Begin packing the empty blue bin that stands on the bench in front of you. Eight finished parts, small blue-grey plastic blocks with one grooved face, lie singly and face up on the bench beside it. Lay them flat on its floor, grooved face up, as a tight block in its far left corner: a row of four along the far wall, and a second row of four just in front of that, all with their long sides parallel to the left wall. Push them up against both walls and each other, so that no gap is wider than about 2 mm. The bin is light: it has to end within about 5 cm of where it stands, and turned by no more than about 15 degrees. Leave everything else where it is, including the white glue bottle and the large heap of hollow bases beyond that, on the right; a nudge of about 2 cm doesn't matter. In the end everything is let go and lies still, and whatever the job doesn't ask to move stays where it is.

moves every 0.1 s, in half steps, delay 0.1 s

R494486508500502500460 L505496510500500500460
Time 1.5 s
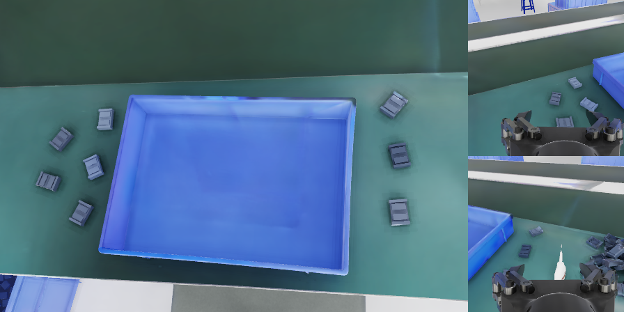C568 R569689286475558578595500530090e525667164 L342686301536555575590499457089e361664176

R489474519498504498460 L509490522498498500460
R474440541496510496467e538480490 L521476549496494502468e467494518
R461412562492514494486e670290385 L532466568494490504486e456498534
R441418567490510491500 L546468586492490506495
R423448566476514493500e748170451 L551474598492488506500
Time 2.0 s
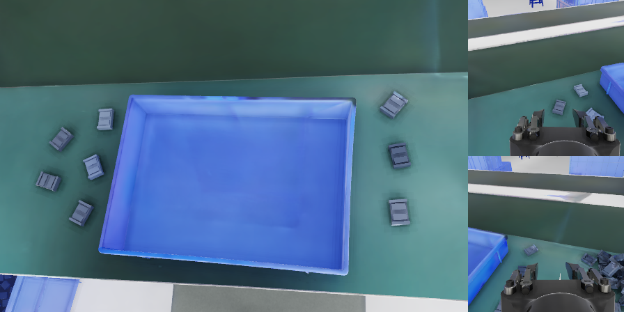C568 R567672296485556581598497520047e539653161 L347678314530556577593499465047e348656184

R390506574466510498500e742208542 L555528591476498509500e275272574
R368558575456506498500e729266624 L565566595466506510500e309308646
R359622561442502497500e713314705 L552600575455522518500e354328698
R362662547434498493500e684356769 L524608545453532522500
R376676534431494491500e640382807 L502602532459530524500
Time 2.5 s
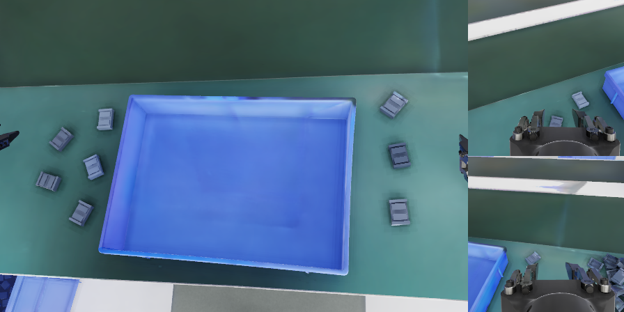C568 R553675310492571570599500511046e573615169 L359688333530575559590499456046e314618208

R397668529435492489500e582400820 L493596526463530526500
R431636522451492488500 L485586513471522524500
R457606516468490492500 L484576503477516519500
R480570505482494495500 L494554494487508511500
R494546500492498496500e491482559 L498528504494504506500
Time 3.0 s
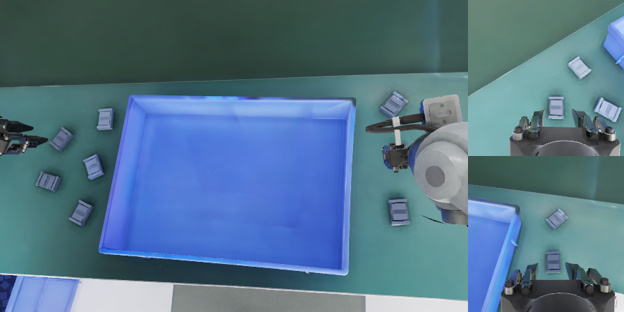C568 R536707317495593536599500513046e589597224 L359709338525592531579500438046e316583254

R496524496e495484528 L498514502e513490523
R500504502 L498502504e509490514
R500496506
hold
hold
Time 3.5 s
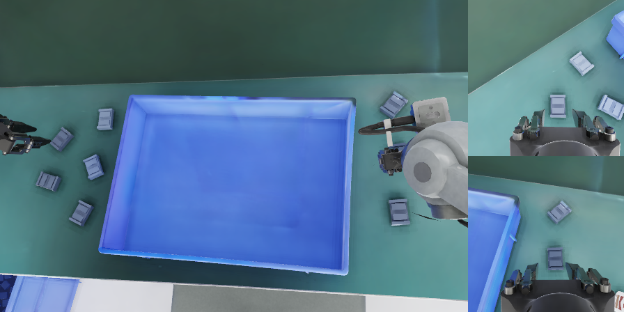C568 R535711316496594535599499513046e588596230 L359711338524592530579500438046e319581259

R500498504
hold
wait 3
R504514508 L506516506
R507530514 L511530511
R511554511498498500500 L511550513
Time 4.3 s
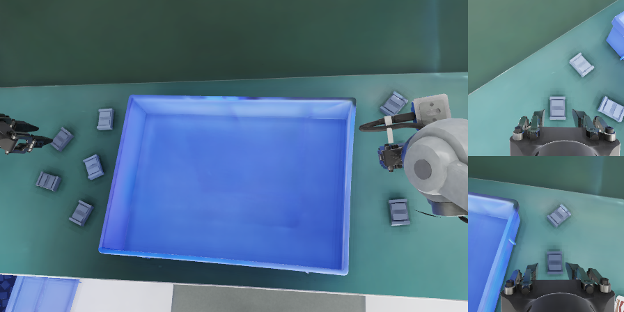C568 R536712319496593536599499513046e587596232 L360714339524592530579499438046e320582262

R508570506 L511562517
R508558498 L505552510
R501544490e490496535 L498534504
R499526490496498500476e493492522 L496516502502500500476
R502510494496498500476 L500506500502500500476
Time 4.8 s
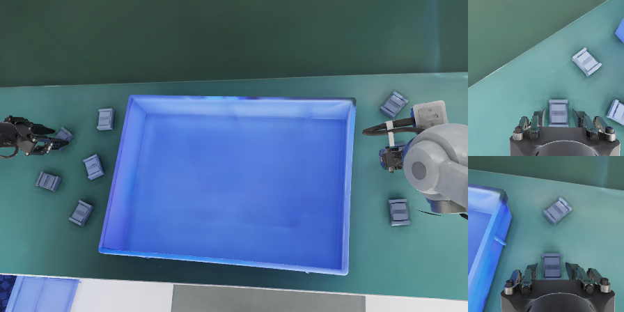C568 R537723320495594535599500514043e586596239 L362724341524592530578499438043e324586270

R500500502500500500483 L498502500500500500483
R500500500500500500492 L500502500500500500493
R500500498500500500492 L500502500500500500493
R500502498500500498492 L500502500500500500493
hold
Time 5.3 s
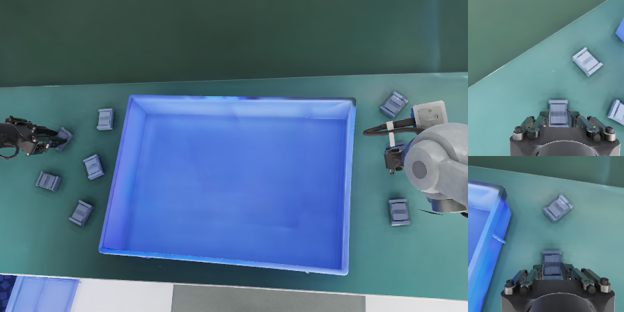C568 R537724320495594535599500514030e585595240 L362724341525592530578499438030e324586270

hold
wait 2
R500484498 L502488500
R500466498 L502474500
R486422505502502502490 L524448499500496500490
R474390507502506502490 L544432496500490500490
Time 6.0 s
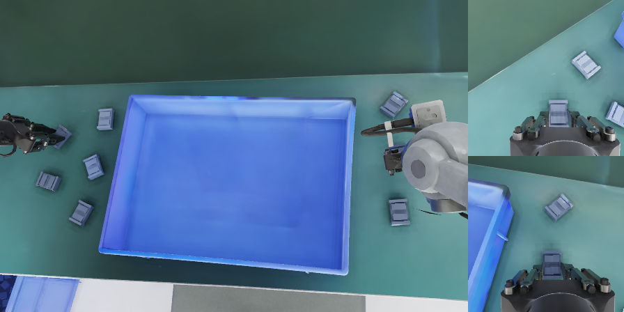C568 R536718318496595532599500514030e585594239 L362719341523592530580500439030e323584268

R438384509504508502490 L574420498502484498490
R410394505506508502490 L588418498502480498490
R380430494504504500490 L604428495500478498490
R365458491504504500490e452450615 L612438494500476498490e532460534
R357486483502502500490e429456642 L620458492500476500490e553458559
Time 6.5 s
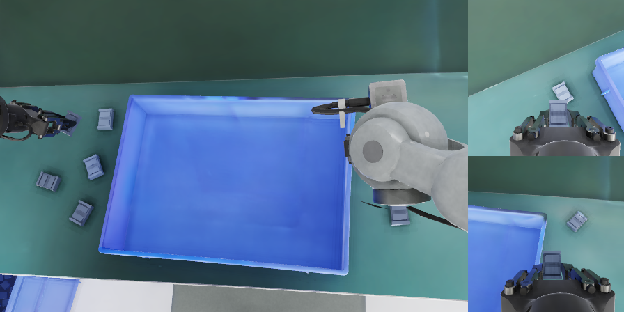C568 R514698316497594534600502503030e580589247 L384701341517592535591499458030e325578268

R359500483500502496490 L618472494502476502490
R357522479498502496490 L620494488500476500490
R355538475498502498490 L624504490500476500490
R367558475498502500490e384562620 L612526490498480500490
R373570476498500500490e385582600 L600540493498484500490
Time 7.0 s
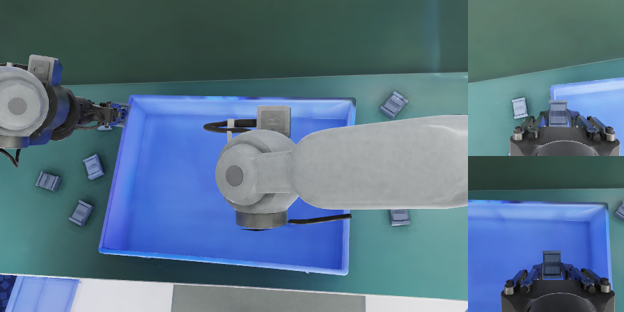C568 R481702313501593536600500496030e558588278 L414699340508592539598500481030e342575286

R395572475498500500490 L566550497500486500490
R413566478498500500490 L546550498500490500490
R447550487 L520542497498494500490
R468536492 L512526499500498500490e507534510
R486518497 L504510504e496524502
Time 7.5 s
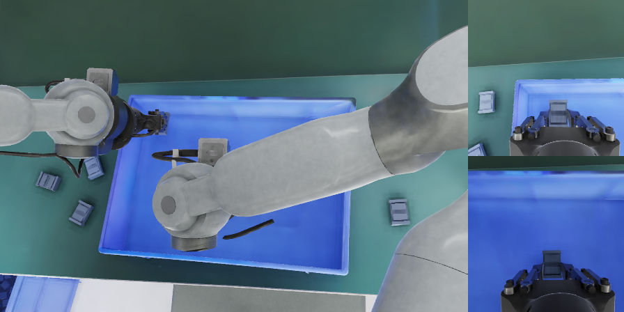C568 R464715310502594535600500494030e540601292 L424709339504592539599500489030e354582296

R494508498e498516500 L502504500
Re502512498
hold
hold
hold
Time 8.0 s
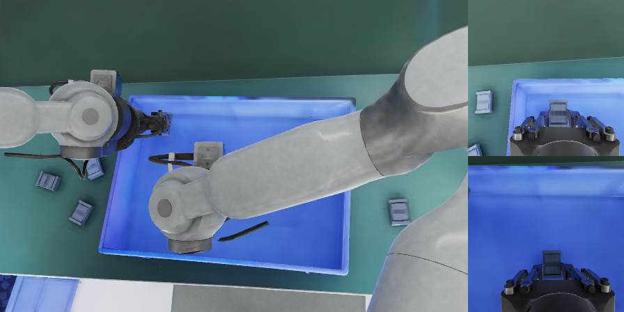C568 R463717309502594535600500495030e539604293 L425710339504592539599500489030e353585297

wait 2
R500506500 L490510507
R498512498 L483518513
R496522498 L473536519
R494530496 L469548524
R494524496 L477552519
R496514496 L489546515
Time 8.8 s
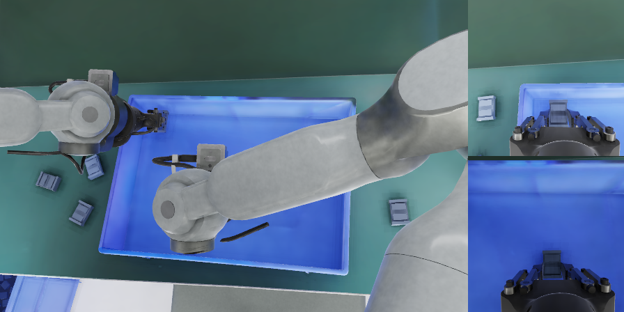C568 R463722309502594535600500494030e538606293 L419718345504592539599500490030e353589297

R494506498 L501530512
R496502498 L501514514
R496502498 L503506510
L502504504
R498502498500500500517 L502502502500498500514
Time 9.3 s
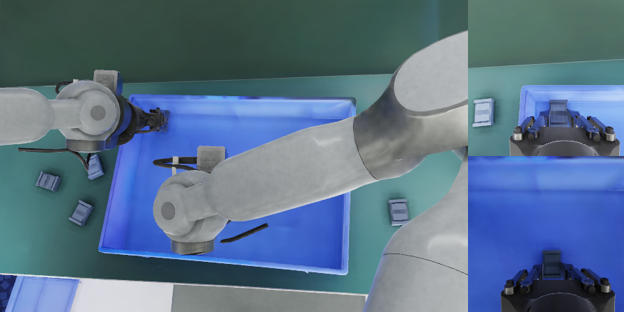C568 R462722309502594535600500494030e537607293 L419723347504592539599500490030e355592298

R498502498500500500517 L502502502500500500510
R498502500500500500513 L504500502500500500507
L504500498
L504502498
hold
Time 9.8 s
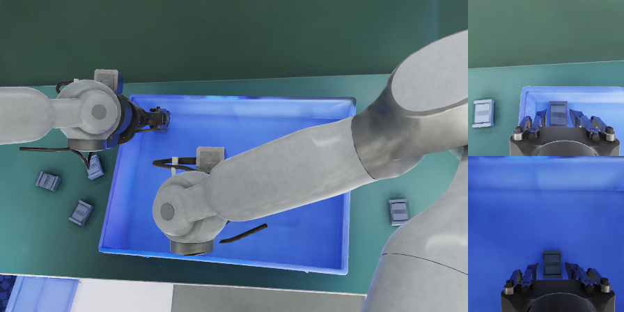C568 R462722309502594535600500494046e537607293 L419723347504592539600500490038e355592298

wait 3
R502482500 L500490500
R502464500 L498482502
R531442518502494500500 L498462502
R558428535504488500500 L496446500
R595424551506480500500 L498426500498498500500
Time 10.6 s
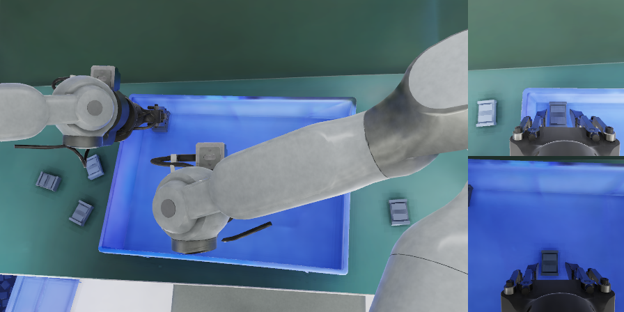C568 R467714310500594534600500500046e545601288 L419716347504592538600500490038e353588297

R615424560508472500500 L494416500
R636434565510468501514e642436373 L476424505498496500507
R638444565510464501514e635456353 L458442502496496500507e450482463
R647462565510466501509 L432466501494494500505e440498457
R646472569510464503500 L418482502494494500500
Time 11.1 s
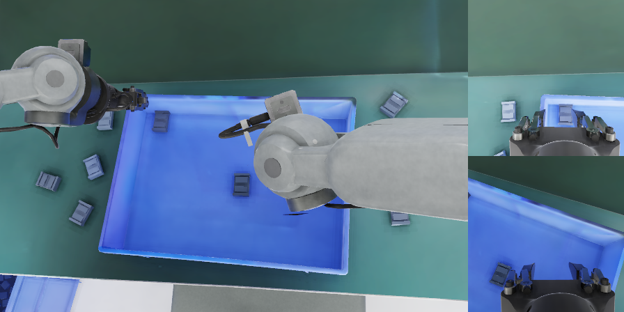C568 R494702324485592537592500539059e572587264 L411701347502594534600500494045e344581290

R652484566508466504500 L410500503494494500500
R652490566508468504500e538484412 L408512503494494500500
R647504565508470504500e516478453 L422528500496494500500
R643514565508470502500 L438538501496494500500
R619532552504480500500 L458542496
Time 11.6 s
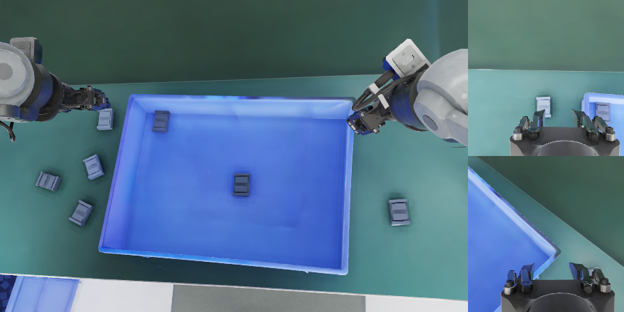C568 R523702337468589534575501567059e583585244 L393704347501595531600500498045e335582282

R592544539502486498500 L466538500
R549544518500490498500 L480528499
R528538507 L486520499
R508520502 L492508500e506496506
R502508500 L494504498e506492506
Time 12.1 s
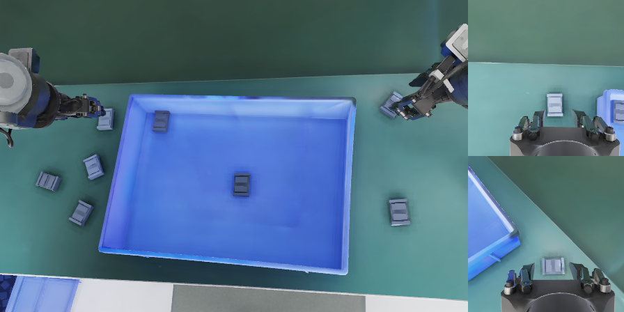C568 R538710344465588532568499574059e581586249 L388711347501596529600500499045e334585282

hold
hold
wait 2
R498514504 L500514506
R496530508 L499530514
R495550510 L495550518498498502500
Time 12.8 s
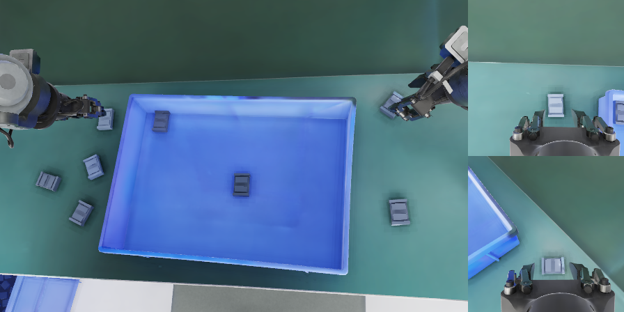C568 R538713345465588532568500574059e580588251 L388714348501596529600499499045e336585284

R493562512 L493562520
R496554504 L497550514
R500538498 L494532506
R500518500500498500476 L498514504500498500477
R500506502500498500476 L500506500500498500477
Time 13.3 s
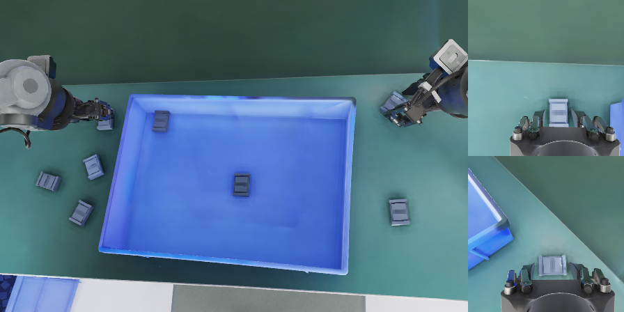C568 R537724346465588532567500574052e577592257 L387724351500596528600500500039e340590288

R502502500500500500484 L500502502502500500484
R500500500500500500492 L500502500500500500493
R500500500500500500492 L500502498500500500493
R500500500500500500492 L500500498500500500493
R500484500 L502484498
R500468500 L504470500
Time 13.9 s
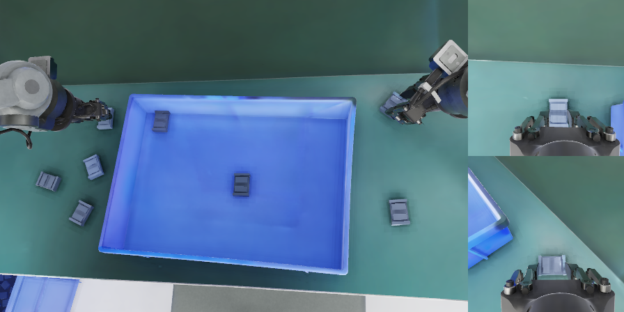C568 R537724346465588531567500574044e578590256 L387723350500596529600500500030e340589288

R490426499502496500490 L522432499
R484394497502492500490 L542406494500502500490
R459378488504486502490 L562388493502506498490
R443378479504484502490 L566384491502508498490
R416404460504480502490 L579396486500508500490
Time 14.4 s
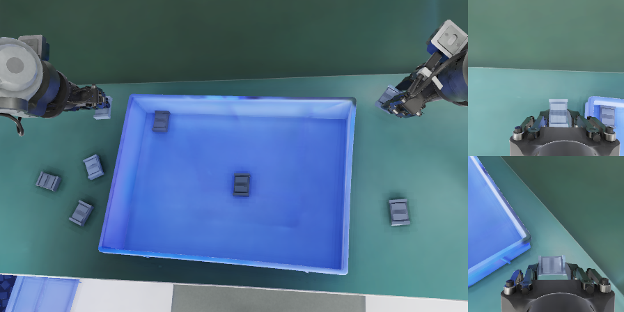C568 R531705342463589528561501579044e580584250 L396704349500596528600500499030e339581286

R399428451504478502490 L593406485502508500490
R389462438502476502490 L601456483502508500490
R387480436502474502490 L597500483502508500490
R384492432502472500490 L581562478498508500490e547550550
R382494434502472500490 L567598483498506500490e543578550
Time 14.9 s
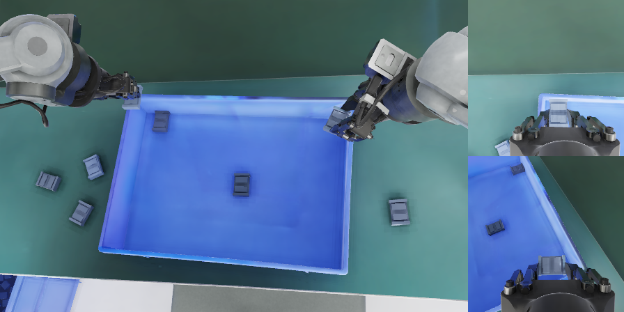C568 R503694326457588520542500591044e580579248 L421694345503595530600500492030e349577292

R382506430500472500490 L543612486
R382518426498472500490 L536602492500504500490
R384534426498472500490 L516584501
R388546426500474500490 L504572502e513558511
R394562425498476498490e435514593 L491546512e498546502
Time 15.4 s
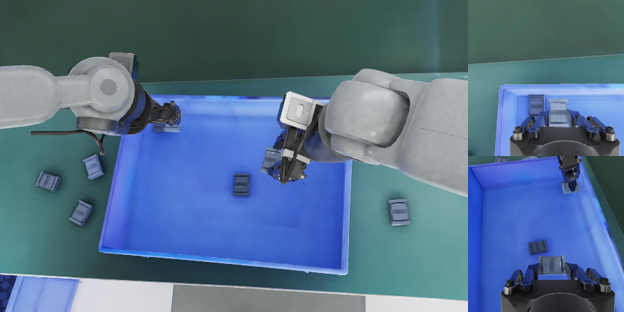C568 R475699311454588512521498598044e572579262 L429718343503596529599500489030e357592300

R398572427496476500490e425526598 L485530511
R413576436498480498490 L475512517
R425574444498484498490 L469506516
R446564459498490500490 L469504514
R467560474498494500490 L475502511
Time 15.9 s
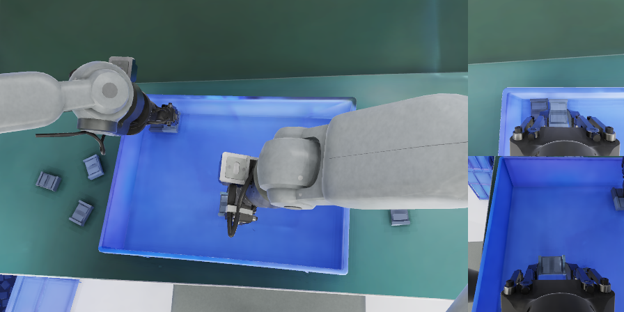C568 R454716298453588505507499600044e558587279 L424722346504596529599499489030e356597299

R485546487 L482504507
R494532494 L490502507
R498516498500500500516 L494502504500500500514
R500508500500500500516 L494502504500500500510e494510496
R502504500500500500513 L494502504500500502507e494510496
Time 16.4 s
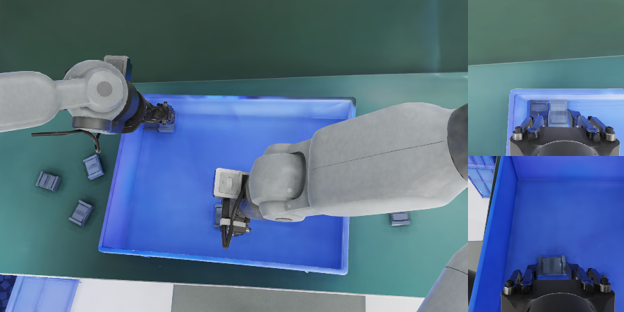C568 R452722296452588503506499600055e554592284 L422723346504596528599499489038e355597299

L496502502
hold
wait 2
R500482500 L500492500500500500495
R502464500 L502486500500500500495
R530440502502512498500 L504480500
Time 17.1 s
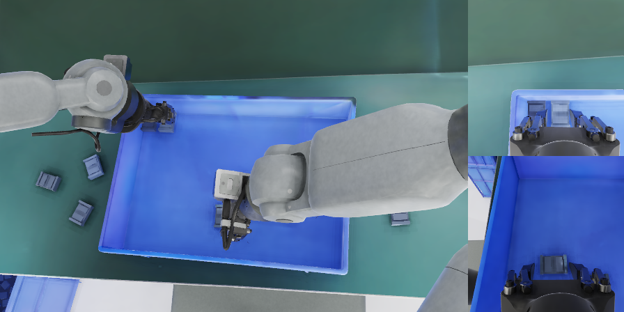C568 R453720295453588502506500600059e557591280 L422722347503596529599500489035e354597298

R562426507502524496500 L506478498
R596422503500544494500 L512466493
R618424506500558492500 L519456487
R622436500497566490487e584466376 L542462462502500498500
R620448502497570490487e566472382 L559476439e504510504
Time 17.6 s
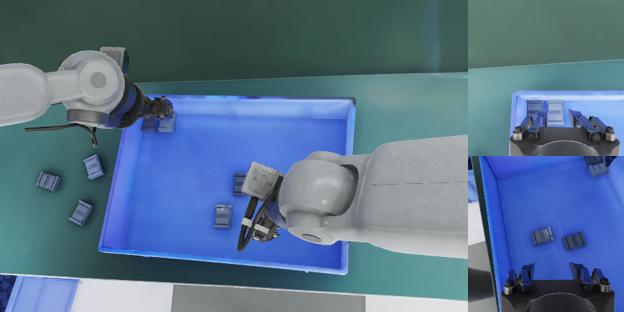C568 R478705294465592517545500589055e573584260 L425714345502595530600500491034e355595298

R618464500495568490491 L578484412504500498512e516522509
R618474500494570492500 L587486405506498498512
R618484500492570494500 L593490395504500498508
R620490500492570496500e531508402 L589494399506500498500
R624502500492568496500e523514405 L583500404e563538525
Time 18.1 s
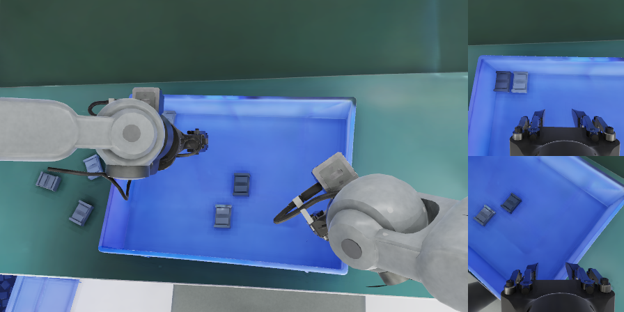C568 R506701291485596524586500551047e585584237 L443711326502594535600501494045e362598302

R632512503492564494500 L579504408504502498500e571538522
R604530505496550498500 L566506427
R574544506498538502500 L553508435502502498500
R544540500496522502500e500494502 L532504462
R524532495496512500500e495474526 L523504471
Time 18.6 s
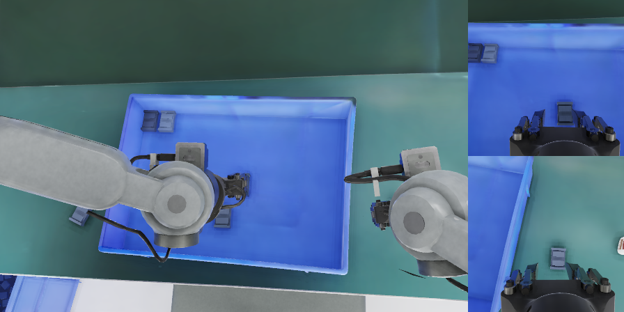C568 R532710290498598521600501507047e589591220 L460712307503592539600500494045e377604307

R512512501 L511500489e520494505
R504502502 L506500494e514492503
hold
hold
hold
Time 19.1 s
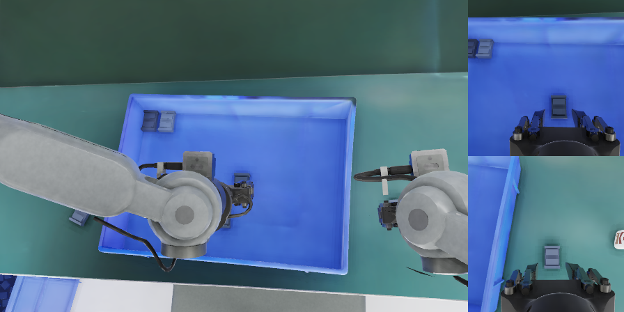C568 R534711290499598521600500506047e588587225 L461712305503592539600499494045e381605307

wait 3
R500514504 L502512506
R503530510500502500500 L505524516
R509550512 L503544520
R507564510498502498500 L505554522500498502500
R506552502 L501546512
R504536496 L500530506
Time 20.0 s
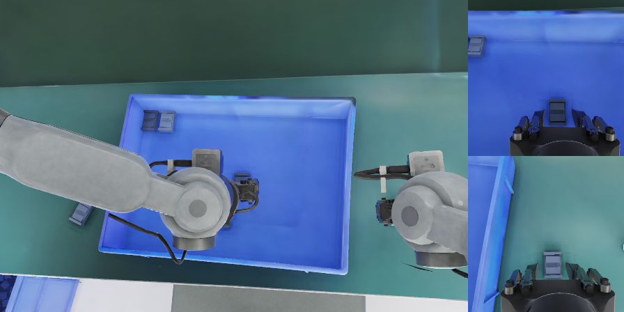C568 R534722293499598521600500503047e586585236 L462721309502592538600500495045e382609307

R500518498500498500475 L498516500500500500477
R502508500500500500475 L500508500500500500477
R502502502500500500483 L500502502500500500484
R502500502500500500492 L500500502500500500493
R502500502500500500492 L502500502500500500493
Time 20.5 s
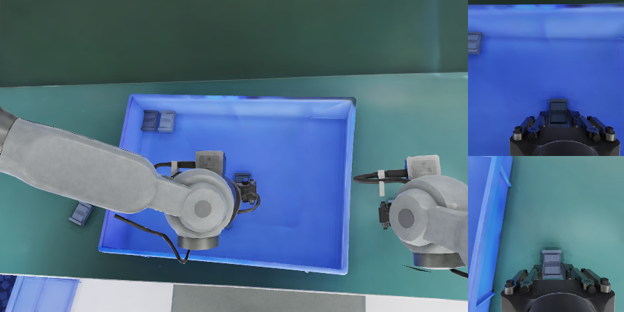C568 R534724292499598521600500503030e585585238 L462723309502592538600500495030e383610307

R502500502500500500492 L500500502500500500493
R500480502 L498488502
R498462500 L496474504
R483418511 L475464527
R469384520504504500490 L456466548
R428382540506504502490 L436468575500502500490
R398396549506502502490 L428470584500504500490
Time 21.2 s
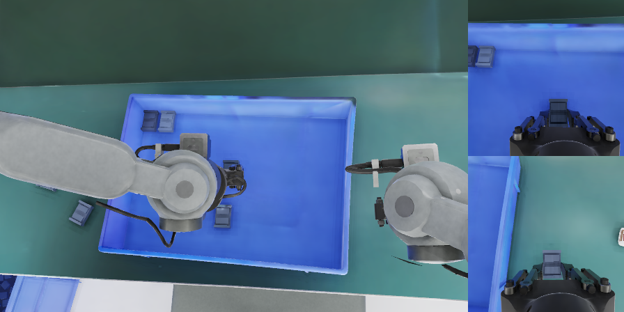C568 R529709291500598518600500501030e585582234 L456717316503593538600500493030e375605306

R378434550506498498490 L419484592502502500490
R366470545504498498490 L420498590502504500490
R360504535498498496490 L422506582
R360520539 L430506578500500502490
R360542537500496498490e395562638 L453524554
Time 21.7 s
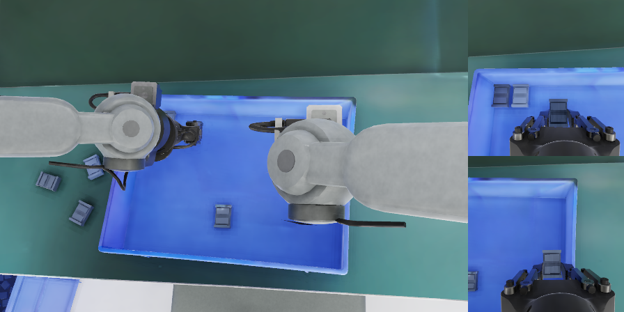C568 R495699304500598521600501495030e564573268 L436716338505593537599499489030e359598301

R364558533500498498490e402596617 L468538540
R377576522 L477536519
R389580520498500500490 L479524517
R425574512e440598545 L483512515
R448568507e471600522 L483508511
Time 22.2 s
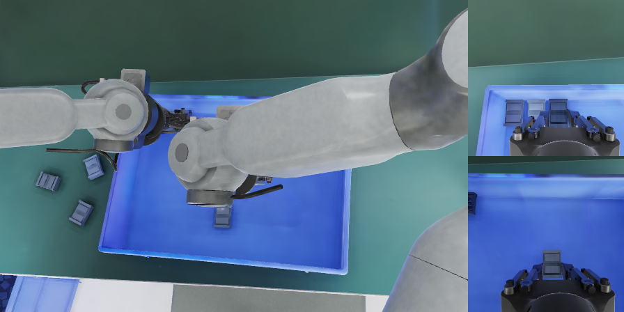C568 R470713312502598522600499494030e543588290 L431722345505593538599500489030e357600300

R476554497 L488504507
R490538497 L492504504
R496518500500500502517e514548491 L494504504502500500514
R500508500500500500517e521550487 L494504504502500500510
R502504498498504500513 L494502502500498500507
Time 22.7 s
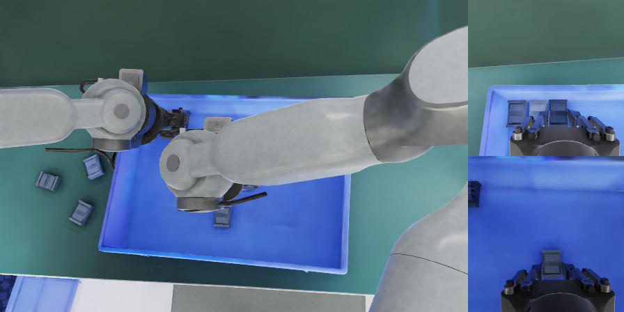C568 R465723312501598521600500495043e540604292 L430723346505592538599500489038e357600300

hold
R502500504
R502500504
R502500504
hold
hold
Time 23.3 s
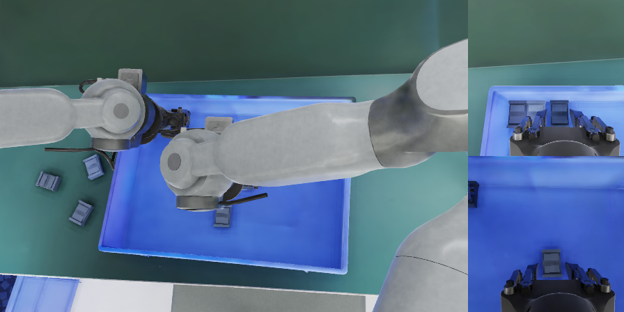C568 R465723312502598521600500494045e542606291 L430723346505592538599499489038e357600300

hold
R500484500 L500492500500500500495
R500468500 L502484500500500500495
R522440503504498500500e543486478 L506476502
R544420506506496500500e568476462 L510472501
R570410500510496501500 L520462491
R588404501514494501500 L529454480
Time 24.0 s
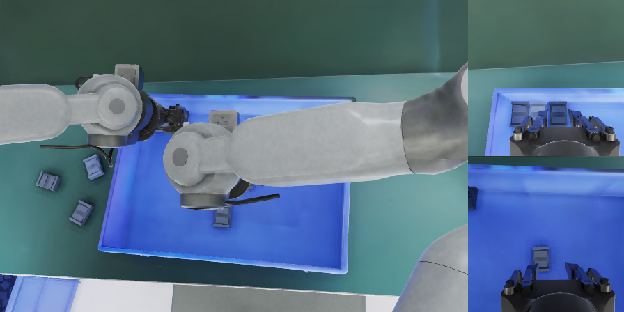C568 R471712310502598522600499496045e550603285 L430719345504593538600500490034e357598300

R606408501514492501524 L556460453
R614416502516492501524 L575470430502500498500
R622440500518492501517 L591480405500500498512
R630458495518492501500 L595484399500500500512
R634482489514496503500 L595492397500502500508
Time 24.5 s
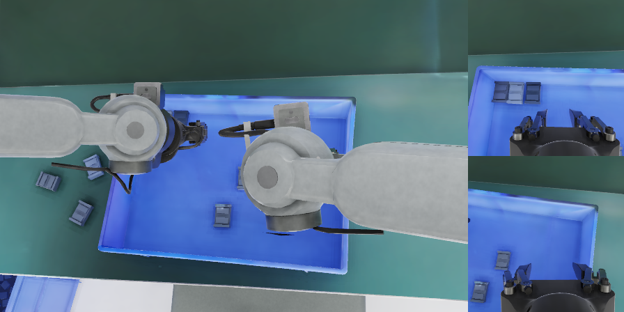C568 R500693310498593536600498509069e577594254 L446711329502592539600501494044e365598303

R632494489512498503500 L591500401498502498500e571540522
R614502488508502502500 L574504418e563540515
R592502491506504504500 L563506435500500498500
R558500497 L544502458
R542500500 L531502470
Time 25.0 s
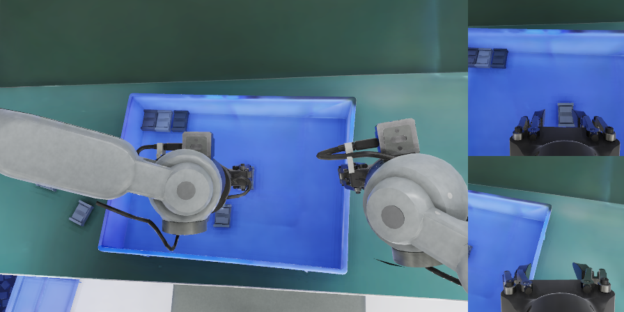C568 R524694307495591541599500512070e589598220 L462712310502592538600500495045e379604307

R518496503 L515498489
R506496504 L510498495
R500496506 L506498500
R498496506 L506498500
R498496506 L506498498
R498494504 L504498500
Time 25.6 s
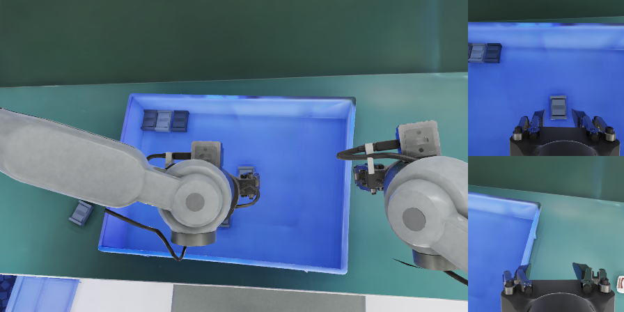C568 R527694307496591542599500511070e589599215 L464712309502592539600500494045e382606307

R498496504
hold
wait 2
L500512506
L501524512500498500500
L497544516
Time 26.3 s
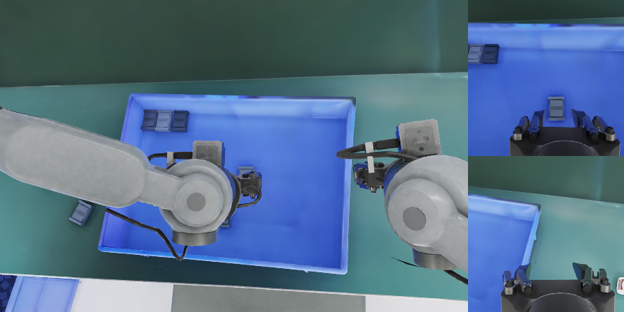C568 R527694307495591542599500511070e589599215 L464714310503592539600499495045e382607307

L499556518
L497546512
L496530504
L498516500500498500477
L496510500500498500477
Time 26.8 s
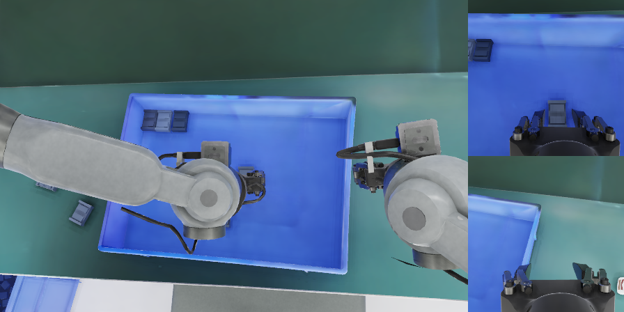C568 R527694307495591542599500511070e589599215 L464723312502592539600499495039e384611307

L498504502500498500484
L498502500500500500493e506492502
L498502500500500500493e506492502
L496502500500500502493
L496502500
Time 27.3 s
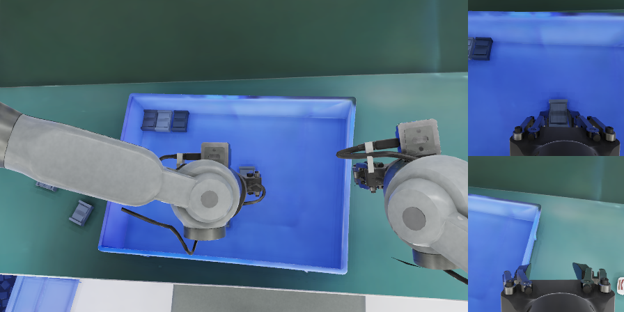C568 R527694307495591542599500511070e589599215 L464723312502592539600499495030e384610307

hold
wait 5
L496486504
L494472506
L478460535500502498490
L459456560500504498490
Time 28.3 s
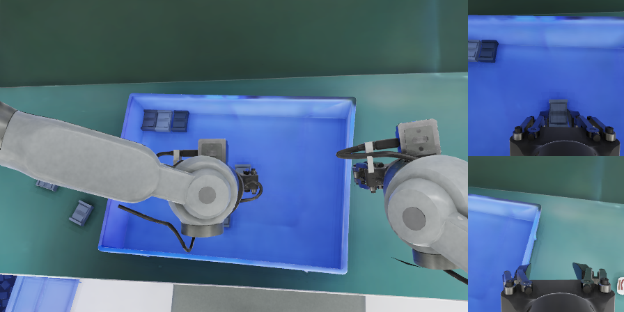C568 R527694307495591542599500511070e589599215 L461720314501593538600501495030e381607307

L442462581502504498490
L442472581502506498490
L434488587502506498490
L433498592e439490479
L442514577502502500490e459504484
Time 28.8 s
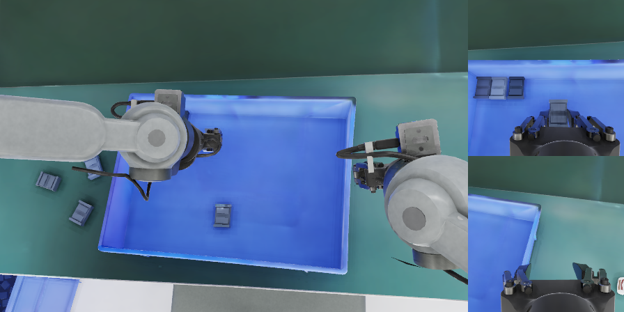C568 R527694307495591542599500511070e589599215 L445715335504593538599500490030e366600304

L461524558
L480532533
L485534523
L491522514
L491508514
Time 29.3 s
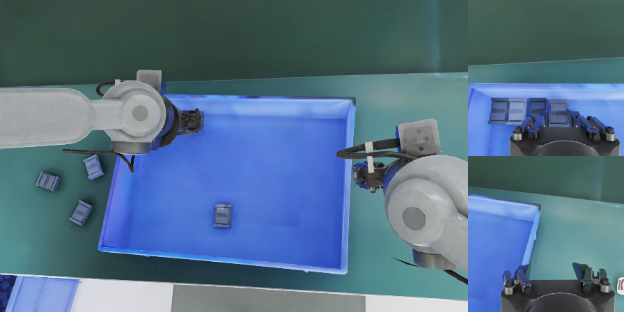C568 R527694307495591542599500511070e589599215 L437723344504592538600500490030e362602302

L499500512e506488504
L500500506e508486504
L504498504502502500514
L504498504502502500510
L504498504502500500507
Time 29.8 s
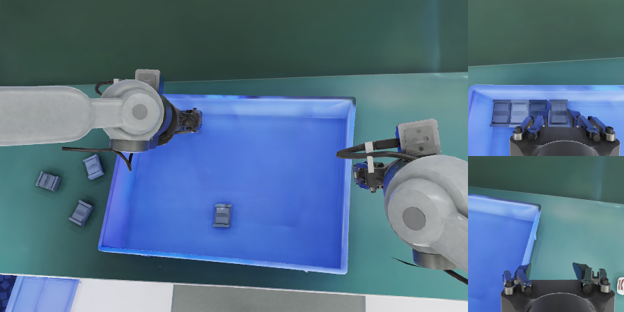C568 R527694307495591542599500511070e589599215 L437723345504592538599500489038e363601302

L500498504
hold
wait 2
L502492502500500500496
L502484500
L504476500
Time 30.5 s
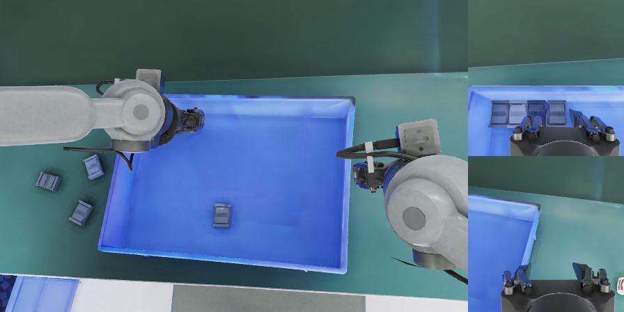C568 R527694307495591542599500511070e589599215 L437722345503592539599501490036e363600302

L510470495
L499454490
L489442485498498498500
L454432470494488498500
L428428458492482498500
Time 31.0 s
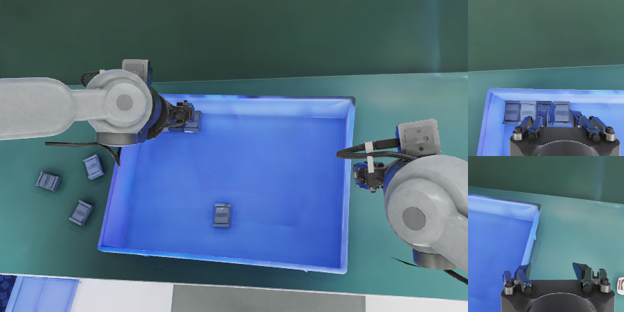C568 R527694307495591542599500511070e589599215 L432710343501593537600501494035e355594298

L407432451490476499511
L405438445488472497511e400490427
L397460445488470497508e400510417
L395480443488468495500
L401516443488472495500
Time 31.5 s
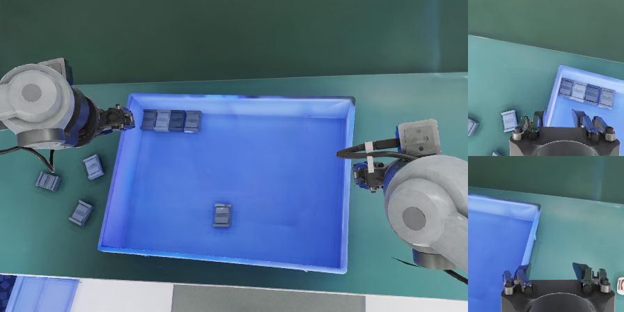C568 R527694307495591542599500511070e589599215 L404698330493596527598501522045e333591281

L405542449490474495500
L428558456490480497500
L446558467494486496500e472536459
L469540482498492498500e483530473
L481528487498494498500
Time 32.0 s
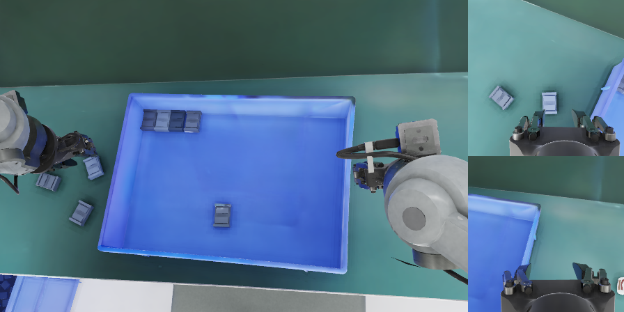C568 R527694307495591542599500511070e589599215 L385710321491598519593501538045e322596268

L498510498
hold
L506500500
L506500500
L506500500
L504500500
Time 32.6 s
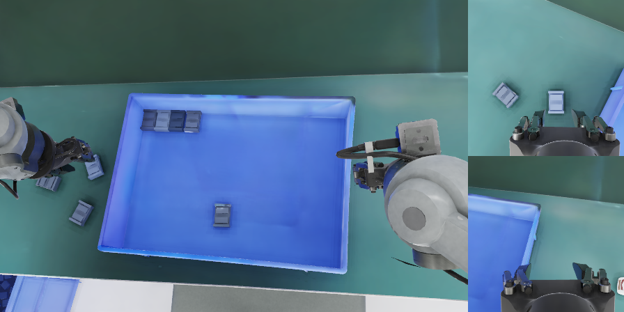C568 R527694307495591542599500511070e589599215 L385711321492598519592500538045e321597267

hold
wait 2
L496514504
L491530512
L485550517
L485560517
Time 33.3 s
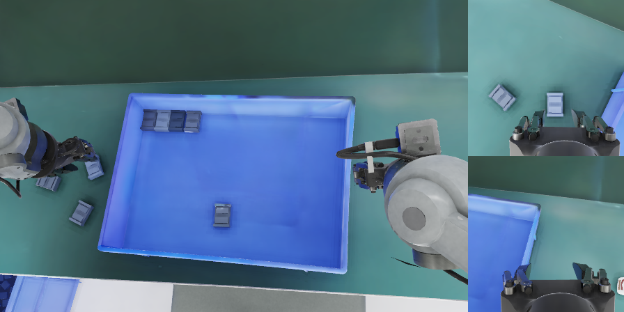C568 R527694307495591542599500511070e589599215 L384716323493598520592499538045e322599268

L488550509
L492534502
L496516502500500500477
L498506500498500500477
L498502502500500500484
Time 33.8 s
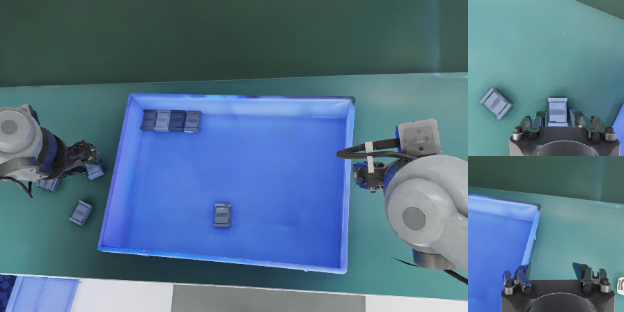C568 R527694307495591542599500511070e589599215 L383724324493598519592500539034e324601271

L498500502500500502493
L498500502500500502493
L500500502500500500493
hold
hold
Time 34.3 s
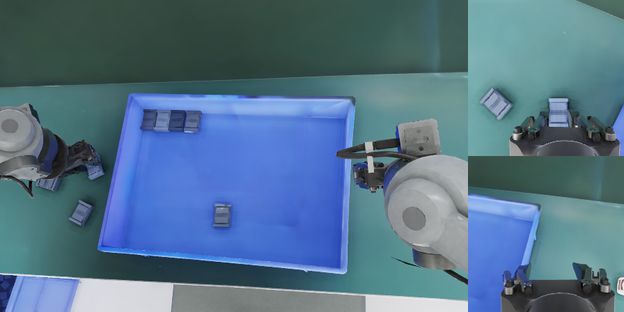C568 R527694307495591542599500511070e589599215 L383724324492598518592500538030e324600271

L502482500
L504462500
L524418507500510500490
L543388512500520500490
L567376525504528498490
L579382524502532500490
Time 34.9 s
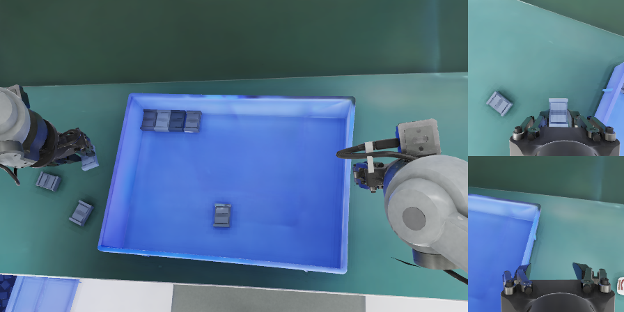C568 R527694307495591542599500511070e589599215 L390704326495598519596500528030e325596273

L610426530502536500490
L628468538502536500490e570498583
L605534527500532500490e568526577
L575578522500528500490
L534602506498522502490
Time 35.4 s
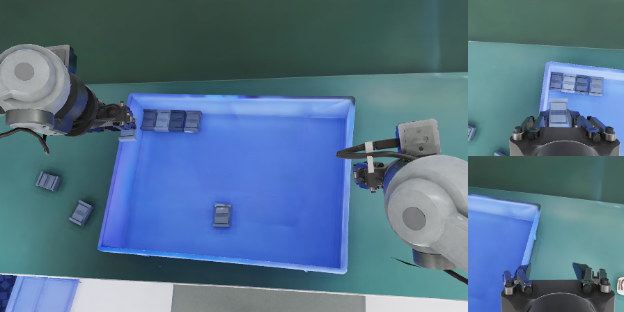C568 R527694307495591542599500511070e589599215 L415699332501598521600499500030e336594285

L514604503498516502490
L500590500498508502490
L498572504
L499542512
L499522518e523488517
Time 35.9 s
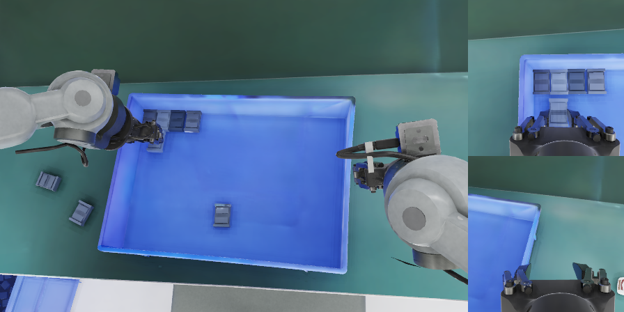C568 R527694307495591542599500511070e589599215 L418721334502598520599500490030e344603292

L501508514e519478515
L496502508
L496502502500500500514
L500502502500500500510
L498500502500500500507
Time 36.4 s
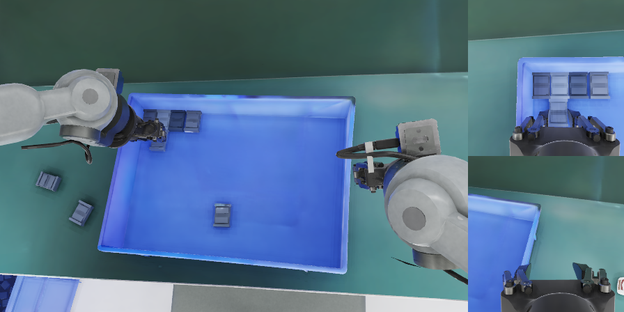C568 R527694307495591542599500511070e589599215 L418723336502598520599500490038e347602294

Le506490504
Le506490504
hold
hold
hold
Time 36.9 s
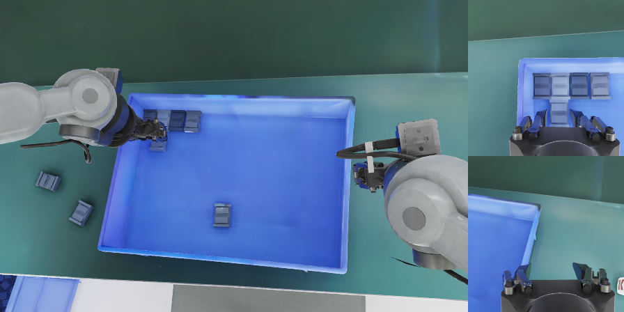C568 R527694307495591542599500511070e589599215 L418723336502598520599500490039e347600294

L500484500
L500468500
L494432496502504500500
L490402491502508500500
L470394469504512498507
L449404447506518498507
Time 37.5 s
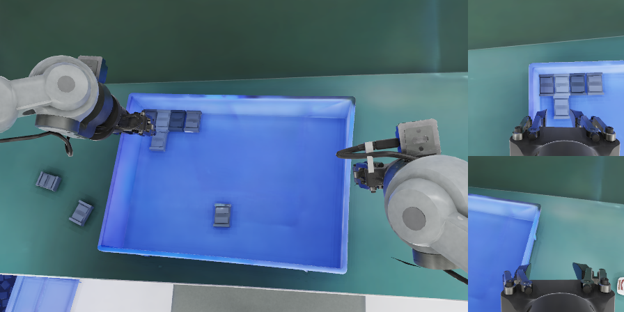C568 R527694307495591542599500511070e589599215 L416708334503598521599500486039e341593289

L424442422504520498505
L419470408504522498500e410478384
L413502400502522498500e415496374
L415518402504522498500
L419538404502518498500
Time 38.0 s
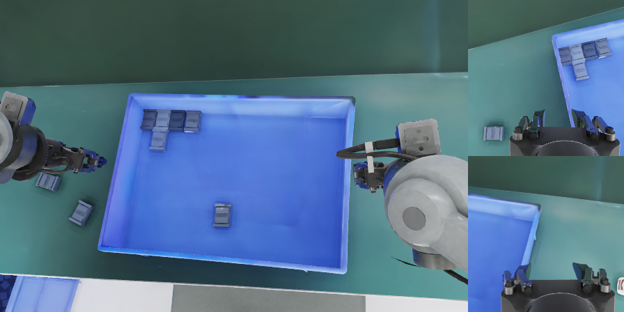C568 R527694307495591542599500511070e589599215 L392699314508596526594501466045e318589259

L429548407500516496500
L444548427500512496500
L451548440500508498500
L472536457
L487522475498502498500e499486488
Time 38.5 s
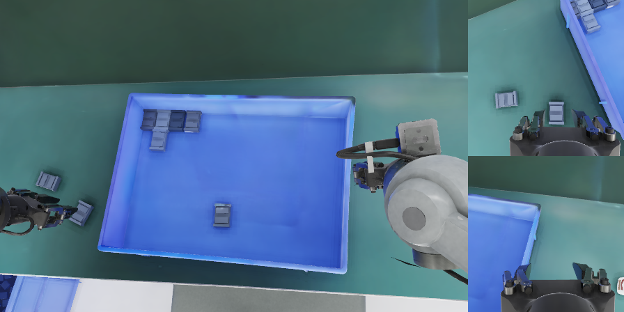C568 R527694307495591542599500511070e589599215 L377710298512596526590500457045e309594234

L493510490e502478504
L494504496
hold
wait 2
L502514504
L505530510
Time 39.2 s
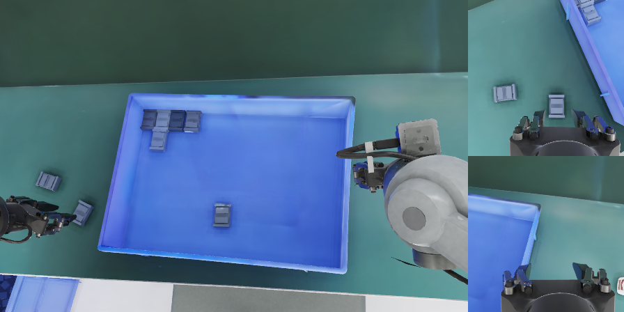C568 R527694307495591542599500511070e589599215 L377712297513596526590500456045e311591237

L505550512e529446607
L503562512e538458616
L498552502
L498534496
L500516498500500500477
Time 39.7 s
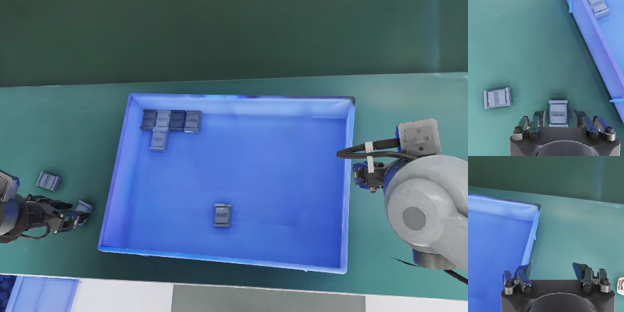C568 R527694307495591542599500511070e589599215 L378723300513596526590500456045e315587254

L500506498500500500477
L500500500500500500484e507490510
L500500502500500500493e507490510
L500500500500500500493
L500500498500500500493
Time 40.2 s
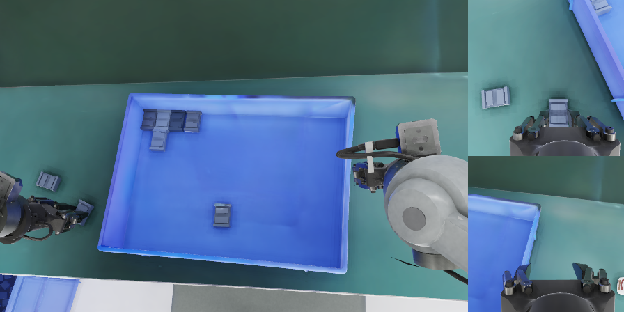C568 R527694307495591542599500511070e589599215 L378724300513596526590500456030e316586256

hold
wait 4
L502484502
L502468504
L521434517500494500490
L539410526500490500490
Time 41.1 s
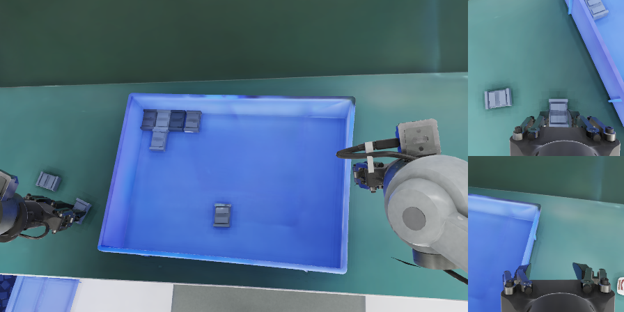C568 R527694307495591542599500511070e589599215 L378719300512596525590500457030e316584255

L568400547504490498490e528442535
L581404554504486498490e550428570
L593430565502484500490
L606454571502484500490
L610488576502484502490
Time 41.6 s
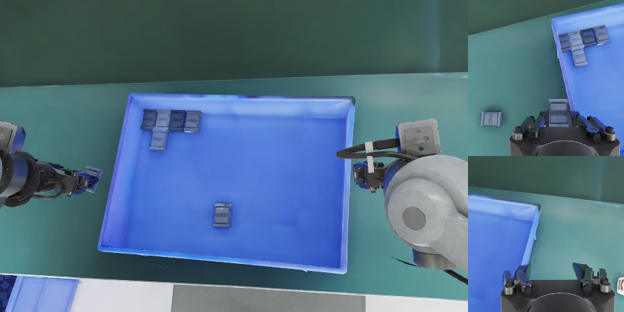C568 R527694307495591542599500511070e589599215 L400698313508596527596499472030e330573270

L610512576502482502490
L602546571502482500490
L593566565502484500490e591568589
L567578549500488500490e565582567
L552578539500490498490
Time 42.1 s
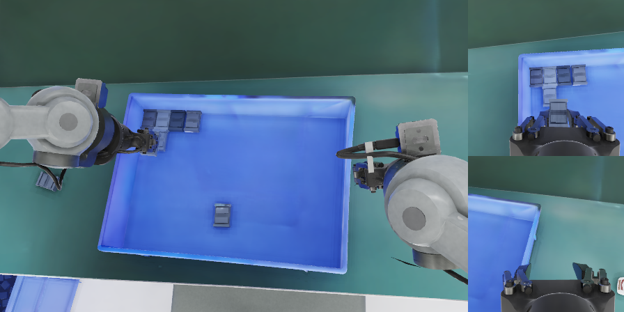C568 R527694307495591542599500511070e589599215 L425709329504596529599500486030e352579295

L523570527500494500490
L511560519
L491538516e488546501
L477522513e474536491
L471510514
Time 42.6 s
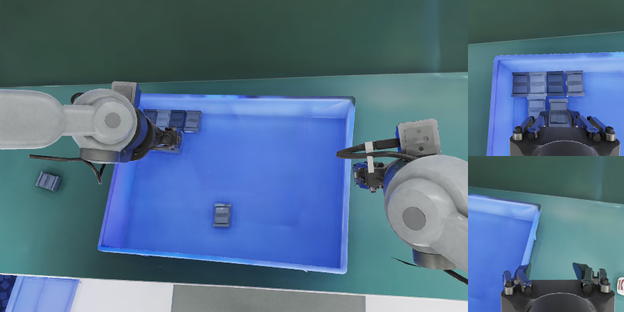C568 R527694307495591542599500511070e589599215 L426722334503596529599500489030e358591300

L473504513
L473502511
L473504511
L486502509e486512493
L492502506e488514495
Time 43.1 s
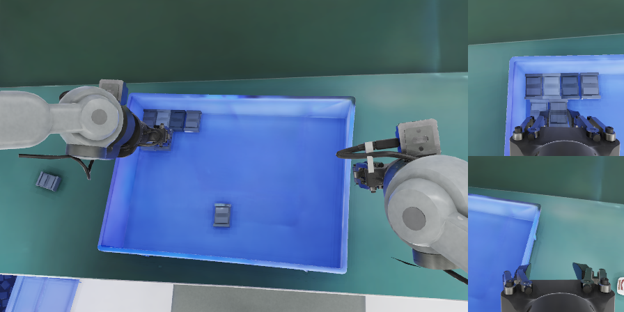C568 R527694307495591542599500511070e589599215 L421723335504596528599500488030e354592298

L496502506500498500514
L496502506500498500510
L496502504500498500507
hold
hold
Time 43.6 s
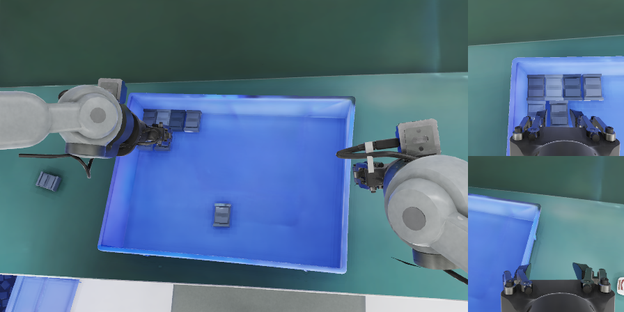C568 R527694307495591542599500511070e589599215 L421723336503596528599500489039e352593297

hold
L500492500500500500495
L504484500500500500495
L506472500
L508468500
L502444498500510500500
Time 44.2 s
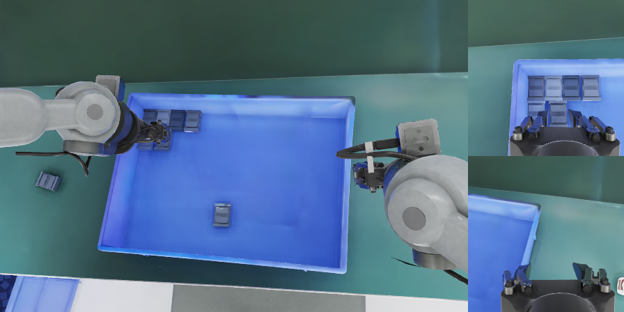C568 R527694307495591542599500511070e589599215 L421720336503596528599500490035e351591296

L496424494500520500500
L458418492502540500512e429450442
L427426480502560498512e408450417
L404454473500564500508
L408474471498566500500
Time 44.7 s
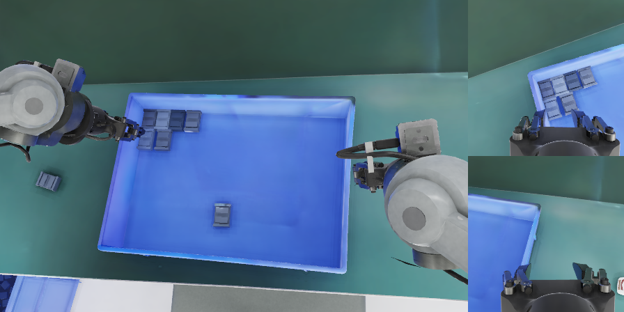C568 R527694307495591542599500511070e589599215 L408701333515595526586500449045e336580282

L408492471498564500500
L409496477500564500500e473456449
L409504475498566502500e496440470
L401506479500566504500
L403512479500564502500
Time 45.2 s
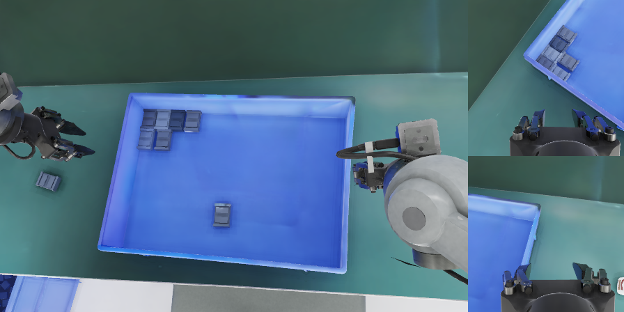C568 R527694307495591542599500511070e589599215 L386701326527596511539500408045e327573269

L403516477500564502500
L399526477500564502500
L395532475498564502500
L401536477498552504500
L411536481500540502500e488526497
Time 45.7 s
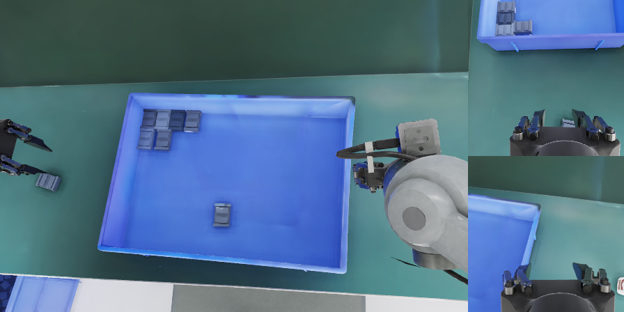C568 R527694307495591542599500511070e589599215 L361707321529596495480500402045e326572267

L439528485498524500500e488524493
L462518492498510502500
L486506501500506502500
L496502498
hold
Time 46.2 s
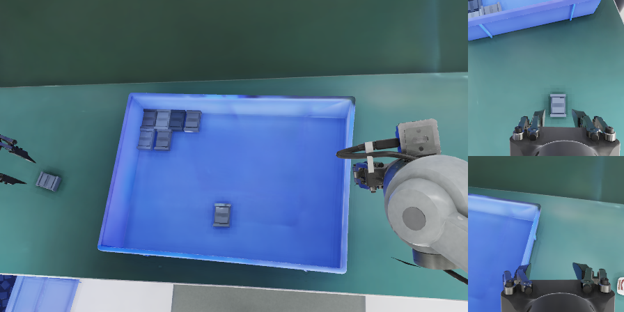C568 R527694307495591542599500511070e589599215 L353711319527596490469499405045e325575267

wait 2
L506514498
L512530495
L514550491
L514560491500498500500
L508548494
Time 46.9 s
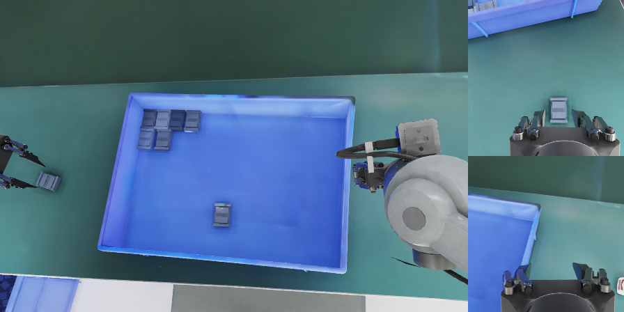C568 R527694307495591542599500511070e589599215 L356720318528596491469500405045e326578270

L502532498
L500514504500500500477
L500506502500500500477
L500500502500500500483
L502500502500500500493
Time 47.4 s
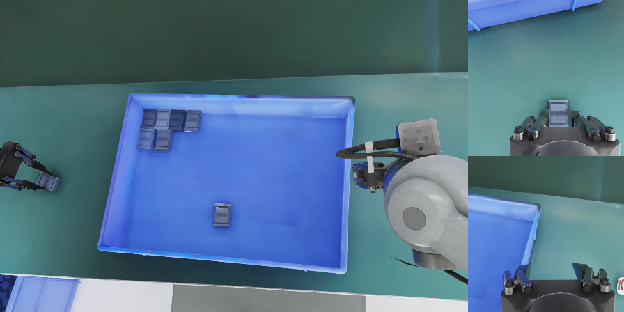C568 R527694307495591542599500511070e589599215 L356724317527596491469499405030e327580272

L502500502500500500493
L500500502500500500493
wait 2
L504482502
L508466502
L542442508500478500490
L573426510500458500490
L601424515500446498490
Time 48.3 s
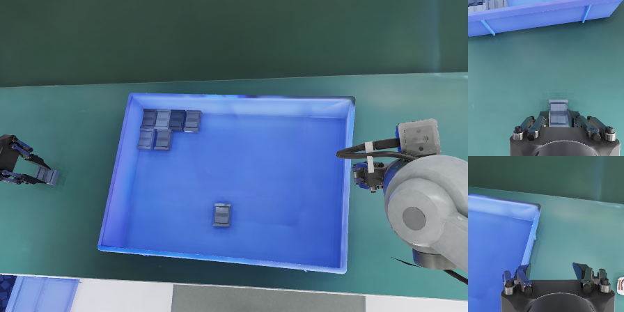C568 R527694307495591542599500511070e589599215 L361716319527596494481499402030e326577270

L609432516500438498490
L607448515500436498490e485508481
L605458513502434498490e490516493
L607474511500434496490
L605482509500438498490
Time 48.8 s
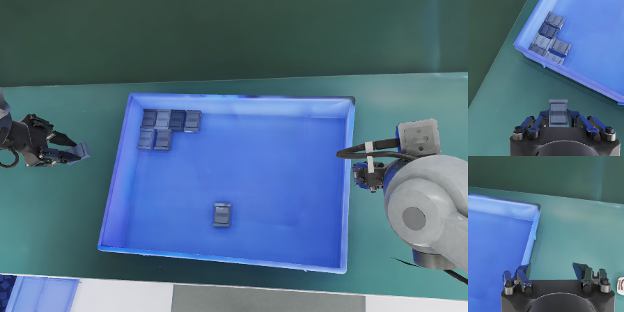C568 R527694307495591542599500511070e589599215 L386702325526596512542500409030e325575267

L603492513500436500490
L607498511498438498490e560500577
L609508514498434500490e589488598
L613516518500430502490e608498607
L609546514498432502490e616530606
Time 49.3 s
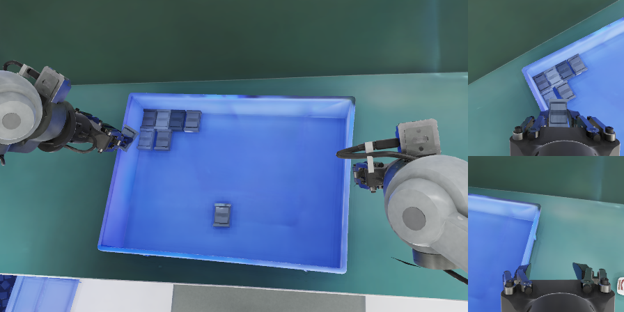C568 R527694307495591542599500511070e589599215 L413701329515595525587499451030e336579282

L601570513498440502490
L557580511500458502490
L528576509500476500490
L499564510500488500490e511560511
L493550514e498550502
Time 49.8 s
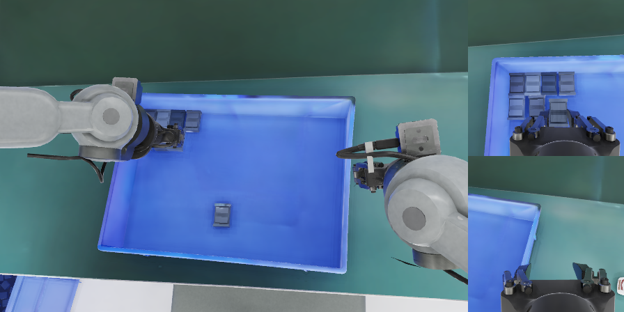C568 R527694307495591542599500511070e589599215 L431717332503596529599500489030e357590300

L485528517
L485510517
L491502512
L494504506
L494504506500498500514
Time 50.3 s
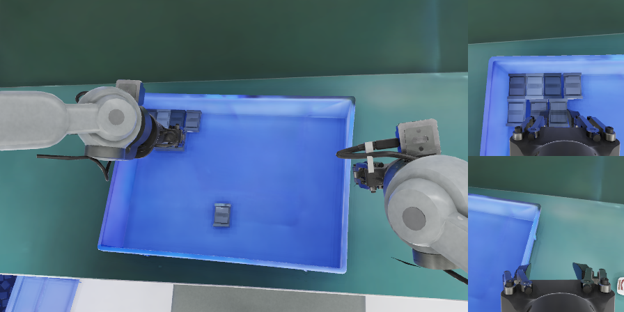C568 R527694307495591542599500511070e589599215 L429723334504596528599500489030e357596300

L494504506500498500510e492514496
L496502506500500500507e492514496
hold
hold
hold
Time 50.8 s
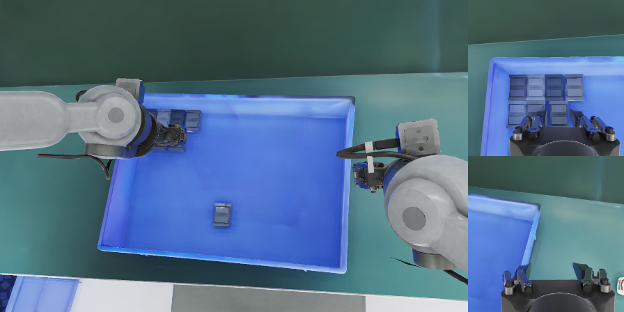C568 R527694307495591542599500511070e589599215 L428723335503596528599499490038e356597299

hold
L500492500500500500495
L504484500500500500495
L506476500
L508474500
L513464487
L519456475e488494493
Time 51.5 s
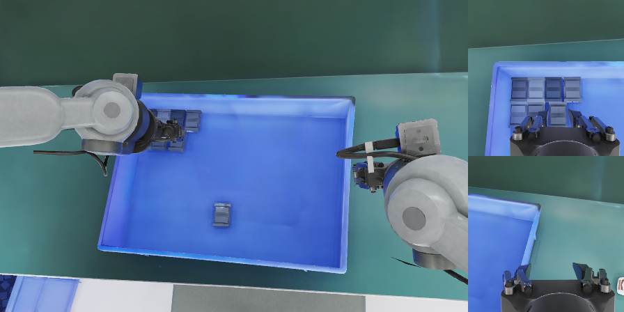C568 R527694307495591542599500511070e589599215 L429719335503596528599500490034e355596299

L537462442504500498500e492508496
L550476411506498498500
L562486379504500500512
L568486376506502498512
L566494376506502498508e557536525
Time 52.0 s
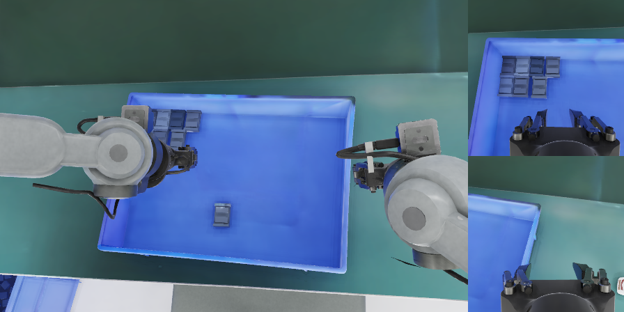C568 R527694307495591542599500511070e589599215 L439711318502594534600500493040e358597300

L560502379506500500500e578536530
L553506397
L542508416502502500500
L523508447e559504515
L516508461e545494510
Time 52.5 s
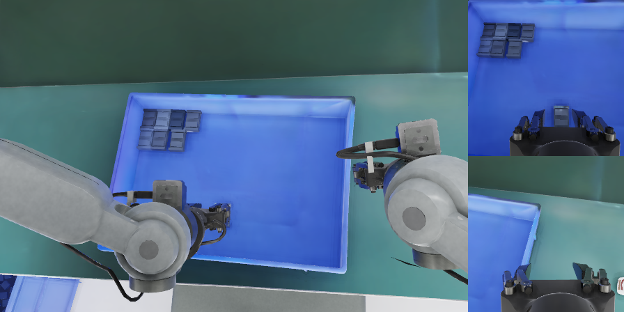C568 R527694307495591542599500511070e589599215 L452712292502592538600500495045e375604306

L505502488
L504500494
L502500496
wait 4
L498512508
L499524516
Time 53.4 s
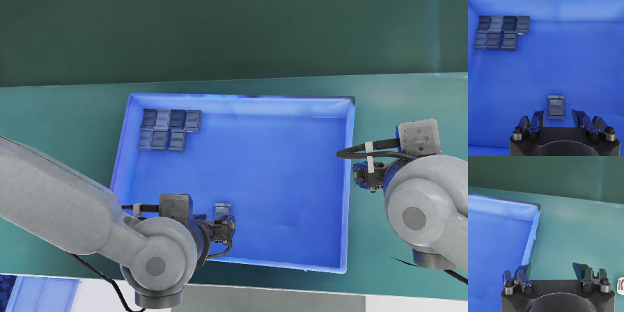C568 R527694307495591542599500511070e589599215 L453713291502592538600500494045e379604307

L497542520
L495554522
L495546512
L496530506
L500514502500500500477
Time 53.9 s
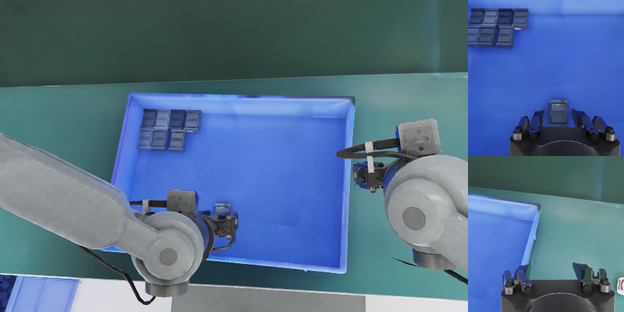C568 R527694307495591542599500511070e589599215 L452723294502592538600500494045e379608307

L500506502500500500477
L502502502500500498484
L502502502500500498493e506494502
L500502502500500500493e506492502
L498500502502500502493
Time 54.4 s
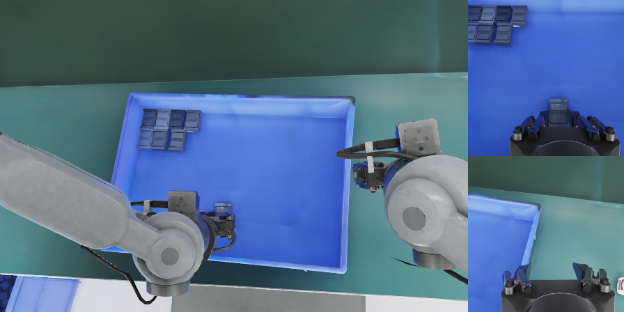C568 R527694307495591542599500511070e589599215 L452723294503592538600499494030e380608307

hold
hold
hold
L498486504
L498470508498500500490
L486460541
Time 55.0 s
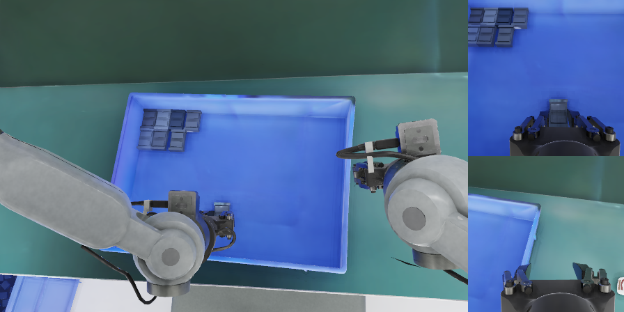C568 R527694307495591542599500511070e589599215 L452722295502592538600500494030e379607307

L476460575502502498490
L467468598502502498490
L463474604502504500490
L460486614
L460500614502502500490e449496481
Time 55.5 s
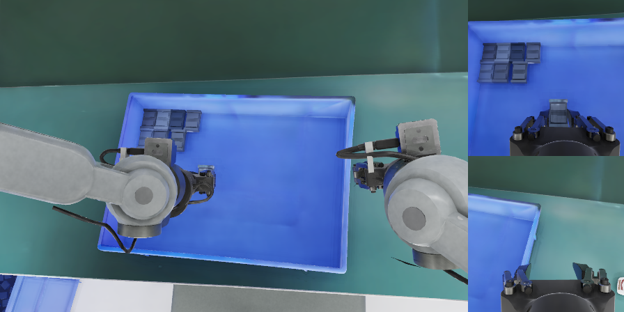C568 R527694307495591542599500511070e589599215 L445715315504593538600500490030e367597304

L463518592e463514486
L474528569
L484532537
L483534525
L485522515
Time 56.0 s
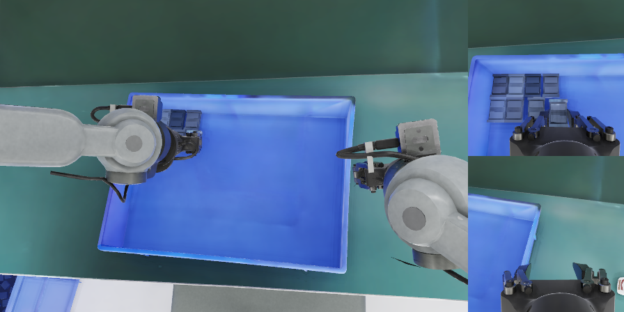C568 R527694307495591542599500511070e589599215 L437721333504592538599500490030e360599301

L485510515
L493502510
L496502504
L498502504500500500514
L500502504500500500510
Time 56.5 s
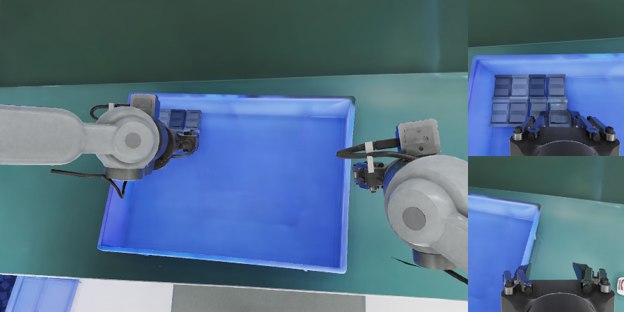C568 R527694307495591542599500511070e589599215 L436723334504593538599500490031e360600301

L500500504500500500507
hold
hold
hold
L500492500500500500496
L502484500
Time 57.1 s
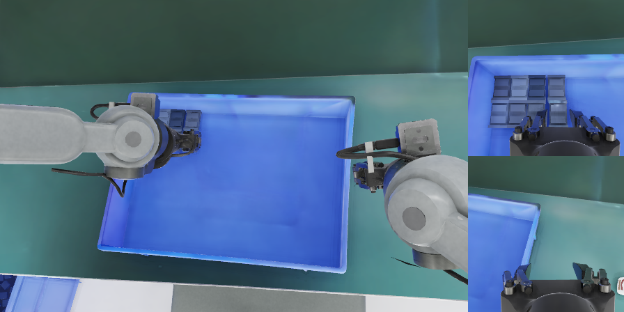C568 R527694307495591542599500511070e589599215 L436723334504593538599500489037e360600301

L504474500
L508468500
L530476496500500500504
L550484491
L560502489
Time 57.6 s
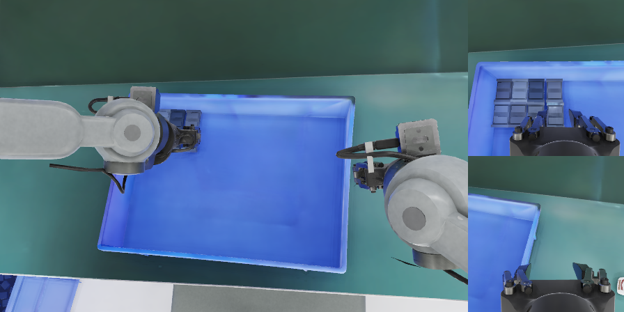C568 R527694307495591542599500511070e589599215 L440718334503593538599501490037e362598302

L550516493
L524528497
L504530502
L486520503
L482508501
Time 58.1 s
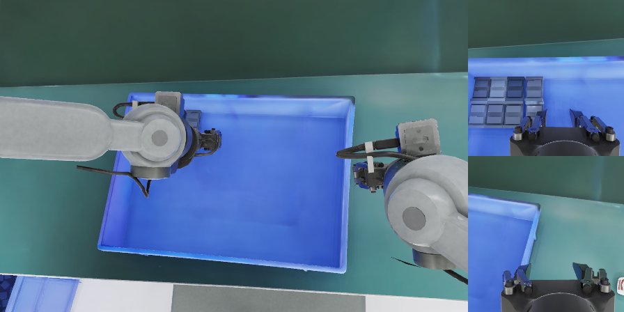C568 R527694307495591542599500511070e589599215 L445723333503593538599500490038e368602304

L488500503
hold
L506498498
L514498497
L523490511
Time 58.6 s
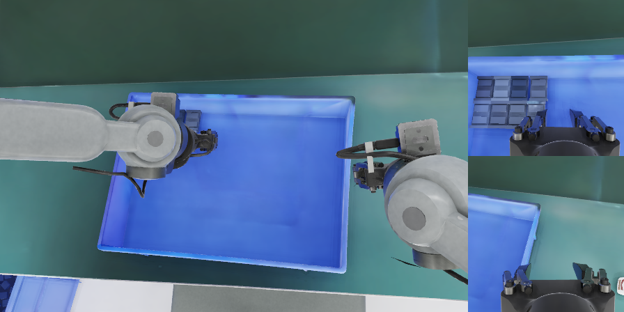C568 R527694307495591542599500511070e589599215 L444723334503593538599501490038e368602304

L527480527
L518486547
L511496560
L498508544
L493512524
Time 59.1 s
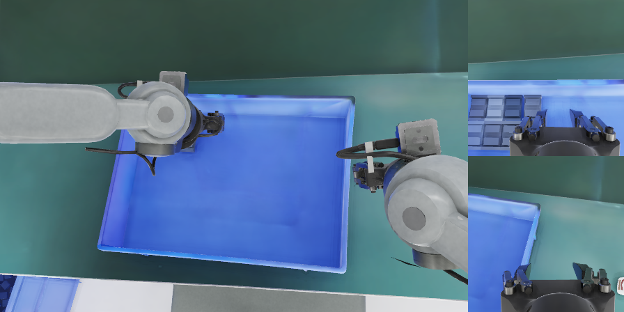C568 R527694307495591542599500511070e589599215 L447722343503593538599501490038e370601305

L488510507
L482504503
L488500501
hold
hold
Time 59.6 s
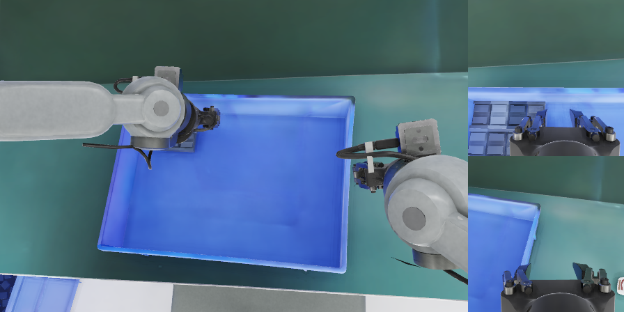C568 R527694307495591542599500511070e589599215 L445723345504593538599500490038e369601305

hold
L508498500
L520498501
L518472497
L514444495
L493410480496500498500
L476392463492500498500
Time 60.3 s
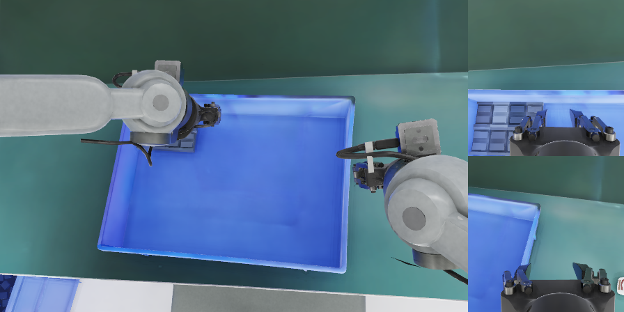C568 R527694307495591542599500511070e589599215 L445714343503593536600501490038e366597303

L459410444490502499540e418470464
L450438426490502499540e414492458
L450476422490500499530
L460492432492502498512
L472504453
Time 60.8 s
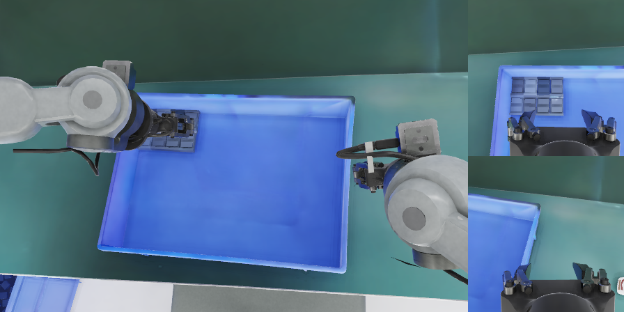C568 R527694307495591542599500511070e589599215 L432700328503596528600500491079e350592296

L480508471e473522483
L495504486e486522493
L504502492
L506498500
L504498500
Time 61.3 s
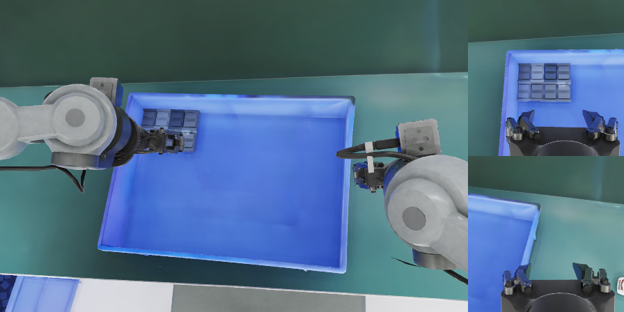C568 R527694307495591542599500511070e589599215 L429702324503596527600500490079e345593293

L504498498
L504498498
hold
hold
hold
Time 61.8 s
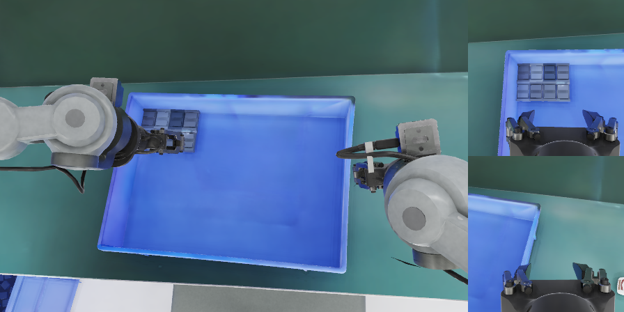C568 R527694307495591542599500511070e589599215 L429701324503596527599500490079e345594293

hold
hold
hold
hold
hold
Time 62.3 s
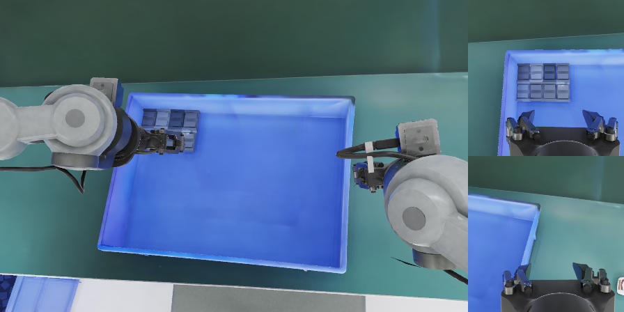C568 R527694307495591542599500511070e589599215 L429701324503596527600500490079e345594293

hold
hold
hold
hold
hold
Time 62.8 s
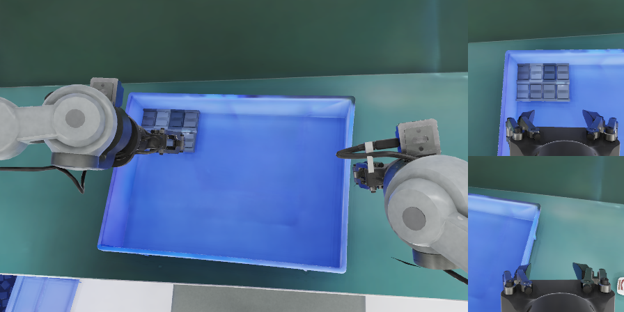C568 R527694307495591542599500511070e589599215 L429701324503596527600500490079e345594293

done
